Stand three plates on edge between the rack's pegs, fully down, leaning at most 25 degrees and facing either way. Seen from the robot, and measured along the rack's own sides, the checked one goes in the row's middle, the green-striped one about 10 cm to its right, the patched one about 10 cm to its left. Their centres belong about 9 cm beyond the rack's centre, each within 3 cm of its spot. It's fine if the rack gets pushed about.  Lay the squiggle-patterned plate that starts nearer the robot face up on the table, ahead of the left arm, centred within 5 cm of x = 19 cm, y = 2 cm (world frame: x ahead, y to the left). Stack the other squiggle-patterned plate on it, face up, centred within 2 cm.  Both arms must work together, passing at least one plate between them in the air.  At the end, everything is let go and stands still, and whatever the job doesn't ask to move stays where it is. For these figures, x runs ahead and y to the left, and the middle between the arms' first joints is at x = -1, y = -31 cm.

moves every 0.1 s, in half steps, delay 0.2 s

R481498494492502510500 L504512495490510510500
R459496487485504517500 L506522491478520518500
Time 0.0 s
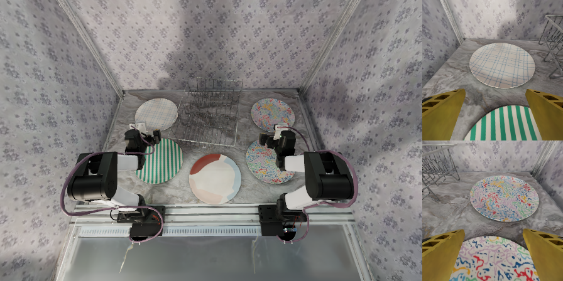C560 R575700374502550586600500498093 L413697376488544589599501512093

R431482477478508528500 L512534482463536531500
R415458476476514536500 L515534480456548538500
R402424480481516540495 L511514485458554541484
R394410476482514541495 L507502485461556542484
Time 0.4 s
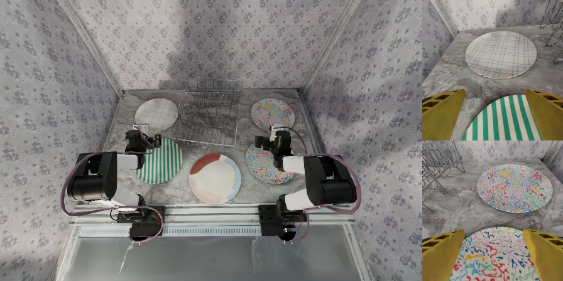C560 R567701371496558581600508499093 L414703373492555583599510503093

R387406466482514541491 L504494481461558539475
R388406461482514541493 L501494477461560539483
R387410452480514541490 L500492471462560536474
R386414447478514539493 L499490467461560534482
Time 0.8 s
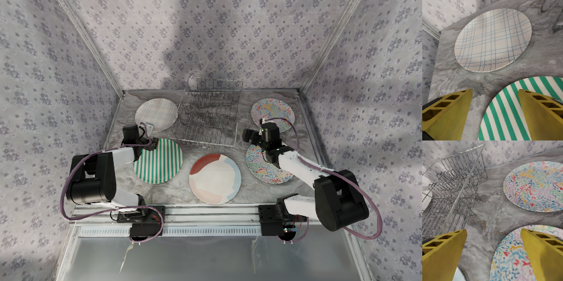C560 R546687368483561577596528499084 L414704371498570572593527476066

R382422441478512539490 L498490462459562533475
R378426436477512540493 L494490460459562533483
R374446434474512540490 L492492457457562532475
R368462435471512539493 L489500452454562529484
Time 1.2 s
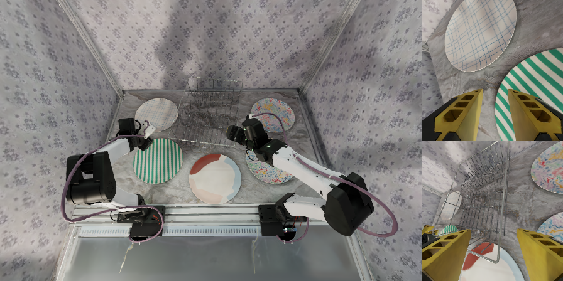C560 R523674359469563571589546498071 L412702369502581559577537447033

R365496435468512534490 L484506453453560530479
R365514435464512532493 L480508453454556529487
R369532437464512529491 L477512460458552527500
R369540440464512529494 L475514467461548524500
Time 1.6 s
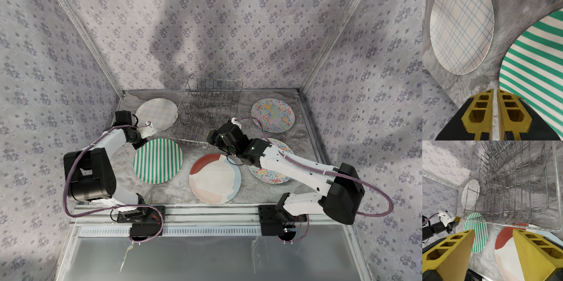C560 R499671347455567560579561492059 L410701366503590544552536423001

R371550443464512529500 L474524469464540522500
R363550446467510533500 L478530471469534519500
R369552454471508532500 L483536468470526513500
R375554460473506531500 L485536471472520509500
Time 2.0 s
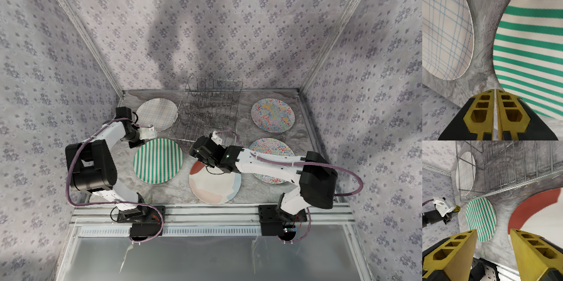C560 R479683336452574547575563477052 L407703364500595530530529409000

R395548475478504528500 L488522479480512506500
R409538485482504527500 L491508484486506505500
R429530493486504522500 L493498486489504502500
R443526495490502517500 L494496487491502501500
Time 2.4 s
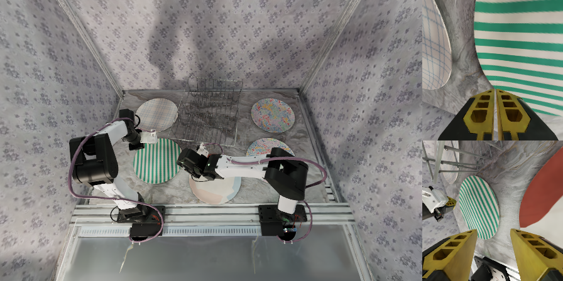C560 R465698329448577537570563467052 L406709362498598521521521405000

R456508496493502515500 L494496487491502501500
R464494498496500512500 L494496487491500501500
R469482497499500513500 L495498489493500500500
R470480499501498512500 L498500489493500500500
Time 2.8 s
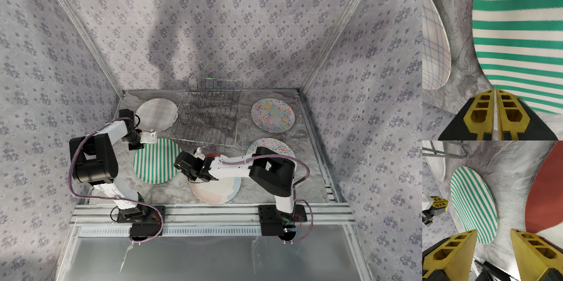C560 R461705329446577534567563461052 L405709362497598521519521404000

R474482498500498510500 L499502491
R476484497500498507500 L501502494
R479488498
R486492497
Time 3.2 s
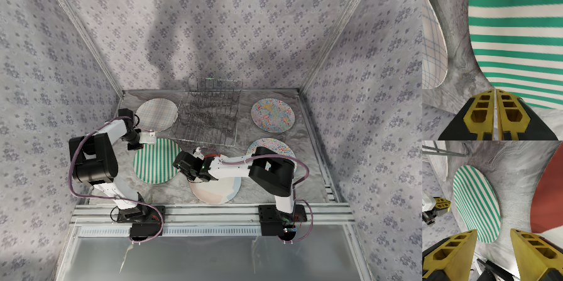C560 R459704329444576534565565461052 L405709360497598518519518404000

R496500498
hold
hold
R496508498501502502500 L497518495
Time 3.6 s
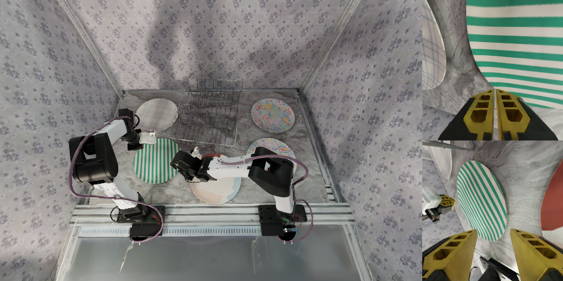C560 R457703328442574533564567462052 L405709360497598517519517403000

R489514495 L493538486503496501500
R488522496502502503500 L494550487
R491528501505502504500 L496560488
R493524507505502504500 L499544498
R495524511 L498530504
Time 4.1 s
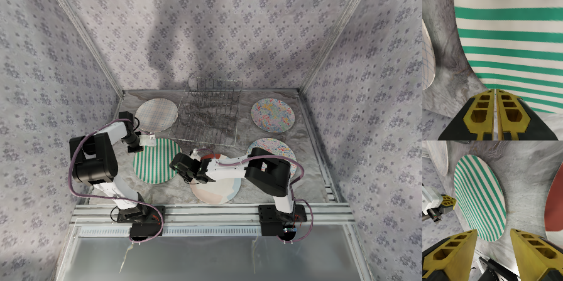C560 R455705327441574533563567462052 L404713358497599516520516403000

R496524512 L498524501
R496522515 L499526498
R489512520503504501500 L499526496
R480498524505504504500 L500526493
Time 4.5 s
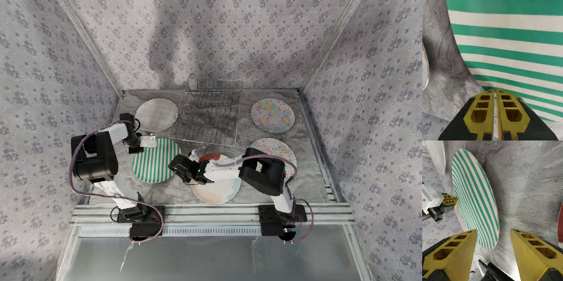C560 R453709328440573533562568462052 L404715359497598517520518404000

R483496524505502504500 L502526492
R487496523 L502526492
R499500516507502503482 L502524492
R506502508509502506482 L500522490
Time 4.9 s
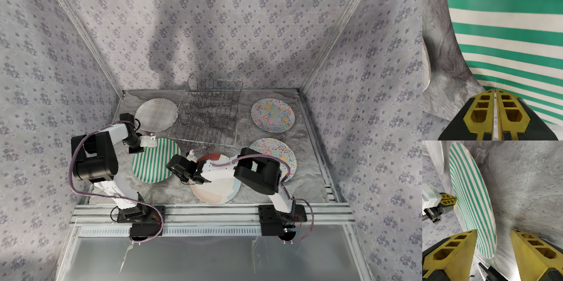C560 R450710329439572533561570463052 L404715359496598518520519404000

R513506505511502512473 L500522490
R525514505515504514482 L502522492
R528514505516504516474 L500516490
R522502507517504518483 L500508490
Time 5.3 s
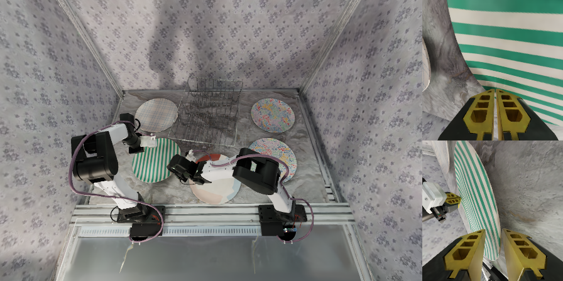C560 R449710329435568535558573464021 L404715359496598518520519404000

R518496505515504511490 L494494492496496498500
R520502501511504505491 L489476495496496498500
R510480490514504510492 L475456505496492498500
R505464479519504516494 L464434518499488498500
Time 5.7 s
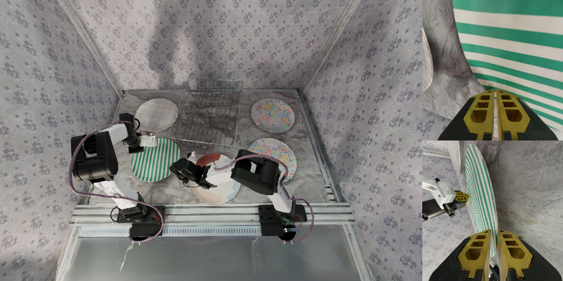C560 R448708329427556539547583469007 L403715360496598519521520404000

R498444470518504512495 L450422530499486498500
R492422464513502508500 L444422529496486498500
R496406469508502502500 L456426528501494497500
R497390478507502500500 L474428525505504497500
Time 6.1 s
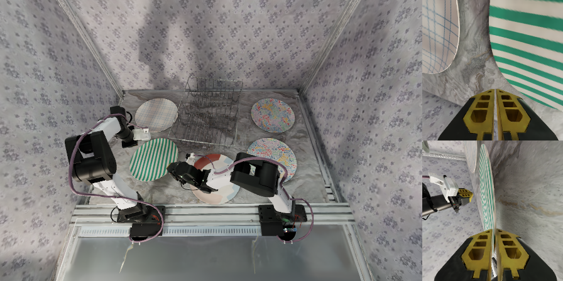C560 R445702327422545544537589475003 L395705365494598521527522406000

R498398497507504503500 L496416547520520498514
R498410508507506507498 L509400576539534500508
R500422517508508512498 L532398592552544501515
R499424516509508513498 L550396597559552501509
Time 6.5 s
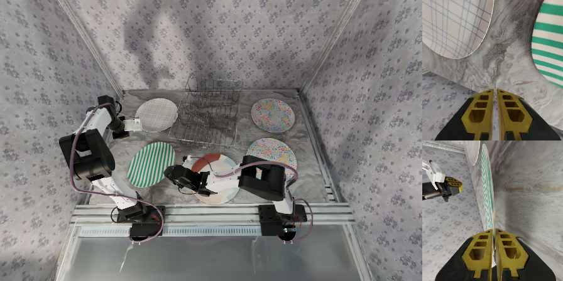C560 R444697321423549541543587476002 L389694371492596526526527407006

R499424516509508516498 L562396593563552503518
R500424517509508516498 L572392591566554503512
R496426515509508516498 L572404579560548502506
R494436512509506516498 L568422563552542501500
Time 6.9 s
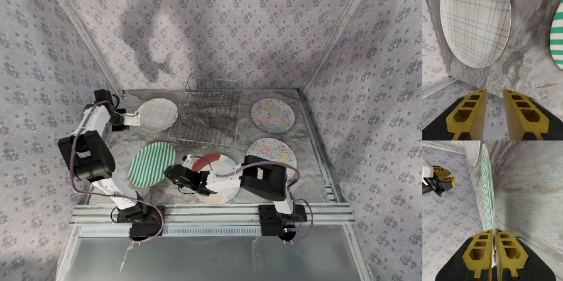C560 R445696321424550542544586476002 L392686382499590544508544410026

R494456509505504511498 L556440546540534499500
R493478505503500508498 L549446536533528499500
R494492502 L540446526528520498500
R494496499 L532450519525516497500
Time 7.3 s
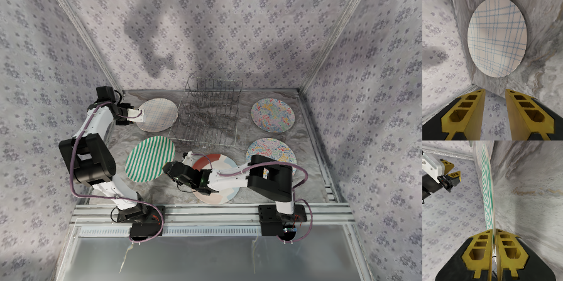C560 R445689323423545546539589477002 L399681389507582558493558419029

R494496499 L527454515520512498500
R496498501 L525454512520510498500
L524454510519510499500
L524456510518510498500
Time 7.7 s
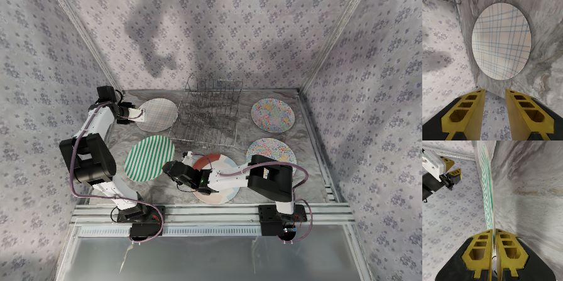C560 R445688323423544546537590477002 L400680391509580560490560421029

R499506498 L521460510516508499500
R501508497 L513474508512504499500
R501508497 L508492504
R501508497
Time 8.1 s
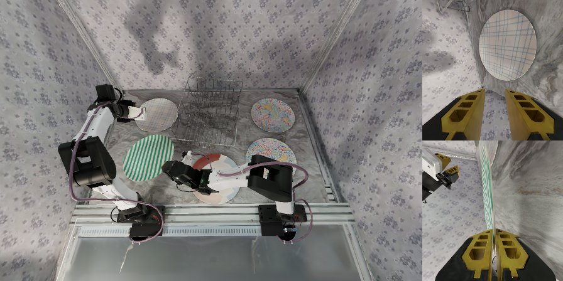C560 R444687323422542546536591478002 L403675392511575565488566426029

R501508497 L499506498
R501508497 L497504499
R501508497 L497504499
R502508499
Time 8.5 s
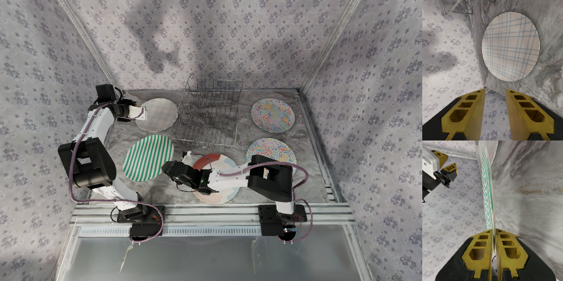C560 R444687323422542546536591478002 L404674392512574566487567427029

R503508501
R503508501
R502508499
R502506499
R502506499
R501500497503502486498
R501494494505502475498
R504484499507502461498
R512472504509504450498
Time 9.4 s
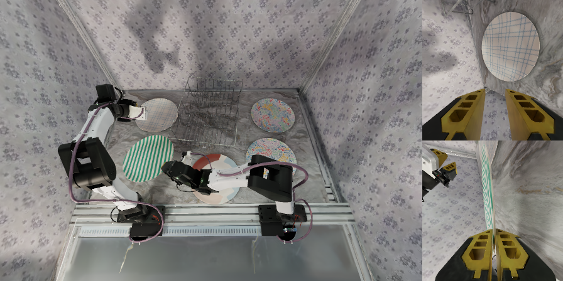C560 R444687323422544545538590478002 L404674392512574566487567427029

R526458521511508446498
R542448539515512444498
R566440564520518440498
R585434585523524438498
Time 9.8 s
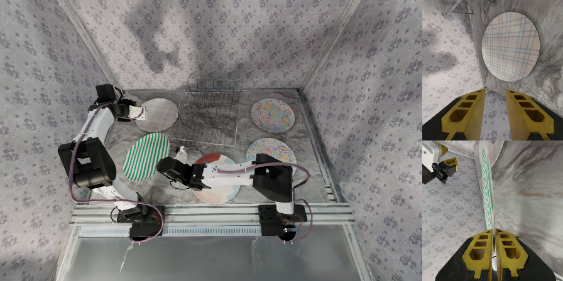C560 R441680323430554546552583482002 L404674392512574566487567427029

R603422611530528441498
R613412626535532442498
R621410626540532441498
R620404619541530443498
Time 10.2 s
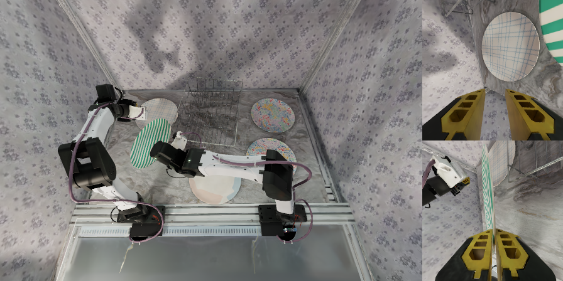C560 R446666335444560557566574486002 L404674392512574566487567427029

R620408611541528443498 L499500503
R623412607540528441498 L497496507503500501500
R630424607539530437498 L496496512508500502500
R635434608538534435498 L495496518514498503500
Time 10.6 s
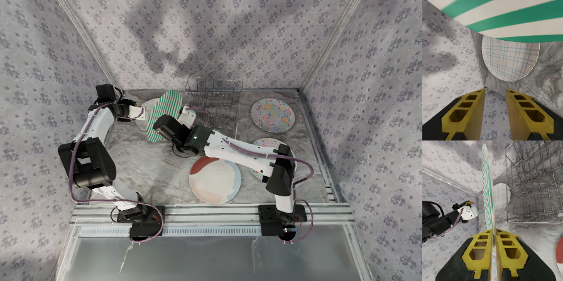C560 R458648354461555574575565491002 L404674392512574566487567427029

R643464608531536428498 L502524513515498504500
R646484606523540424498 L508548502514498503500
R645508602516542421498 L518582480511498502500
R639526596512542422498 L527596469508500502500
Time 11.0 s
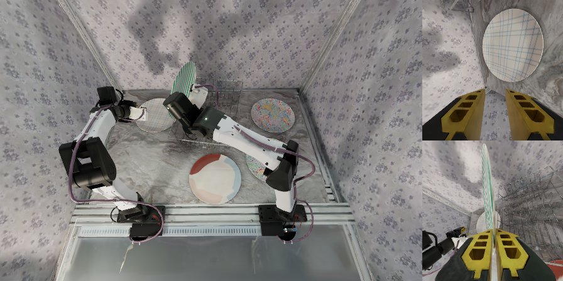C560 R475635371482545587586550492002 L403678393511572568487569429029

R630544583504540424498 L528586471509500503500
R621550574502538428498 L522564482512500504500
R601552559499534438498 L515546497512500504500
R586554548499530445498 L512548499507500503500
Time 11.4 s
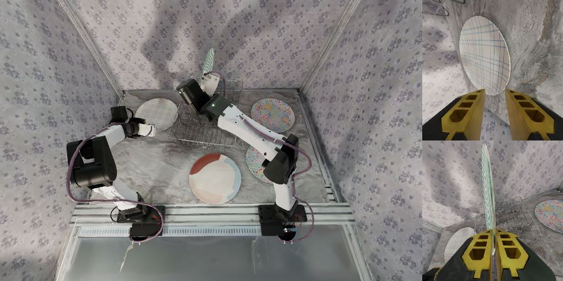C560 R493635387510540591595524479002 L408699383513576564488565425029

R570560534495526455498 L508534504
R563564525494524460498 L503520505
R549552515495520467498 L501504509
R538540506495518475498 L501498509
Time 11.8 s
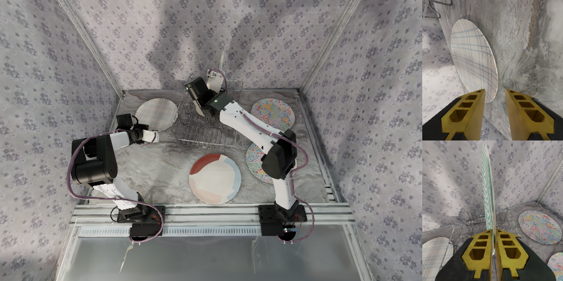C560 R503640395526537589595506470002 L410707381513575564488566426029

R529528500498514480498 L502502506
R525524497498514482498 L502502503
R527522496498514482498 L501504502
R527522496498514482498 L500506500
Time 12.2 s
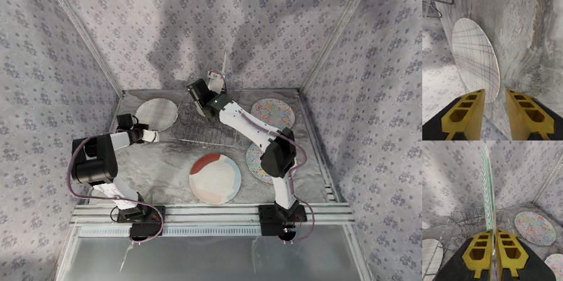C560 R505643397530536588595501468002 L410706382512574566488567427029

R524522496497512485498 L501506497
R521520495495510486498 L501504497
R517516496496506491498
R512510496495504493498
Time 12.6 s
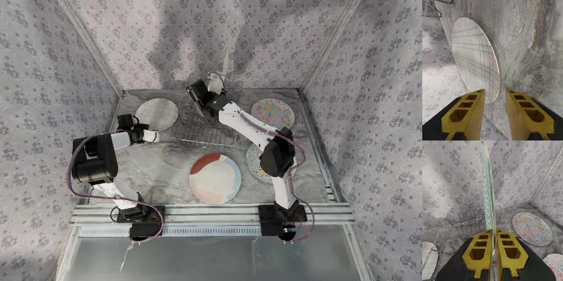C560 R507645397534534588594497465002 L410707382512574566487567427029

R508504497
R504500499
hold
R498496501
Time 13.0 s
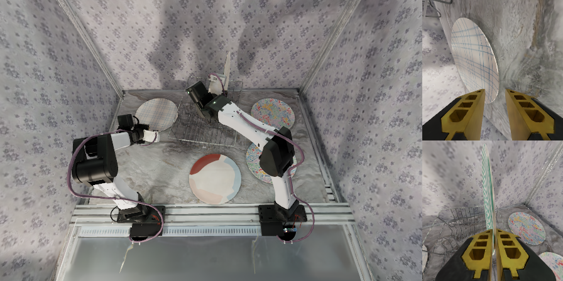C560 R509647396538534586593492463002 L410707382512574566487567427029

R498496501
R498496501
R498496501
R498496501
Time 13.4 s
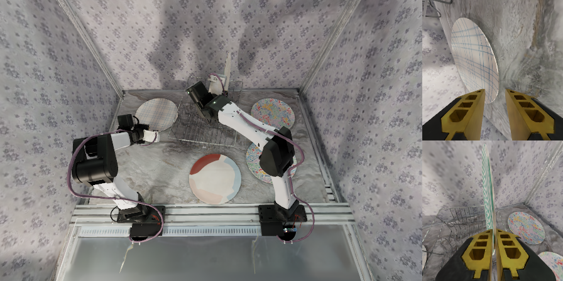C560 R509647396538535586592492463002 L410707382512574566487567427029

R497496502
R498496501
R498496501
R500508510 L496504501
R502522518 L491510501
R501532516 L492520503
R498544511 L493526505
R492548506 L497528507
R488544504 L498528511
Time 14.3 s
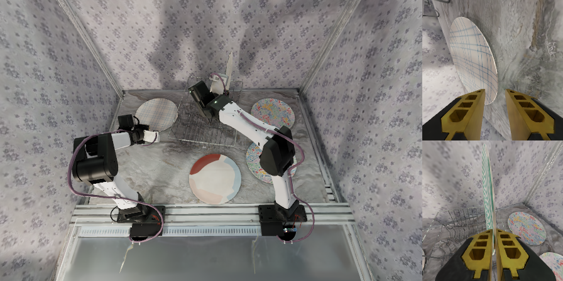C560 R511648398539534585592493461002 L410709383512575565487567426029

R488538504502494503498 L499522516
R488540504502494503498 L498518518
R489544502 L500510524
R489542502 L502510528
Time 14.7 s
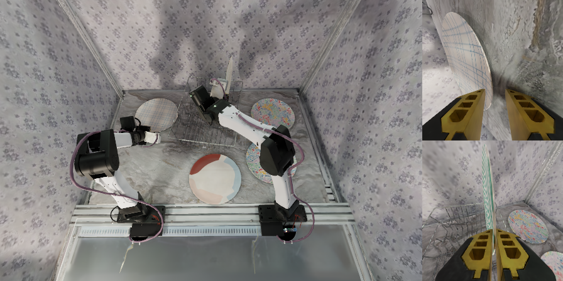C560 R511655398539534585592493461002 L410713384512575566487567427029

R492552503503494508498 L503510532
R495564503501494512498 L504510534
R500570507502492518498 L503512525494498499500
R506570513504492524498 L501512516493498500500
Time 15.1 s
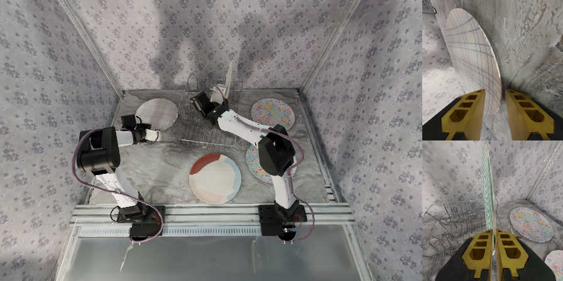C560 R511662398538534586592494461002 L410713389512572568487569429029

R510560515507494527498 L499512503496498498489
R510542515508494529498 L498510497499498498489
R504518512509496523498 L497506492508498497476
R499508506506496515498 L498500489517500496481
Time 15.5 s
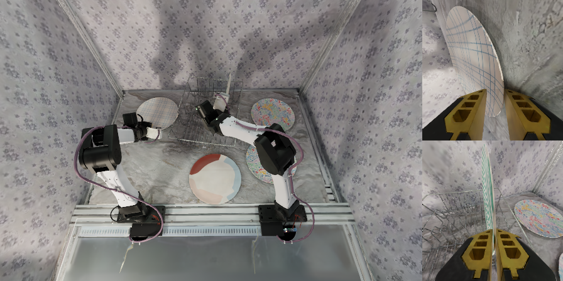C560 R512674399534538586593500463002 L411713391512572568487569429022

R496500501502494511514 L497486495525500495492
R494500499501494509513 L499478496524500493493
R492498491500494507523 L501440502520500491493
R490500482498494504513 L501406504514500493493
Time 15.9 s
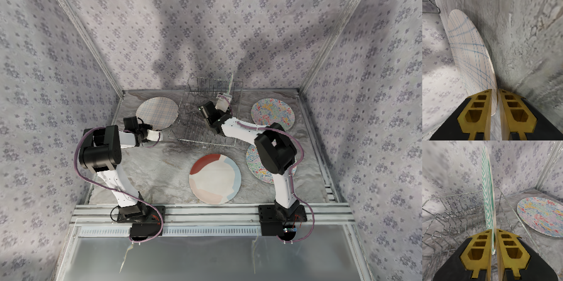C560 R513675401533537587592507462009 L411714390512567573487574434007

R486494461497494502509 L499364503522502492494
R481484445496494501500 L496340498526502492495
R476472422496496498500 L497386495519502492500
R471462406495496496500 L497428499513502494500
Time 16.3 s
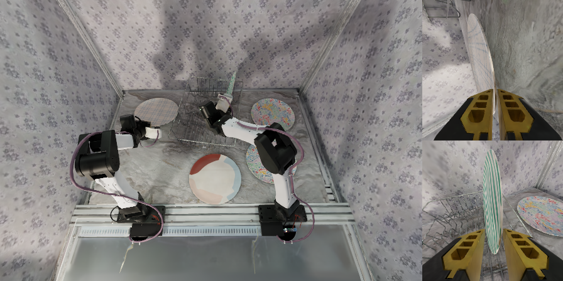C560 R514676400533537587592510462028 L412702391513559579488580442003

R504486403478490500500 L500452507511504495500
R539514405460484506500 L501456512512504496498
R581542403439476513500 L501448516517504496498
R600558402422468524500 L499444520519504496498
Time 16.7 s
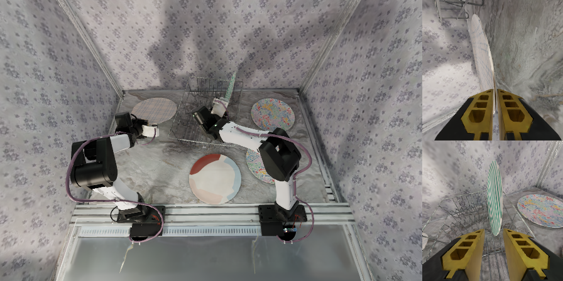C560 R509670389529538588593512464029 L411697388513560579491580441003

R623564396418466532500 L498444518519504499498
R630566389420466538500 L496448519517502500498
R625570378422466542500 L498456518516502501498
R615570370426464544500 L498468518513502501498
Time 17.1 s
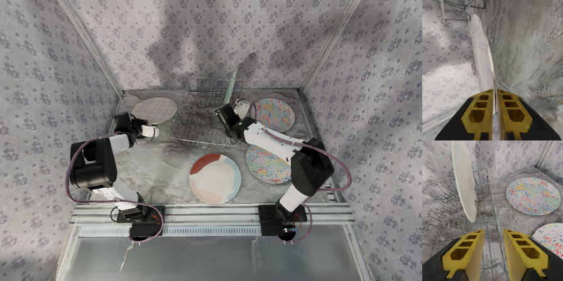C560 R530673379517564575593515466029 L411695388515558580492581442003

R602566369435464547500 L497478514508500502498
R592560369446466552500 L497486509
R576554370457468554500 L496494505
R562548372468470556500
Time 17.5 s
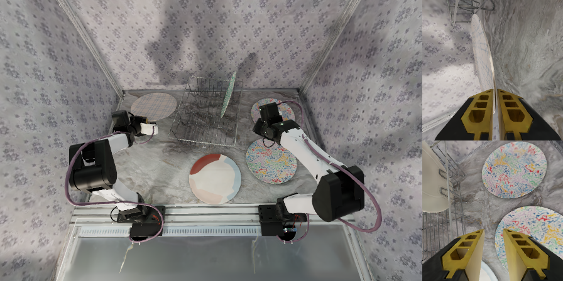C560 R558679366501583555589524462029 L411691390516554582491584446003

R546546376477470555500
R536542380485472556500
R527542387494476555500
R522542390500480553500
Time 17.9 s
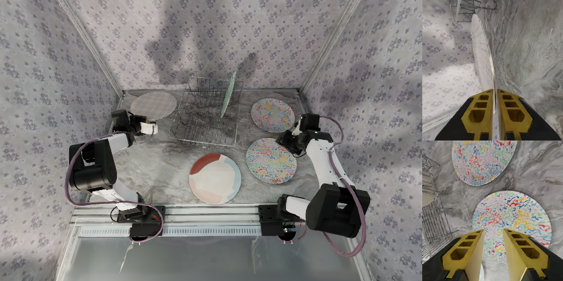C560 R580686350485589543581536454029 L411691390516554583491584447003

R513550396503488554500
R508558402506494554500
R492556418508496550500
R479546434513496544500
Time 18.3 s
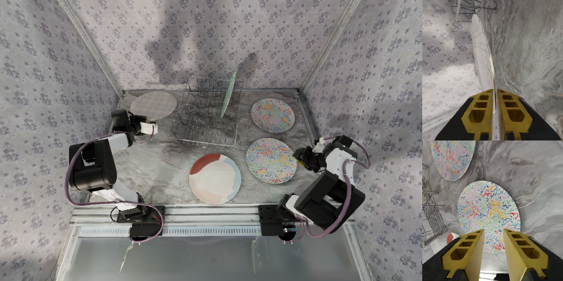C560 R596695334473587542570548447029 L411690390516554583491584447003

R464532454516498540500
R456526465513502540500
R453510481514500534500
R452496497515496529500
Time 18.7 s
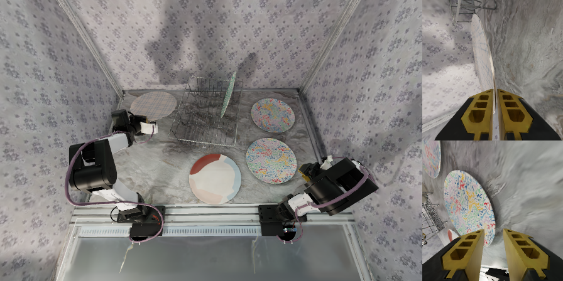C560 R601705322464583542560556442029 L411690390516554583491584447003

R453486506516494523500
R452484508513496523500
R452484508513498523500
R452484508511498524500
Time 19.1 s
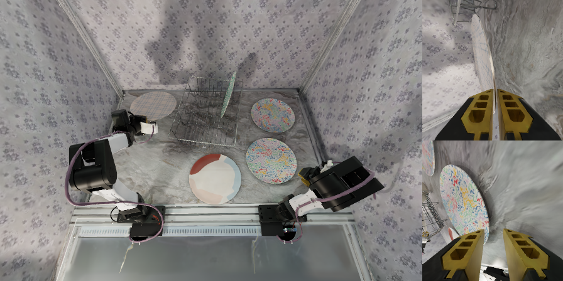C560 R601708320461582543558558442029 L411690390516554583491584447003

R456484506510500522500
R465484505509500520500
R473488504506502515500
R483492504504500509500
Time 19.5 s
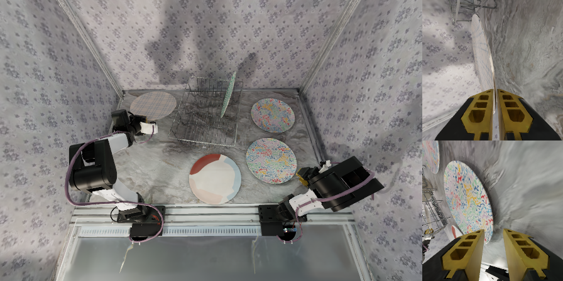C560 R598707320457578545555562445029 L411690390515554583491584447003

R491496501
hold
hold
hold
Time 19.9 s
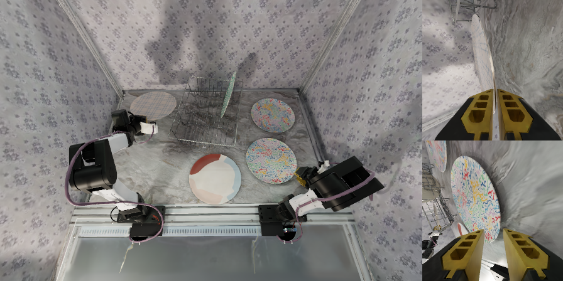C560 R596706321453574547552567446029 L411690390515554583491584447003

hold
R504512499 L499488506495492486498
R504524499 L495474511491482472498
R503532501 L504454517484470453498
R508536504 L514446513476462437498
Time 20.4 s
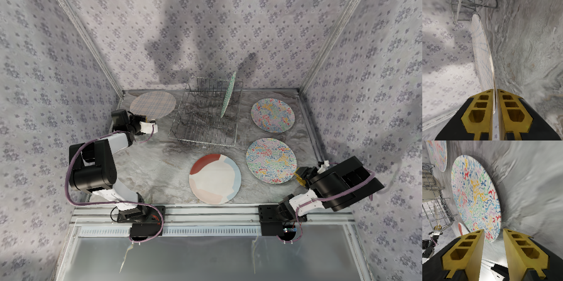C560 R595706321452574547551567446029 L411689391515553583494585447003

R512534511502500492500 L545428513474464430498
R513534515503502491500 L572414513475468428498
R511530519503502491500 L610408512477476428498
R508526522503502491500 L627408508478482430498
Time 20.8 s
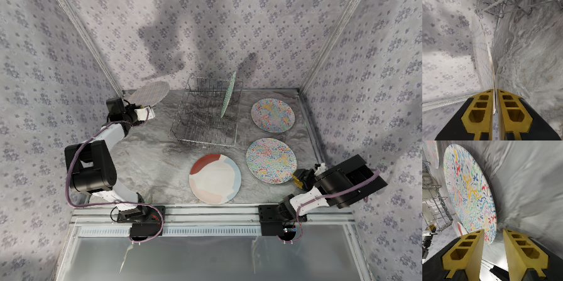C560 R593710320450573546549568445029 L411675398515552584526580446003

R504516527502502492500 L628416499475482432498
R499516527502502492500 L624420497473482433498
R498516528498502489500 L624424493471480433498
R498516528496504488500 L626426493471480433498
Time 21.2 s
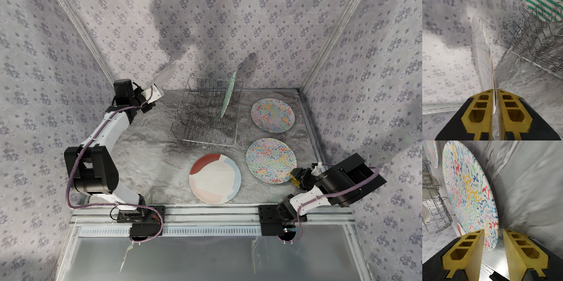C560 R591712323449572547549570447029 L431656402526548584554565446003

R503516522496504488500 L632436494469482434498
R507516517496504488500 L634448497466484433498
R516516509500504490488 L636480504460486435498
R518516505502504492489 L636508511454486440498
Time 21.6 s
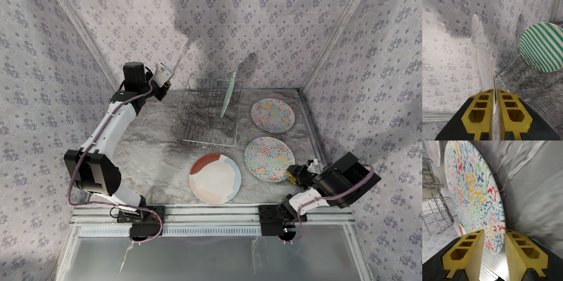C560 R588712326448571547548570448029 L453635402538540583574540447003

R522510500509502499476 L627542512450488449498
R524504500515502504481 L616560513452488455498
R523494501519500506492 L593570511456490465498
R522484504519498504492 L577570513464490472498
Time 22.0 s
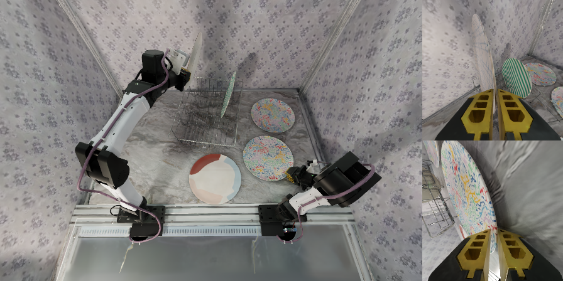C560 R587713326447569549545572448008 L476627402549538579583507445003

R522460507526496509493 L560570512470492482498
R518438509534496518494 L551568511475494488498
R518414505535498519495 L537554511484496494498
R513396501534498521500 L524542510490498500498
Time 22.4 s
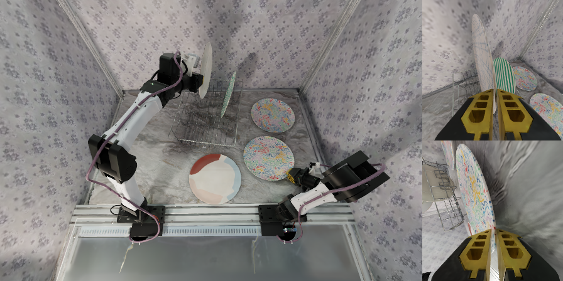C560 R588710326441558557537582456005 L487634402553543573584485448003

R507416500523496513500 L517532510
R498438504515498514500 L514528510
R490458507510502515500 L512528511
R496468508506504513497 L514528510
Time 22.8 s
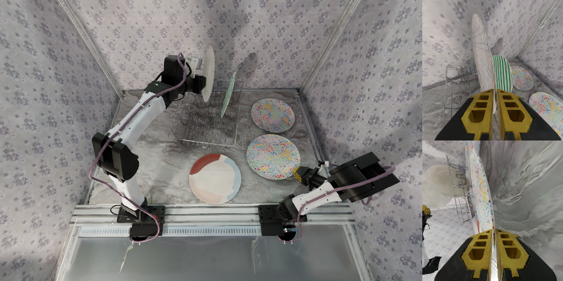C560 R591701325437547562534588467003 L489636402554544572584480450003

R500472510506506513497 L513526508
R501472509505506511497 L509520506
R502476511504506509497 L505506504
R503482508503506508497
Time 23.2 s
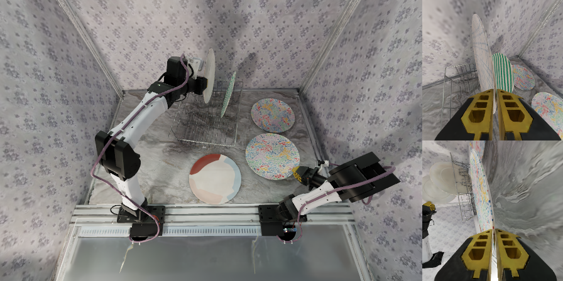C560 R590699325435545562533589469003 L490639403553546571584480450003

R502490503501504504497 L498494501
R501496502 L500494500
L500496500
L500496500
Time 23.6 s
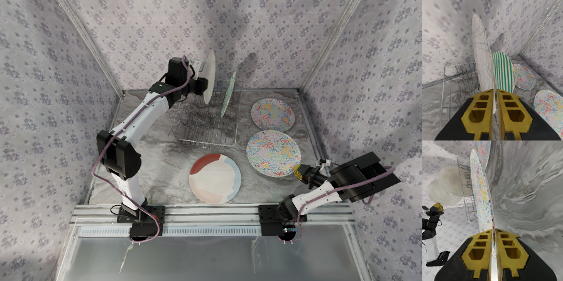C560 R590696326435541564528591470003 L491640403552547571585480450003

L500496500
hold
hold
hold
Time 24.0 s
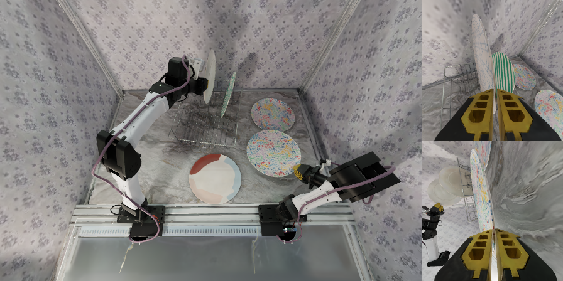C560 R590696326435541564528591470003 L491640403553547571584481450003

hold
hold
R497472517501504504497 L501506504
R495440535502510511497 L503514508
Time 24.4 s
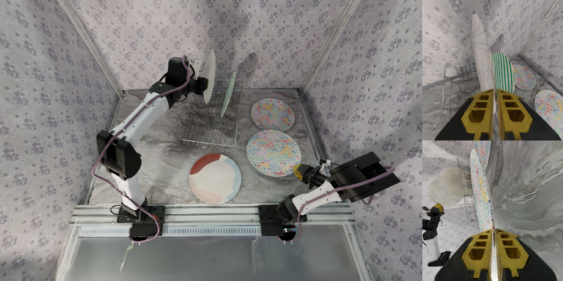C560 R590696326435541564527591470003 L491640403553546571584481450003

R488398557504514517497 L503524508
R476366570506516523497 L502536506
R444360567510506518497 L501550504
R420364560511496512497 L498564501494500502498
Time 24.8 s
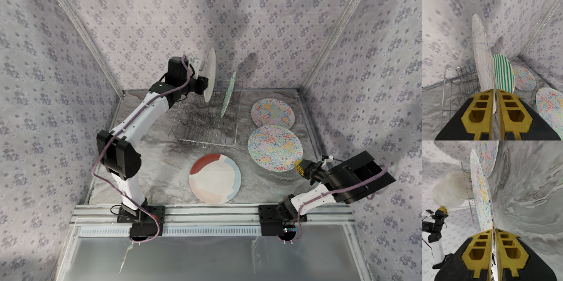C560 R590688331436540566525592469003 L491639404553544572584481449003

R392390538511482505497 L499564498492500503498
R383410524511474498497 L499556498
R383436513512472492497 L499552498
R384450507513470486497 L499556498
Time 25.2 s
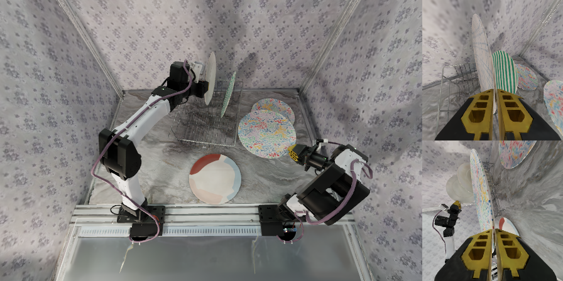C560 R575670338430537561526593473003 L491645404553545572584481450003

R386464501516472484497 L501568497
R392476499515474483497 L503576498498500501498
R398480500520480484497 L507578500499500503498
R401472505526484485497 L511580502502500503498
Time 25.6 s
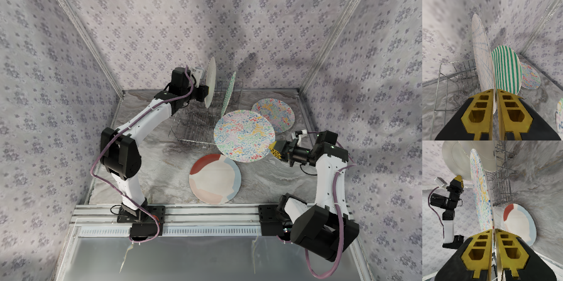C560 R552661333420540544534592480003 L491652404553546572584481450003

R404466508533490492497 L513574505
R404454515538496498497 L513576508
R403446521539504507497 L507566507
R399436526542508515497 L507556503495500503498
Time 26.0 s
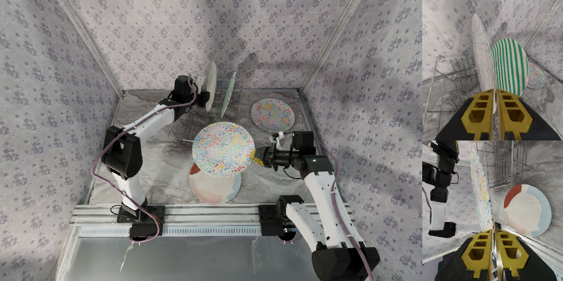C560 R533662324415545527543589485003 L492660405552544573585483449003

R394430527543516527497 L505552497493500505514
R387422527541520535497 L504550492492500506513
R383436520534524539497 L501550487489502505523
R379444518527526542497 L494562480483500507513
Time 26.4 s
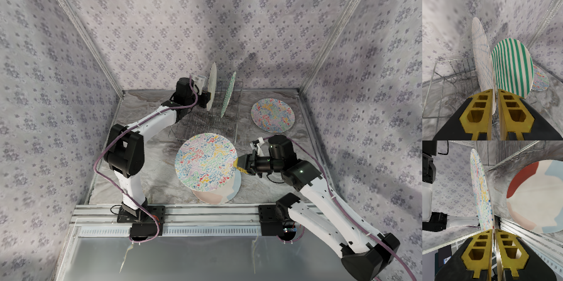C560 R516665315414549516547587489003 L493660407553540575585485449010

R391458524523530540497 L481564469480500509509
R405460531520534540497 L474560459478500510500
R419454534523532540497 L462548441478500510500
R424450528523526540497 L453524428481500508500
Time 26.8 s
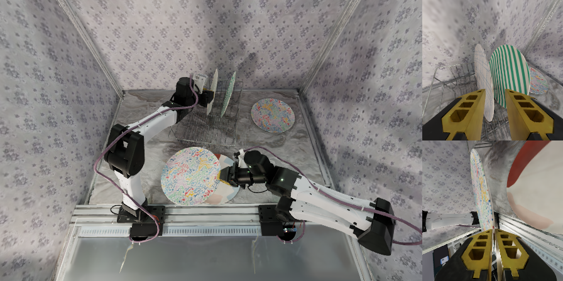C560 R502675306416554511552584486003 L494659407553537576584485448029

R437428536525522543497 L441512417478496510500
R447410543527522547497 L434516414473494514500
R455396551530520550497 L416538410458488524500
R455394548531518549497 L398566405446480535500
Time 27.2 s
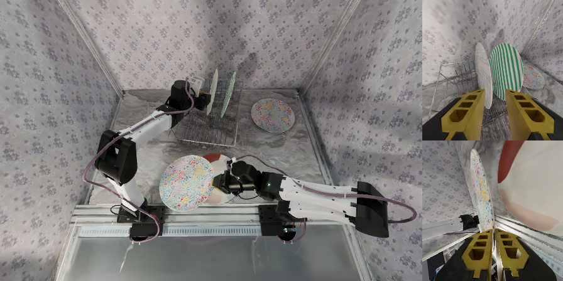C560 R497684303420559511556580481003 L490654400554536576584486447029

R459398543530516547497 L380560400441474541500
R461402542529516546497 L373540396443470541500
R462404541528514544497 L373504396453470537500
R463408535526512541497 L376470398462470533500
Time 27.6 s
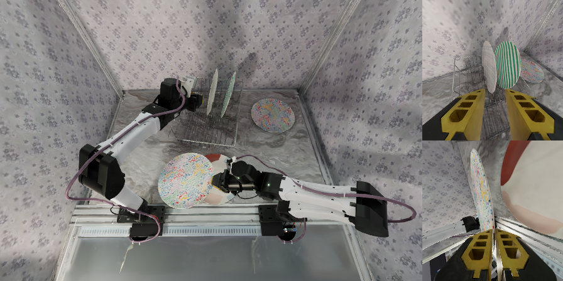C560 R496683304419556515554582481003 L480649390545547576588489455029

R466410531523510540497 L389472406467474530500
R468416524519506538497 L400492411466476528500
R471424518517502535497 L416516424465480524500
R475432513513500530497 L429528435468482520500
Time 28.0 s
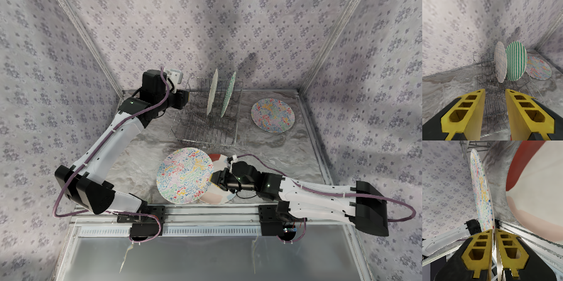C560 R495680307417552522549585483003 L467633381531552580594496466029

R478442510511500526497 L445538448470488516500
R481452508510500522497 L458546456473490514500
R485460506507500517497 L465548463474492511500
R488470504505500514497 L470550467474494511500
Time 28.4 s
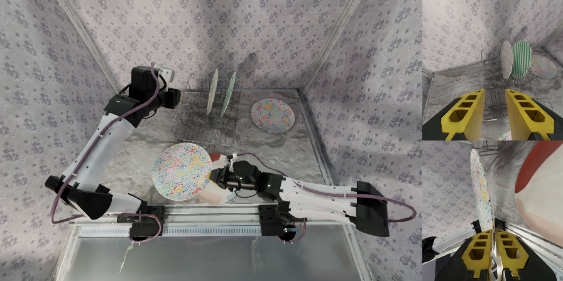C560 R493676308414545524543589486003 L460629376524555580596499471029

R492480503504500509497 L473548468475494510500
R496486501502500506497 L473546468475494510500
R497494499 L477542470477496509500
L482536474481496508500
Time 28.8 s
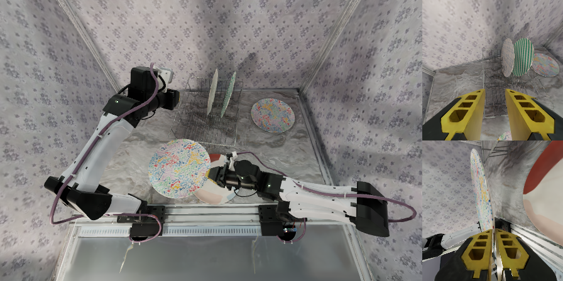C560 R491672309411539525537592488003 L459630375523557579596500472029

L487528477485498506500
L493520483488498504500
L496516488491500501500
L498510494
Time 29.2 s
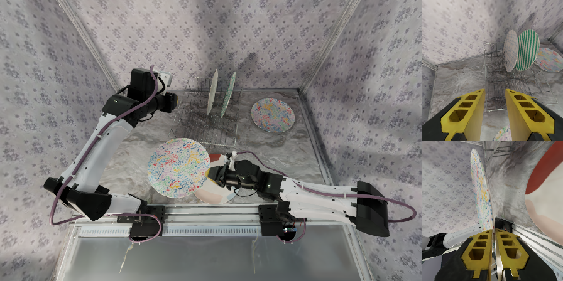C560 R491671309411538526536593488003 L457633373520563575597501474029

hold
hold
hold
hold
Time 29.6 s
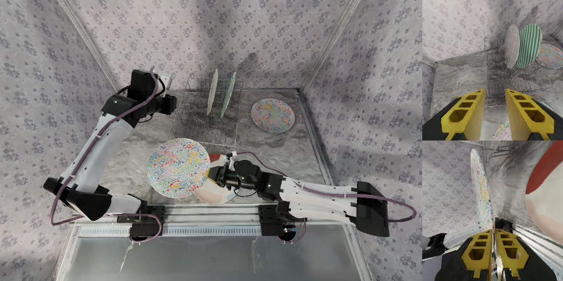C560 R491671309411538526536593488003 L456635371519565573597501474029

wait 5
R480500514502502496497
R459498526504504495497
R421496544505508494497
R393476559512510499497
R358458566517510508497
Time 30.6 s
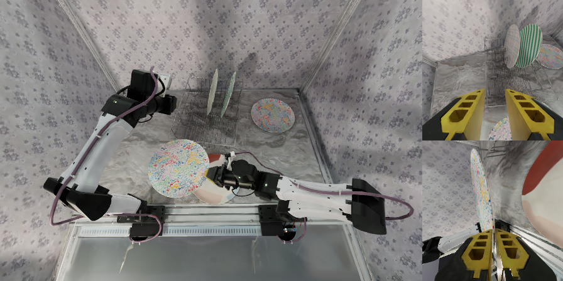C560 R489675310414543526541590486003 L456635371519565573597501474029

R340452567520510511497
R327464551521508512497
R326480537518508512497
R350522516510506508497
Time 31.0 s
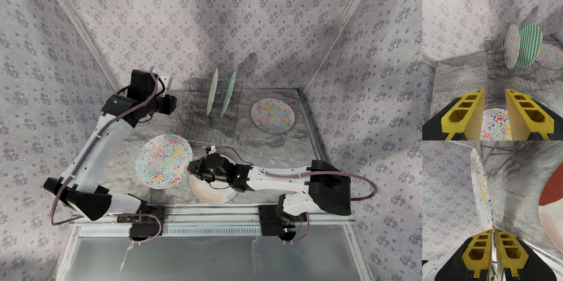C560 R468676318417546531544589487003 L456635371519565573597501474029

R373558502502508503497
R418582498493510500497
R451592500489512498497
R476576504490512500497
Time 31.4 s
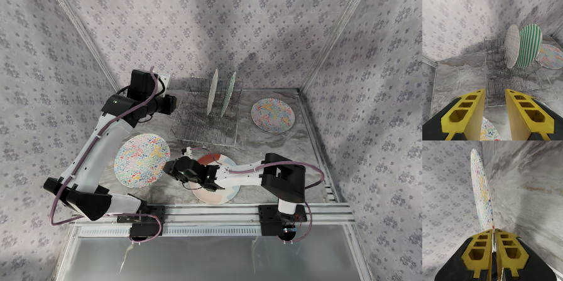C560 R445684319417544533543589489003 L456635371519565573597501474029

R483558507492510503497
R485546510495508506497
R486546512496506505497
R492552510498504501497
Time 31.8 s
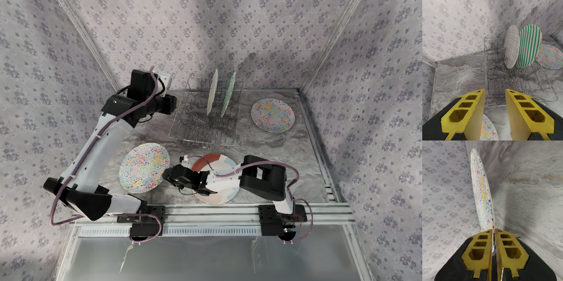C560 R443698317420550533547586482003 L456635371519565573597501474029

R498560508498504497497
R509566506495502486514
R515572504492502474509
R519574504488502462516
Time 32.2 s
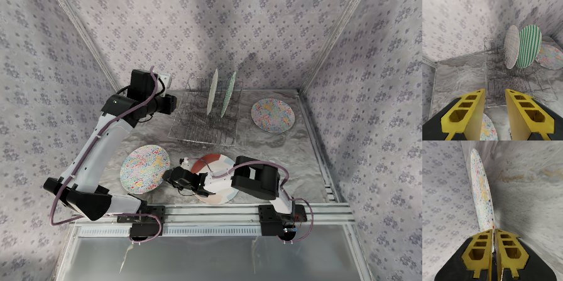C560 R441704318420550533546587481004 L456635371519565574597501474029

R526588502484502448508
R533600499479502442513
R548612496479502437509
R569620487477500435505 L503508493499506506500
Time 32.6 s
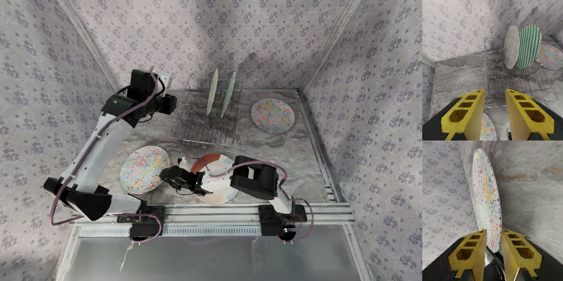C560 R439704318423554532550584479023 L456635371519565574597501474029

R583618479479500437500 L504514488497512509500
R594600474480500443500 L503534462492524517500
R597578472482500452500 L503552437490534524500
R607552472484494455500 L499578406483546531496
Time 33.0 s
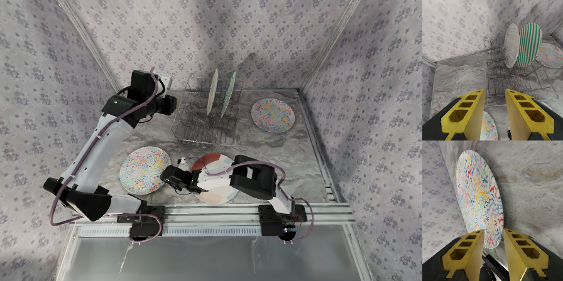C560 R442710317433568530563574474029 L456636371520566573596502472029

R618528470485488457500 L498594387481552535500
R633506471487476456500 L495612372477558540490
R644494473487462453500 L495624362473564543492
R669486488488456455500 L496628364471566542488
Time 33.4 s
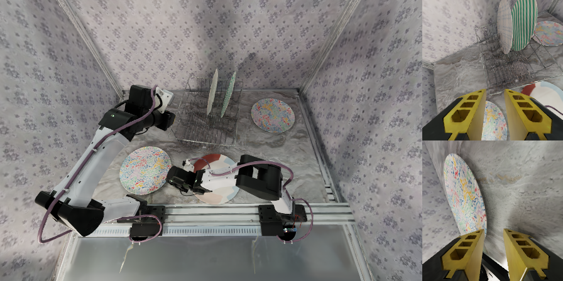C560 R450710314438574526569568473029 L454646358523572565589511456024

R686482498487454456500 L496628367472566541492
R699486499487452460509 L504630378473566538491
R698488492485448464508 L509628387476564536495
R699502482485446467510 L527630406476562531493
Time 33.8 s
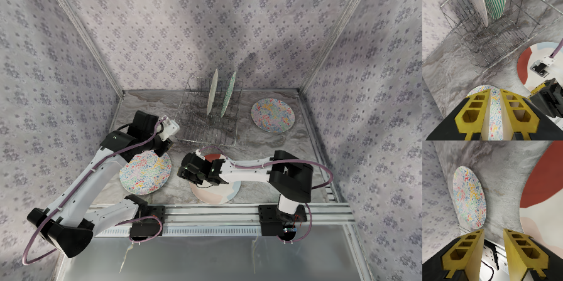C560 R467696318438576519575565485031 L453665339526583550569520431009

R696512474482446471506 L545632421476560531500
R691526468481450476508 L567630442476554529500
R684532463479452483505 L583628458476550529500
R667544458479456490507 L575606475483538524500
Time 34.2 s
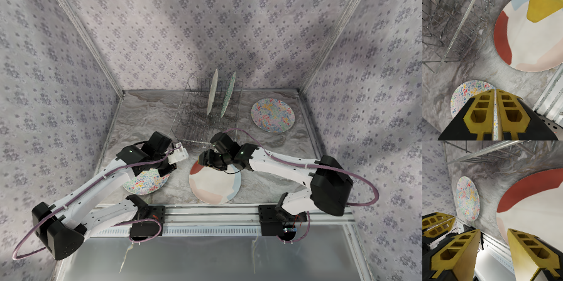C560 R492685327437576513577564501044 L458686324525592531542518411000

R651550454479458495500 L565586485489528520500
R627568444474462498500 L545564488494520516500
R609576440470468502500 L531556486492518517500
R582580432466472504500 L515538490494512516500
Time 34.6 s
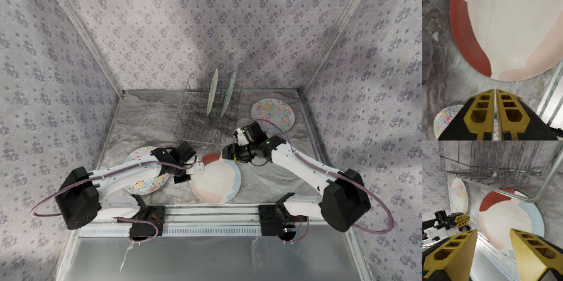C560 R516686334436576511577563512051 L471703319520597515521511403000

R562580428463474506500 L503520493496506512500
R544576423458480507500 L498506497498504508500
R539570422456486506500 L496504498498504508500
R524550423457490505500 L495504496500504510500
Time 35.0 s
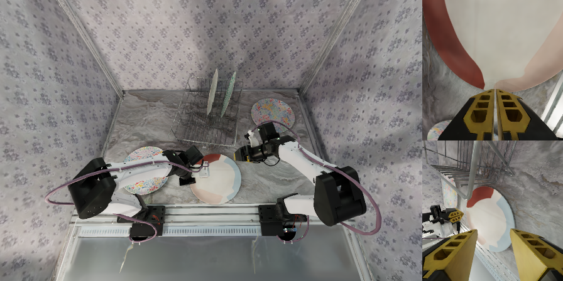C560 R528695335435576506576563518051 L474708318517598512516509402000

R513532428462492504500 L492504496498504511500
R506518431465494505500 L494504495497502509500
R506518431463496506500 L492502496498502508500
R507518432463496506500 L492500496499502506500
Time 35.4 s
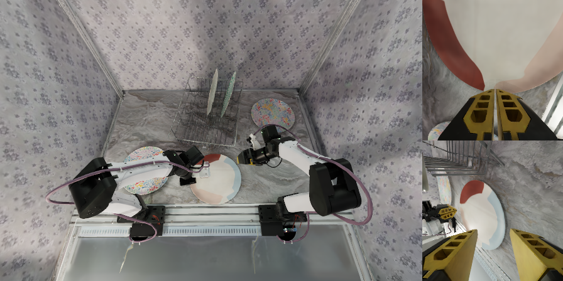C560 R532700334435576501575564519051 L475709318517598512515509402000

R507518432462498504500 L492500496
R506516438465498502500 L493500497
R506510445468498500500 L496500498
R505506455474500498500
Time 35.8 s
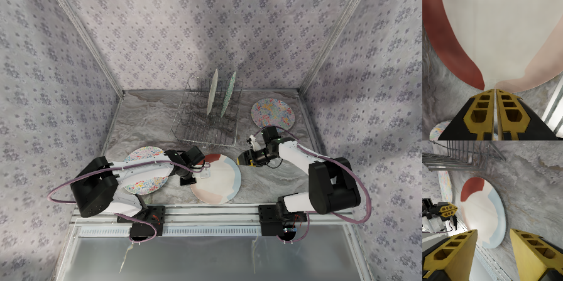C560 R532701332433575498573566518051 L474709318515598512514510401000

R505504465479500498500
R506504474483500497500
R505502479489502498500
R504502488493502497500
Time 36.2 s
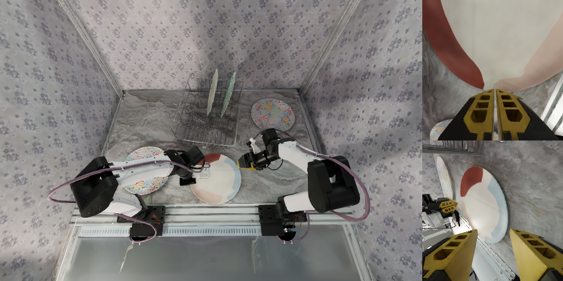C560 R532702328433573492572568513051 L474709318514598511514509401000

R501500494
hold
hold
hold
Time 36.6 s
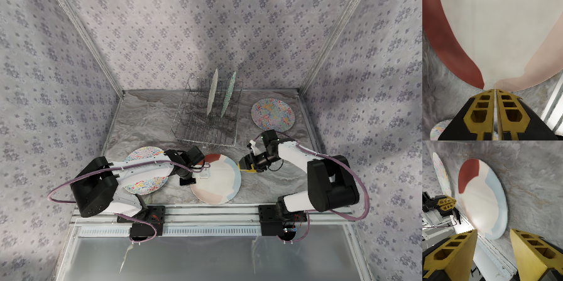C560 R532702325433574488573568510051 L474709318514598511514509401000

hold
hold
R502498503
R502498503
hold
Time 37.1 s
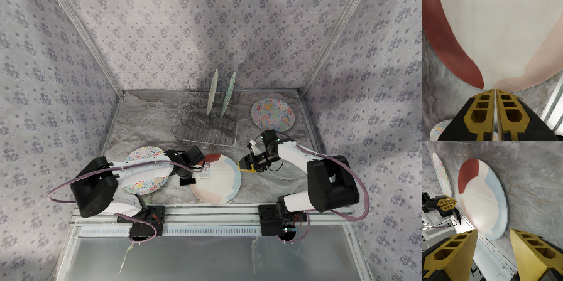C560 R532702325433574488573568509051 L474709318514598511514509401000

hold
hold
hold
R499512498501498502500 L501520494
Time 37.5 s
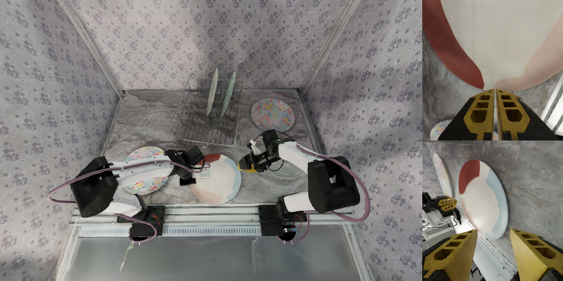C560 R532702326433574489573568509051 L474709318514598511514509401000

R496522498 L502542489500504500500
R493528500501500504500 L499554488
R490530507502500506500 L498560487
R487532509500500507500 L502544496
R484530509500500507500 L506532498
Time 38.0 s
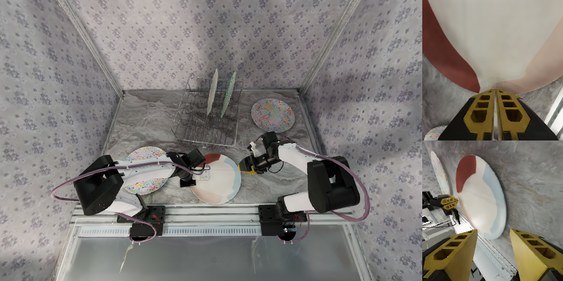C560 R533704324433574489573568509051 L473713316513599510512508401000

R478524508502500506500 L498528494
R472516505503498508500 L492528488
R467510505501498509500 L485528486496500505500
R465508505500500510500 L483528482495500506500
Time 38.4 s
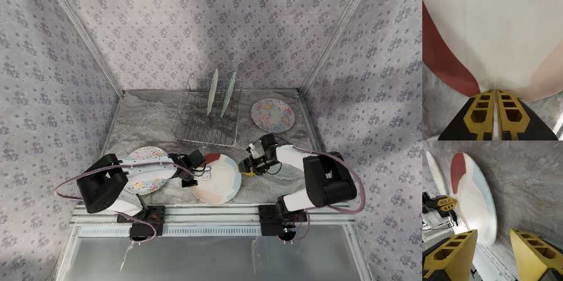C560 R532708324433573489573568508051 L476715318517598513512511401000

R466504504500500510500 L480528482495500506500
R468502503498500508500 L480528482496500508500
R476502504498500511482 L480526482494500509500
R485504506499500513482 L480526482494500509500
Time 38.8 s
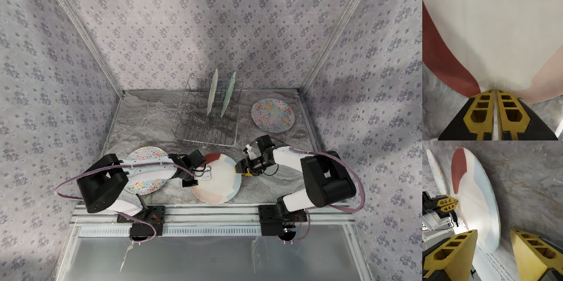C560 R528709324432573489572569509051 L476715318518597514512511401000

R493508505497500517473 L478526481494500509500
R501510504496498522482 L478526481492500510500
R503508505497498527474 L478520481492500510500
R502504506500496529483 L475514481492500510500
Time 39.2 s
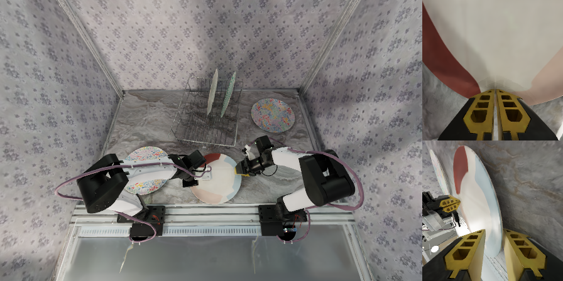C560 R527710323430570488570571507021 L477715318518597514512512401000

R498500501504494527490 L472502480492498510500
R500500500502496520491 L468488481491496508500
R498486494502496513492 L454470478491494508500
R496474491503496508493 L440452476493490507500
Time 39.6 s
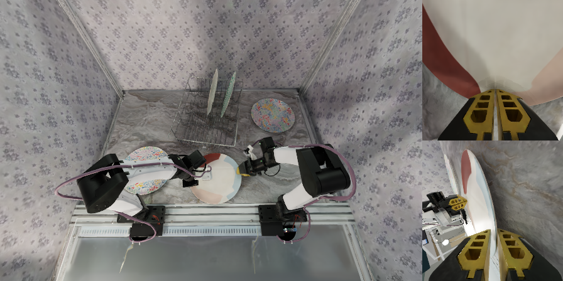C560 R528709324421560487560580505008 L477715318518597514512512401000

R494450480502498506493 L430432480496486505500
R493428473500498507494 L427422485499482503500
R493412468497498509495 L420420487502480506500
R491408465491498511500 L419420485503482508500
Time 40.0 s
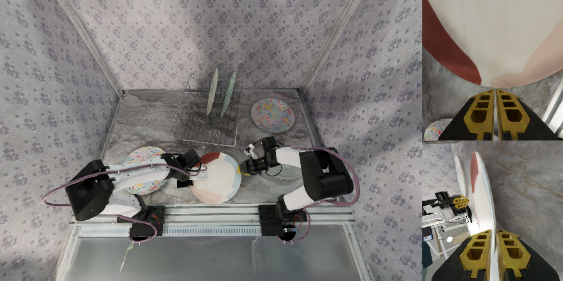C560 R527704324417555489554584508005 L470709316516598513515511402000

R486402466483498514500 L437406500517488510514
R479390466478498518500 L455390516532496512506
R467374462469498526500 L487358531551504504509
R458360456459500533498 L503338537564512497500
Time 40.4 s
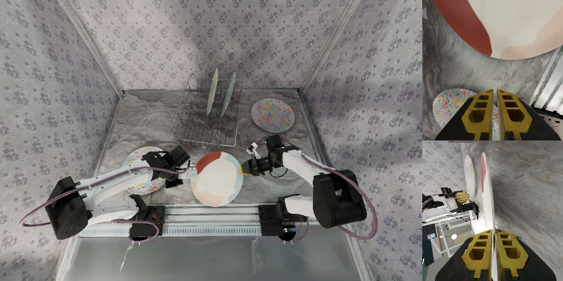C560 R527692319416553489553585507003 L460699315511598517522515403005

R452342472461504534498 L514320534570514493517
R452324497467510533498 L515310536574514491513
R457320547474520530498 L518306529575514489519
R462324582477528526498 L518304526579514487513
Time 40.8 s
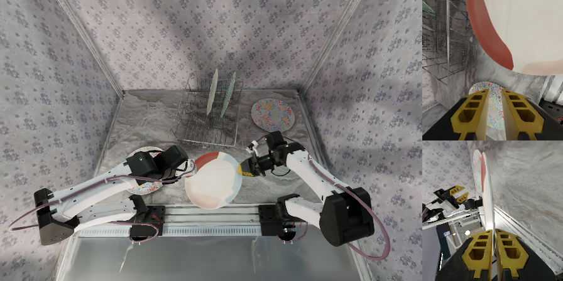C560 R523677314413547484548587494003 L463677318516589543513541410020

R471356610474534518498 L520312518574514483514
R478382630473536514498 L522318511570512478508
R484416628478534510498 L526348506560508478505
R490436619484530509498 L532372505552506476500
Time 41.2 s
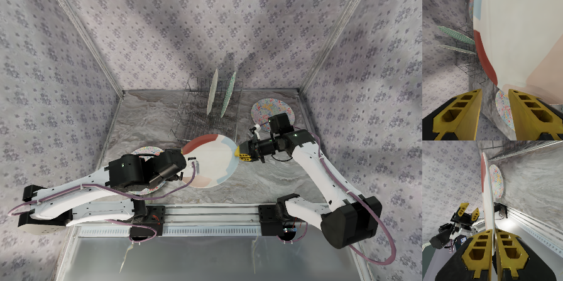C560 R519655325409541493542588477003 L470653319528569566504568427041

R492448598493522507498 L531416506538502481500
R490450584500516507498 L531448506529500485500
R491454562508508509498 L520458508520498486500
R491458543514504510498 L511464509514496485500
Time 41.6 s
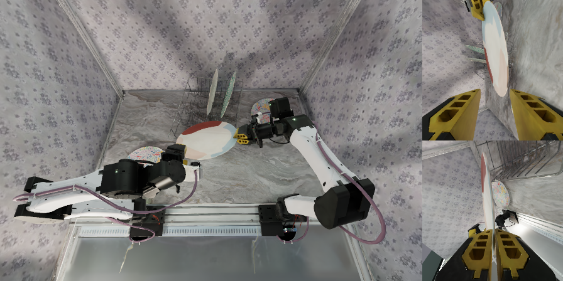C560 R518651340410543502538582457003 L476642317536554576499581442043

R493460532515500511498 L502466511511494485500
R490460528517498510498 L500468510509494484500
R492460527518498512498 L500470507507496485500
R492460527520498511498 L499470506507496485500
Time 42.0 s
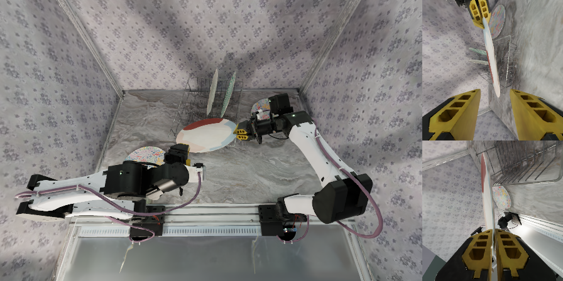C560 R518650343410543504537580453003 L478641318537551578499584445043

R493464525517496510498 L499474506506496488500
R491472516513496508498 L497478502505496489500
R493482507507496507498 L497484502503498493500
R496492498503496505498 L497490499
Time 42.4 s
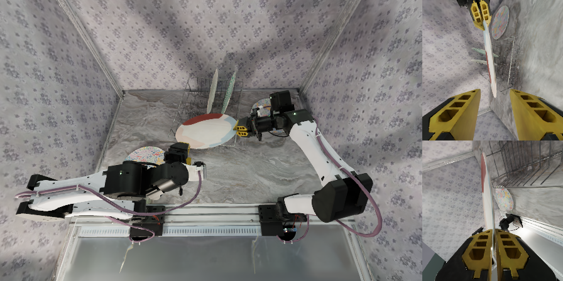C560 R518647346409542507535583457003 L478639318537548580502585448043

R498496497 L498494501
R498498497
hold
hold
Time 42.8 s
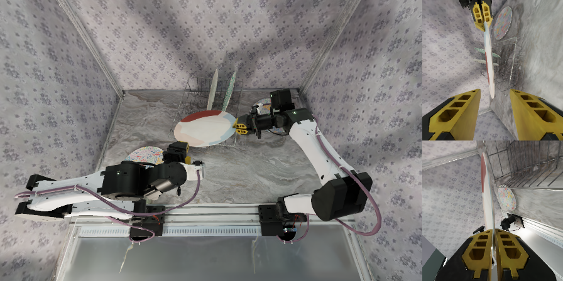C560 R517645347408539506533585460003 L478638319537546580504586449043

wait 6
L501496497
L508504512
L513512525
L521526541
L530540547498504504500
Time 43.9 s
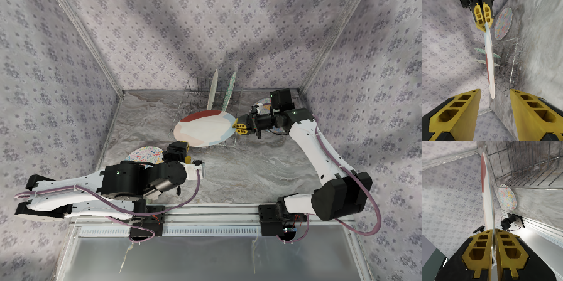C560 R517645347408539506533585460003 L478637319537546581505586449044

L536550541497508507495
L538550534497510507495
L535542519496510505478
L528536512498510504481
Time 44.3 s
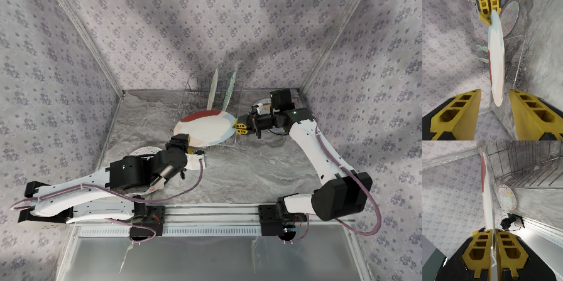C560 R517645347408539506533585460003 L479639327535545582508586450041

L522530504498508504470
R502504499 L517528503498506504479
R501506497 L512520504499502503493
R499510496 L511520505
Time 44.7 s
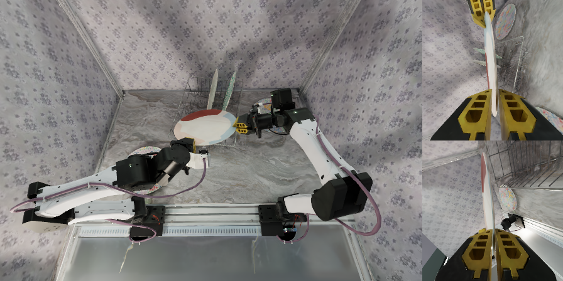C560 R517644348408538507532586460003 L482641329538546580506586449005

R499510496 L511520505
R499510496 L511520505
R499508496499500498516 L509520503
R499510496499500498516 L509518503
R498508494497500499512 L506514501
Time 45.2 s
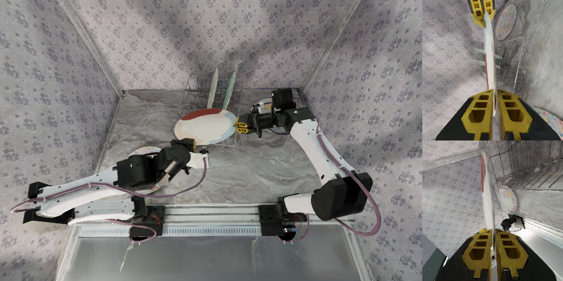C560 R518644348408538508532586461004 L482642329538545581506586449003

R499506496 L501504497
L498502497
L498500497
R512494499500502500516 L498500497
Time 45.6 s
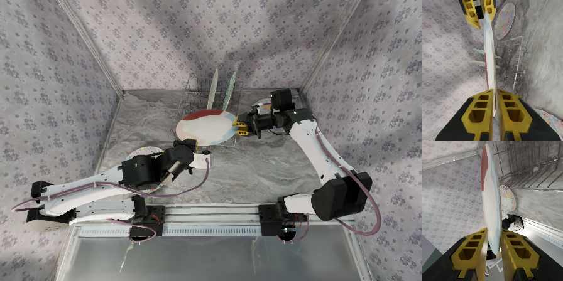C560 R517645347408539507533586460017 L483644330537546581504586449003

R523488499500502500516 L498498497
R547478497500502500508 L496496498
R565470496 L494492502
R581474512501512494500 L494490502
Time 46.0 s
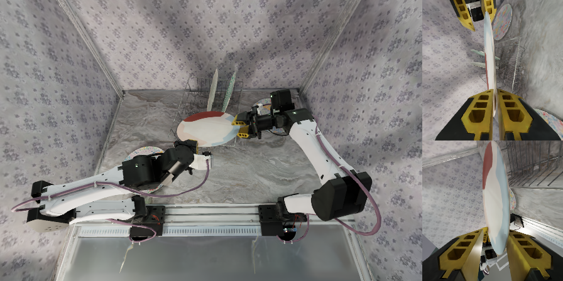C560 R518645347408538506533586460033 L484645329538547579502585448003

R582488524500518490500 L494492502
R594526549498534480500 L494492502
R604552574495548472500 L497490502
R621582591492562464500 L497488502
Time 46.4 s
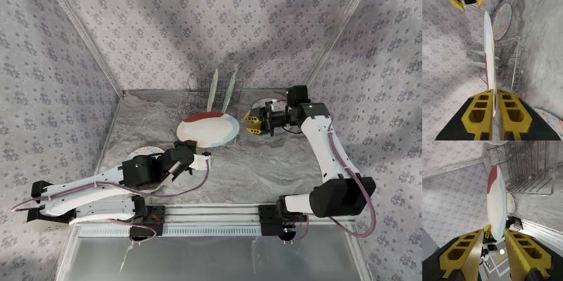C560 R530641350409539514531587461033 L483646329538548579502585447003

R631606602490570461500 L497488502
R636624603490576461500 L497490502502498496498
R639624603492580460500 L498490501499498496498
R641622602494582460500 L498486504497496492498
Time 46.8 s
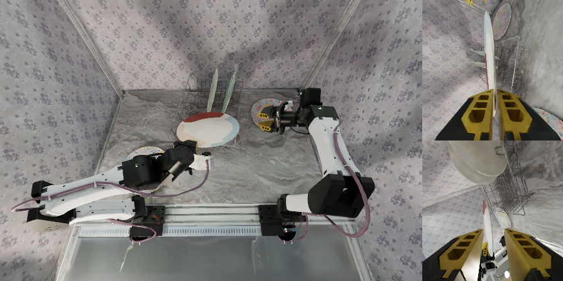C560 R545651360421550536530582451033 L483646329538548579502585447003

R645618602497584461500 L498484508494494487498
R647622598499586464500 L494462526490488475498
R650624591499588464500 L491442540487482463498
R640626573499582467500 L489420558484476448498
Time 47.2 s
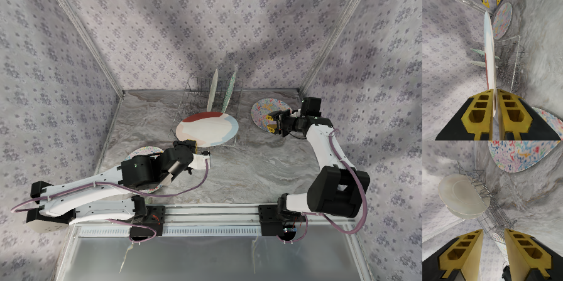C560 R561670371446563556525575439033 L482645330537548580504585447003

R632622562498576470500 L492412569481474440498
R615608547499566474500 L497426587476472437498
R601594537500556476500 L503444600472472434498
R582576524498546480500 L511468611469476434498
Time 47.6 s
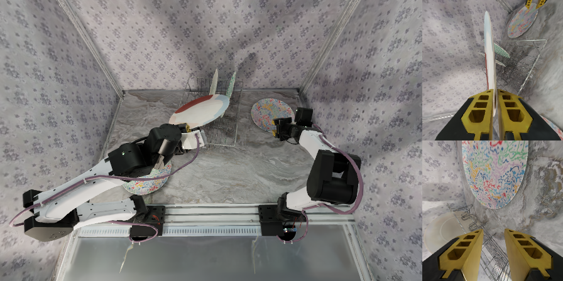C560 R575691379473572564513569429033 L476632341532543584534578447003

R567570512496536483500 L518480621468478432498
R553548507496528488500 L524490629468482429498
R546532503498522489500 L526492637469484427498
R541516503499518488500 L525498643472486424498
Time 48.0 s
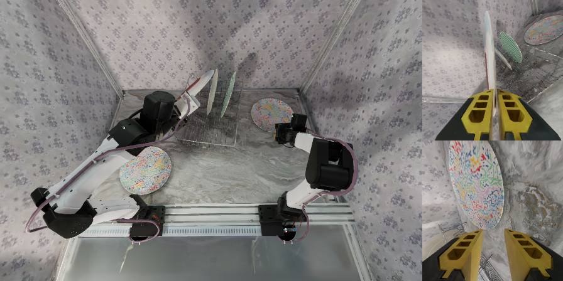C560 R581704381487575565506566425033 L471627361525546585564558450003

R538514503499518491500 L524500648476486422498
R536516499496516491500 L520508646481488426498
R535518498496516491500 L519510645486490430498
R531518496495514493500 L520508625491496438498
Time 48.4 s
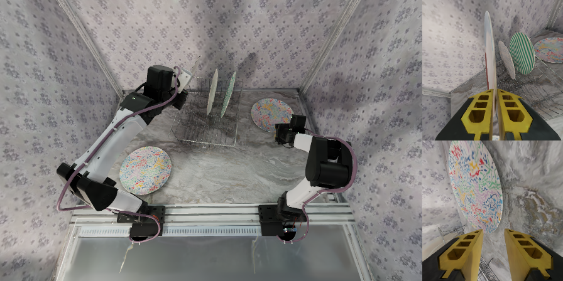C560 R582704382489574567505567426033 L468631384523553581586528457003

R524512496497510495500 L522504609496498445498
R515506497498506497500 L523504583499502457498
R507502500 L522506570502504464498
L525496546505508472498
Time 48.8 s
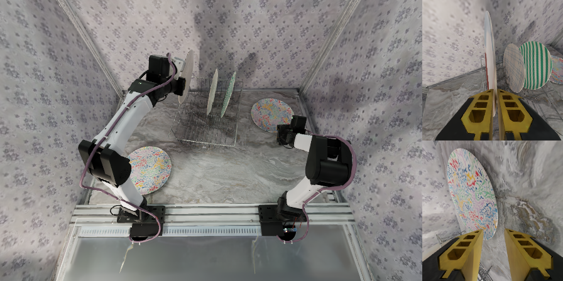C560 R586706381495575566503566425033 L465639402526556579594503467003

L525486533507510478498
L529478524510512483498
L529474521511512485498
L528476522511512485498
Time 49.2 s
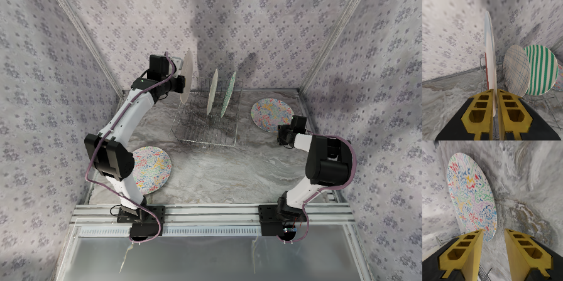C560 R587707381496575566503566425033 L464642407528556578595496469003

L526478521510512486498
L524480517509510489498
L516486513507508493498
L510490508504506495498
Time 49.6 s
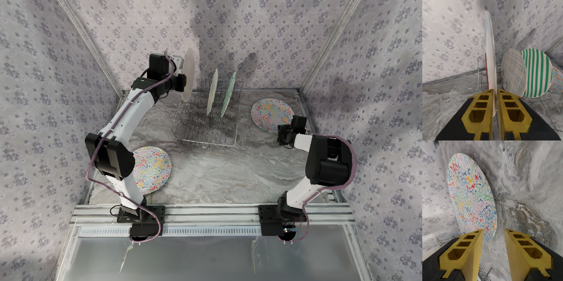C560 R587707381496575566502566425033 L466641408531553579594493467003

L505494504
hold
hold
L499504498
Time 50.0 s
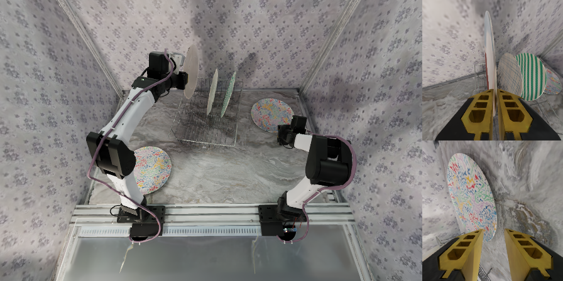C560 R587707381496575566502566425033 L468639410536550579593491464003

L499504498
L499504498
L499504498
L499504498
L499504498
L499504498
L499504498
R503506505 L499512496
R510512510 L498520494
R508518512 L500528493
R504516517 L500538490
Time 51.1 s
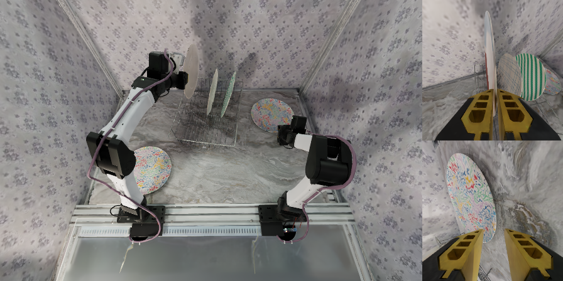C560 R587708381496576565502565424033 L468639410536550579593491464003

R500510524506498498500 L499538488
R498510526509498499500 L499532488
R497510527506498498500 L499520491506498498498
R494514523 L499512491509498499498
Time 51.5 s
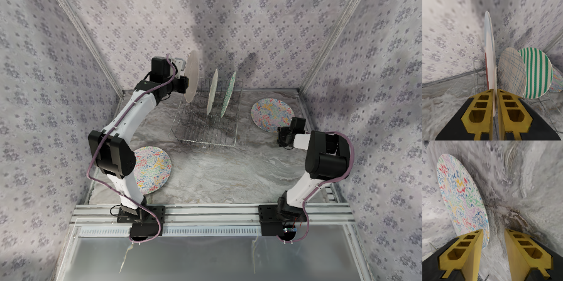C560 R588712382497577564501564423033 L468646410535553577593490464003

R494516523 L499504491509498499498
R494516523 L498500489511498498498
R493516525494498502500 L496504491511498498498
R490516524493498500500 L495512489509498499498
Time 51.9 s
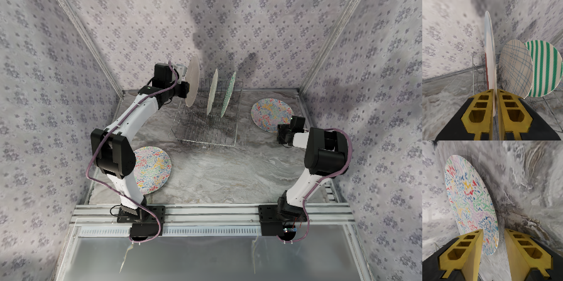C560 R589712387497573568502568427033 L468653410535554576593490464003

R487518516491498501500 L499522488509496499498
R486518507491498501500 L505526489509494499498
R486516497494498502485 L510532493509492499498
R488516489498500501485 L515534497510490500498
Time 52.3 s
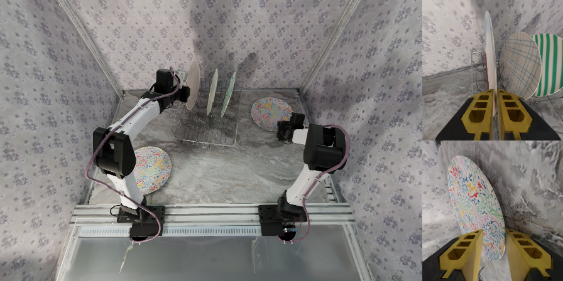C560 R590712392497572569502569428032 L468660410535554576593490465003

R486510487508500502474 L517530503510492500498
R487504485517498500481 L512534506508494502498
R489490491523498501491 L505530507506494501498
R490484490521500502492 L501532502
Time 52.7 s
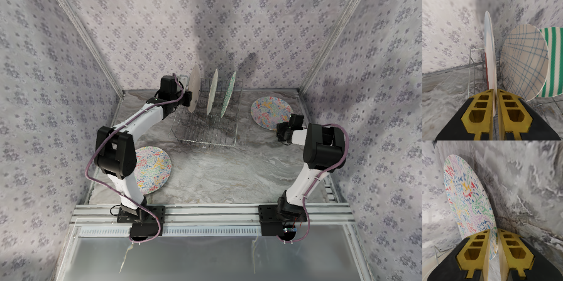C560 R589713392497571570502570429009 L470665410533552579594491467003

R488458494532500505492 L501528497499496503514
R488434496545498505493 L501524494499496503513
R491402497548498506493 L498524487498498504523
R492372503549498505494 L495534475490498507513
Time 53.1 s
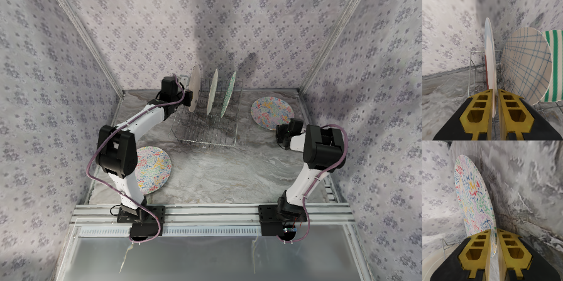C560 R589712391497562578503578438007 L470664412533548581594491467010

R494386509538498503495 L487530456487498506509
R495420506526498502500 L480516443487498506500
R494442509520496501500 L473494422489498505500
R495440511522496500500 L469470412492498506500
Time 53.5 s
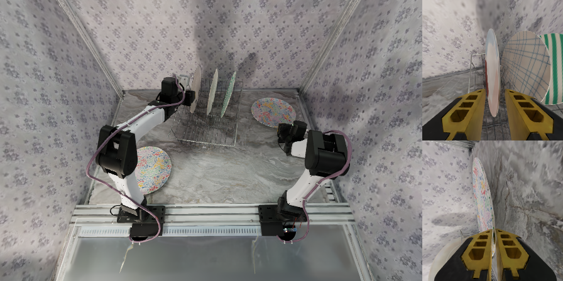C560 R588704389496551586500586449003 L470665411533547582594491467028

R496436515523496499497 L464474401482496510500
R495434518525496497497 L459492397471494515500
R496434519525496497497 L451514383455492523500
R498442518522498497497 L445526368446490530500
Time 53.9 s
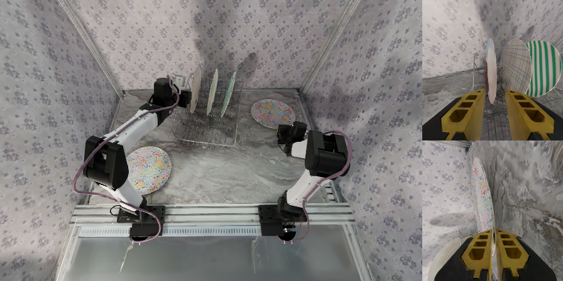C560 R588704388496552586499586448003 L466655403533543584594491467029

R500458514518498498497 L450492364452490528500
R501476509511500498497 L454446369464492525500
R501490504 L457432381473494521500
L457442391476494519500
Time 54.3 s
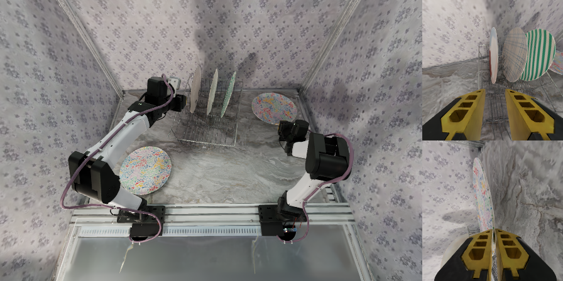C560 R588697390495544590500590456003 L461650389526557578596495472029

L463472407478494518500
L472488420480496516500
L477508438480496514500
L479516451482496512500
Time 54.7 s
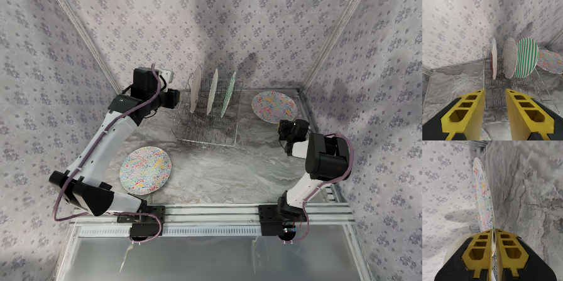C560 R588696390495543590500590457003 L458633379523557579596498473029

L479522459484498511500
L481522462484498509500
L483518465486498507500
L486516466486498507500
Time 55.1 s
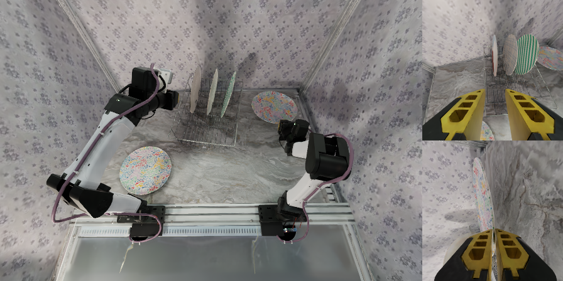C560 R588696390495543590500590457003 L458633376521560577597499474029

L486514469488498508500
L490512475492500506500
L493512483493500505500
L496512491495500503500
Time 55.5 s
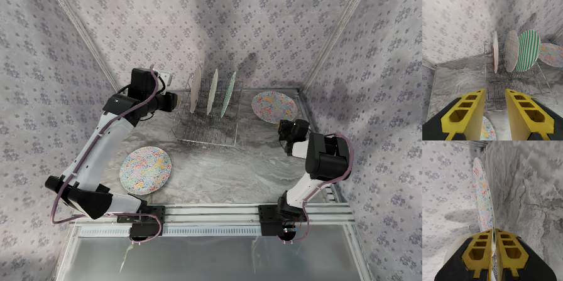C560 R588696390495543590500590457003 L456633373520563575597500475029

L499514498
L500510500
L501508502
L502508503
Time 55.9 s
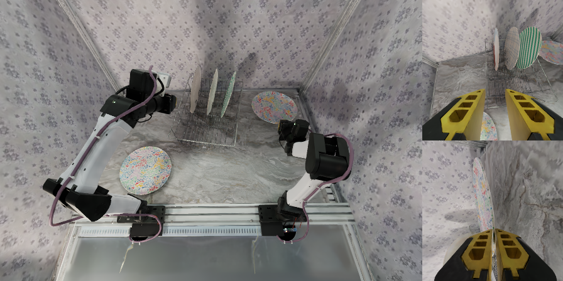C560 R588696390495543590500590457003 L455634371519564574597501475029

L502506503
L502506503
L502506503
L502506503
L502506503
L499506503
L499506503
L499506503
R492470491509498503497 L499506503
R481438484519498506497 L499506503
R467394469533496509497 L499504503
R460362467544494511497 L501502504
R443346459552488508497
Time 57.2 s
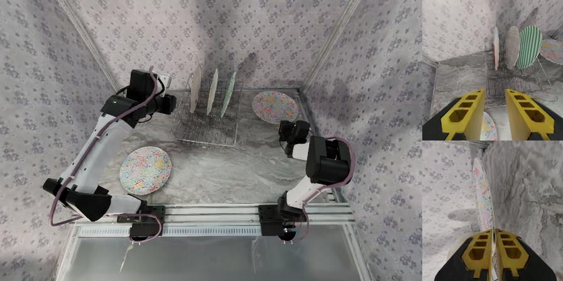C560 R587693388495540592499592460003 L456634371519565574597501475029

R429344454553484507497
R404364449547476502497
R387384449542472498497
R363420453532466493497
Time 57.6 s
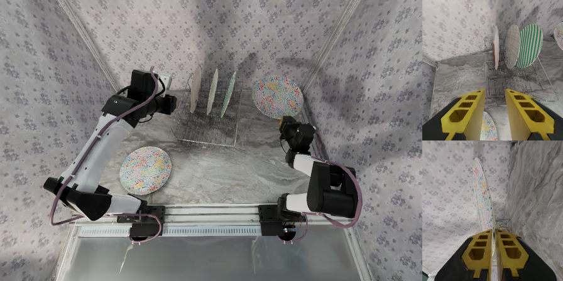C560 R579669380491516598497599484003 L456635371518565574597501475029

R352450458524466489497 L501496502
R346480460513466484497
R347496462508466480497
R352508461504468478497
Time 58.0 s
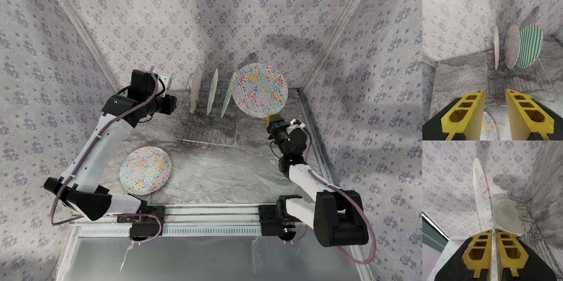C560 R555655371469499595501600502003 L456635371518565574597501475029

R354516460503468476497
R354526460497470475497
R349536463493470473497
R347534465490472475497
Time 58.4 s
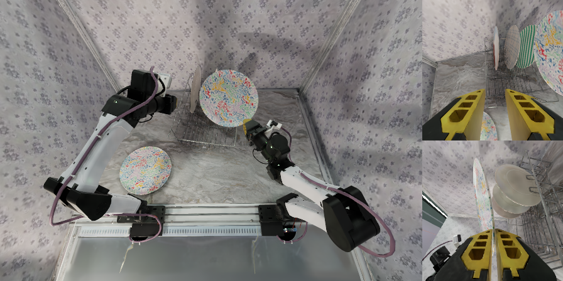C560 R528655361447499585507600506003 L456635372518565574597501475029

R344528464491472477497
R345524458491472480497
R345526454491474480497
R344530447489474481497
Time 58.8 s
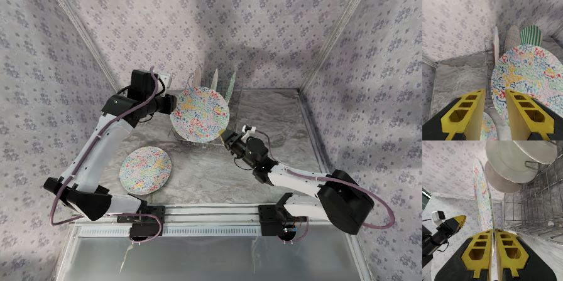C560 R502662351430510571517598503003 L456635372519565574597501475029

R344536442486474480497
R348544437483476482497
R348552435480478482497
R353562431477480484497
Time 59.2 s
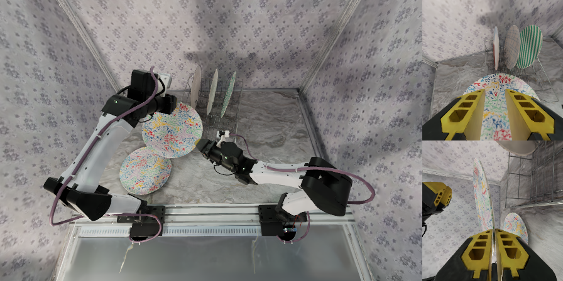C560 R477665340420519556525597502003 L456635372519565574597501475029

R355570427474480484497
R374588436474486484497
R389602445473488482497
R432610472475496481497
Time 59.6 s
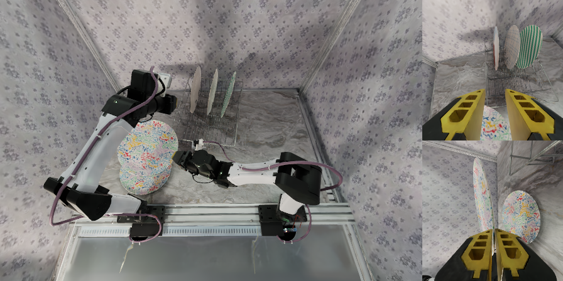C560 R454672327414529542531595497003 L456635372519565574597501475029

R465612492476502480497
R490600500480504482497
R496588501484502484497
R494562499488502489497
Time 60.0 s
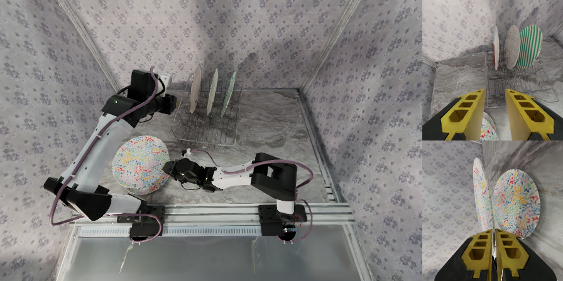C560 R445687321416541535539591487003 L456635372519565574597501475029

R493546500492500491497
R493538497493498493497
R492536498494498492497
R493536497494498492497
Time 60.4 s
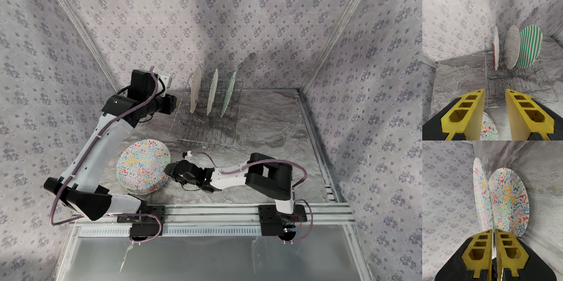C560 R445692321417544535541590483003 L456635372519565574597501475029

R492536496494498492497
R492532498495498493497
R493518500
R493500500
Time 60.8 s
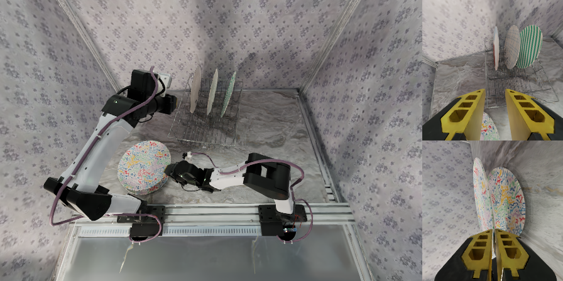C560 R445695321418547534543588482003 L456635372519565574597501475029

R493490500
R494488502
R498494501
hold
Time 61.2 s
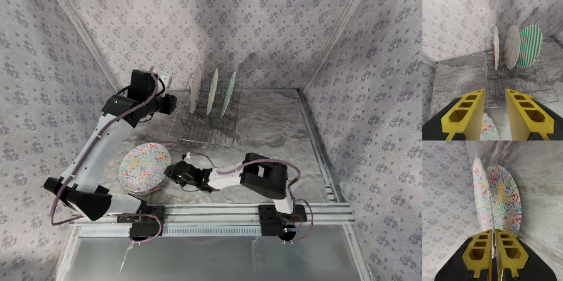C560 R444697320419549533545587481003 L456635372519565574597501475029

hold
R499508498
R497520495502500499497
R495530493
R493538493499502498497
R495540493499502498497
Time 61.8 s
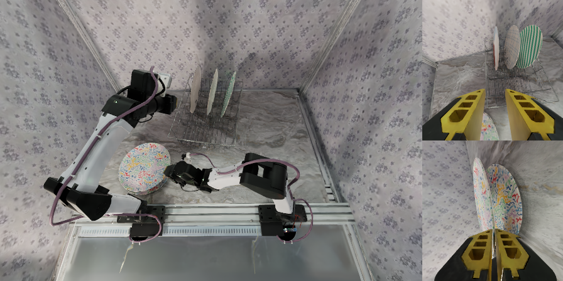C560 R444698321419549533545587481003 L456635372519565574597501475029

R498538494499502498497
R503538493496500488514
R512550492492500474509
R516560491488500457516
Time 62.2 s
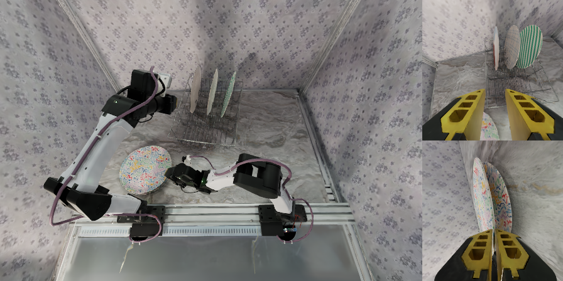C560 R444703320420551532547586480004 L456635372519565574597501475029

R528576488481500445508
R542588483480500439513
R557598480480500439509
R578602473481500440505
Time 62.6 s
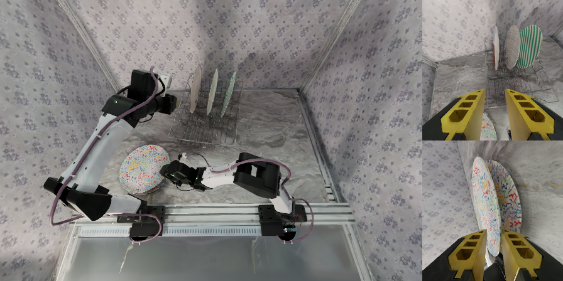C560 R440701321424556531552583477023 L456635372519565574597501475029

R595602466480500443500
R605578462485500450500
R610552458488498457500
R611514457492498467500
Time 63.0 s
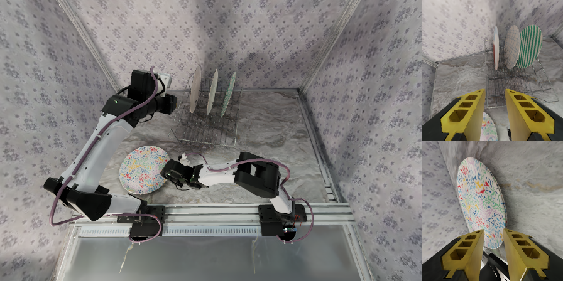C560 R444706320433569528563573473029 L456635372519565574597501475029

R604478457494498477500
R589458460497500485500
R582462463498500487500
R573486469497500485500
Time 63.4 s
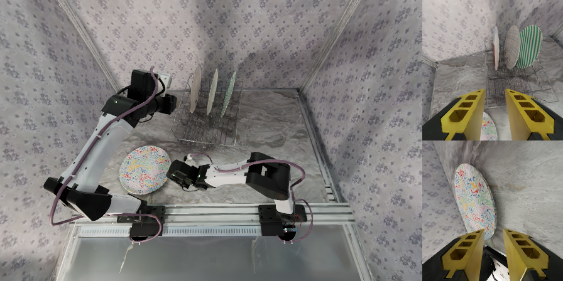C560 R451700317434570527565571472029 L456635372519565574597501475029

R570508474496500481500
R564534480496502476500
R562550481495502472500
R560560481496500469500
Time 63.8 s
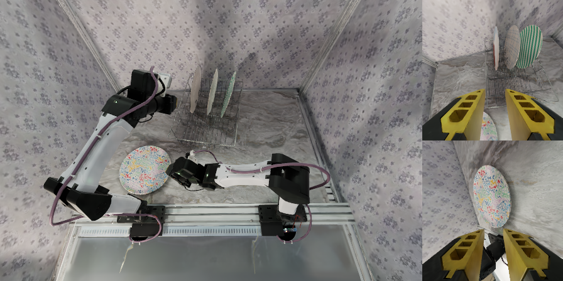C560 R453687315428563528558577474029 L456635372519565574597501475029

R560564481496500469500
R558562482496500469500
R558560482495502472500
R553552485496502473500
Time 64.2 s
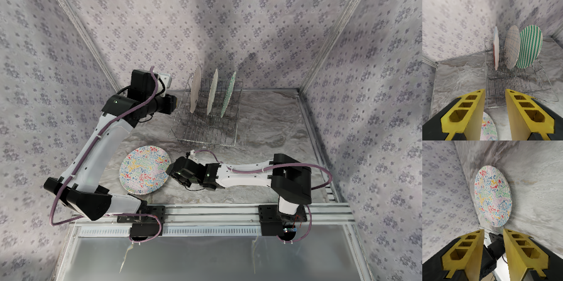C560 R454687315428564528558577473029 L456635372519565574597501475029

R540536492498502480500
R526520499500502486500
R517514500500502490500
R510510500500502493500
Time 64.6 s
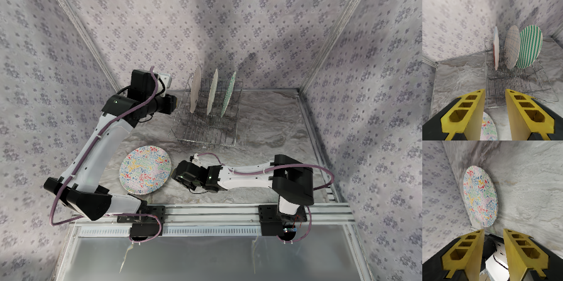C560 R459692313434570526565571472029 L456635372519565574597501475029

R506508501
hold
hold
hold
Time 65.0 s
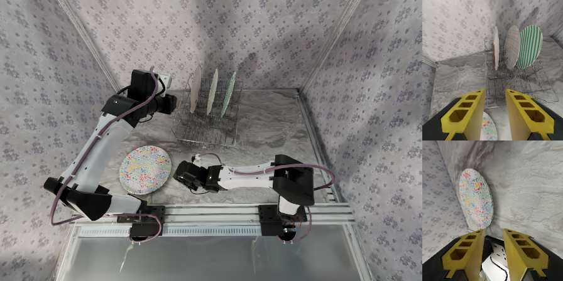C560 R461693313437573527567569472029 L456635372519565574597501475029

hold
hold
hold
hold
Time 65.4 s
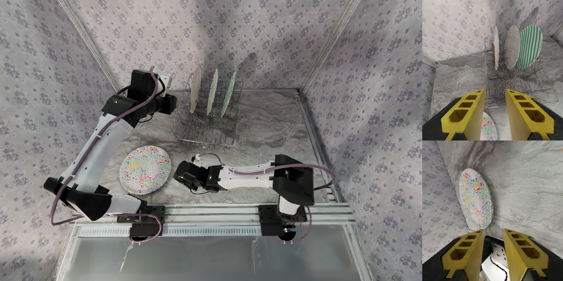C560 R461694313437573527567568472029 L456635372519565574597501475029

hold
hold
hold
hold
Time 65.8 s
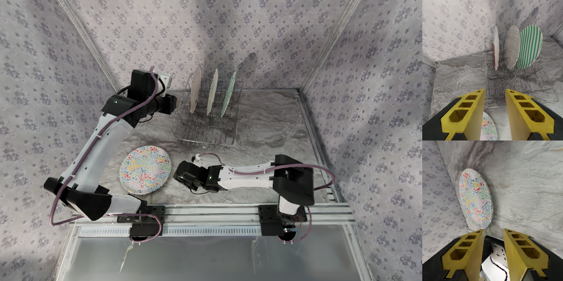C560 R461694313437573527567568472029 L456635372519565574597501475029

hold
hold
hold
hold
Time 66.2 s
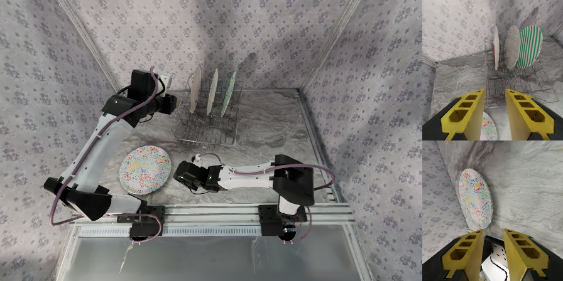C560 R461694313437573527567568472029 L456635372519565574597501475029

done
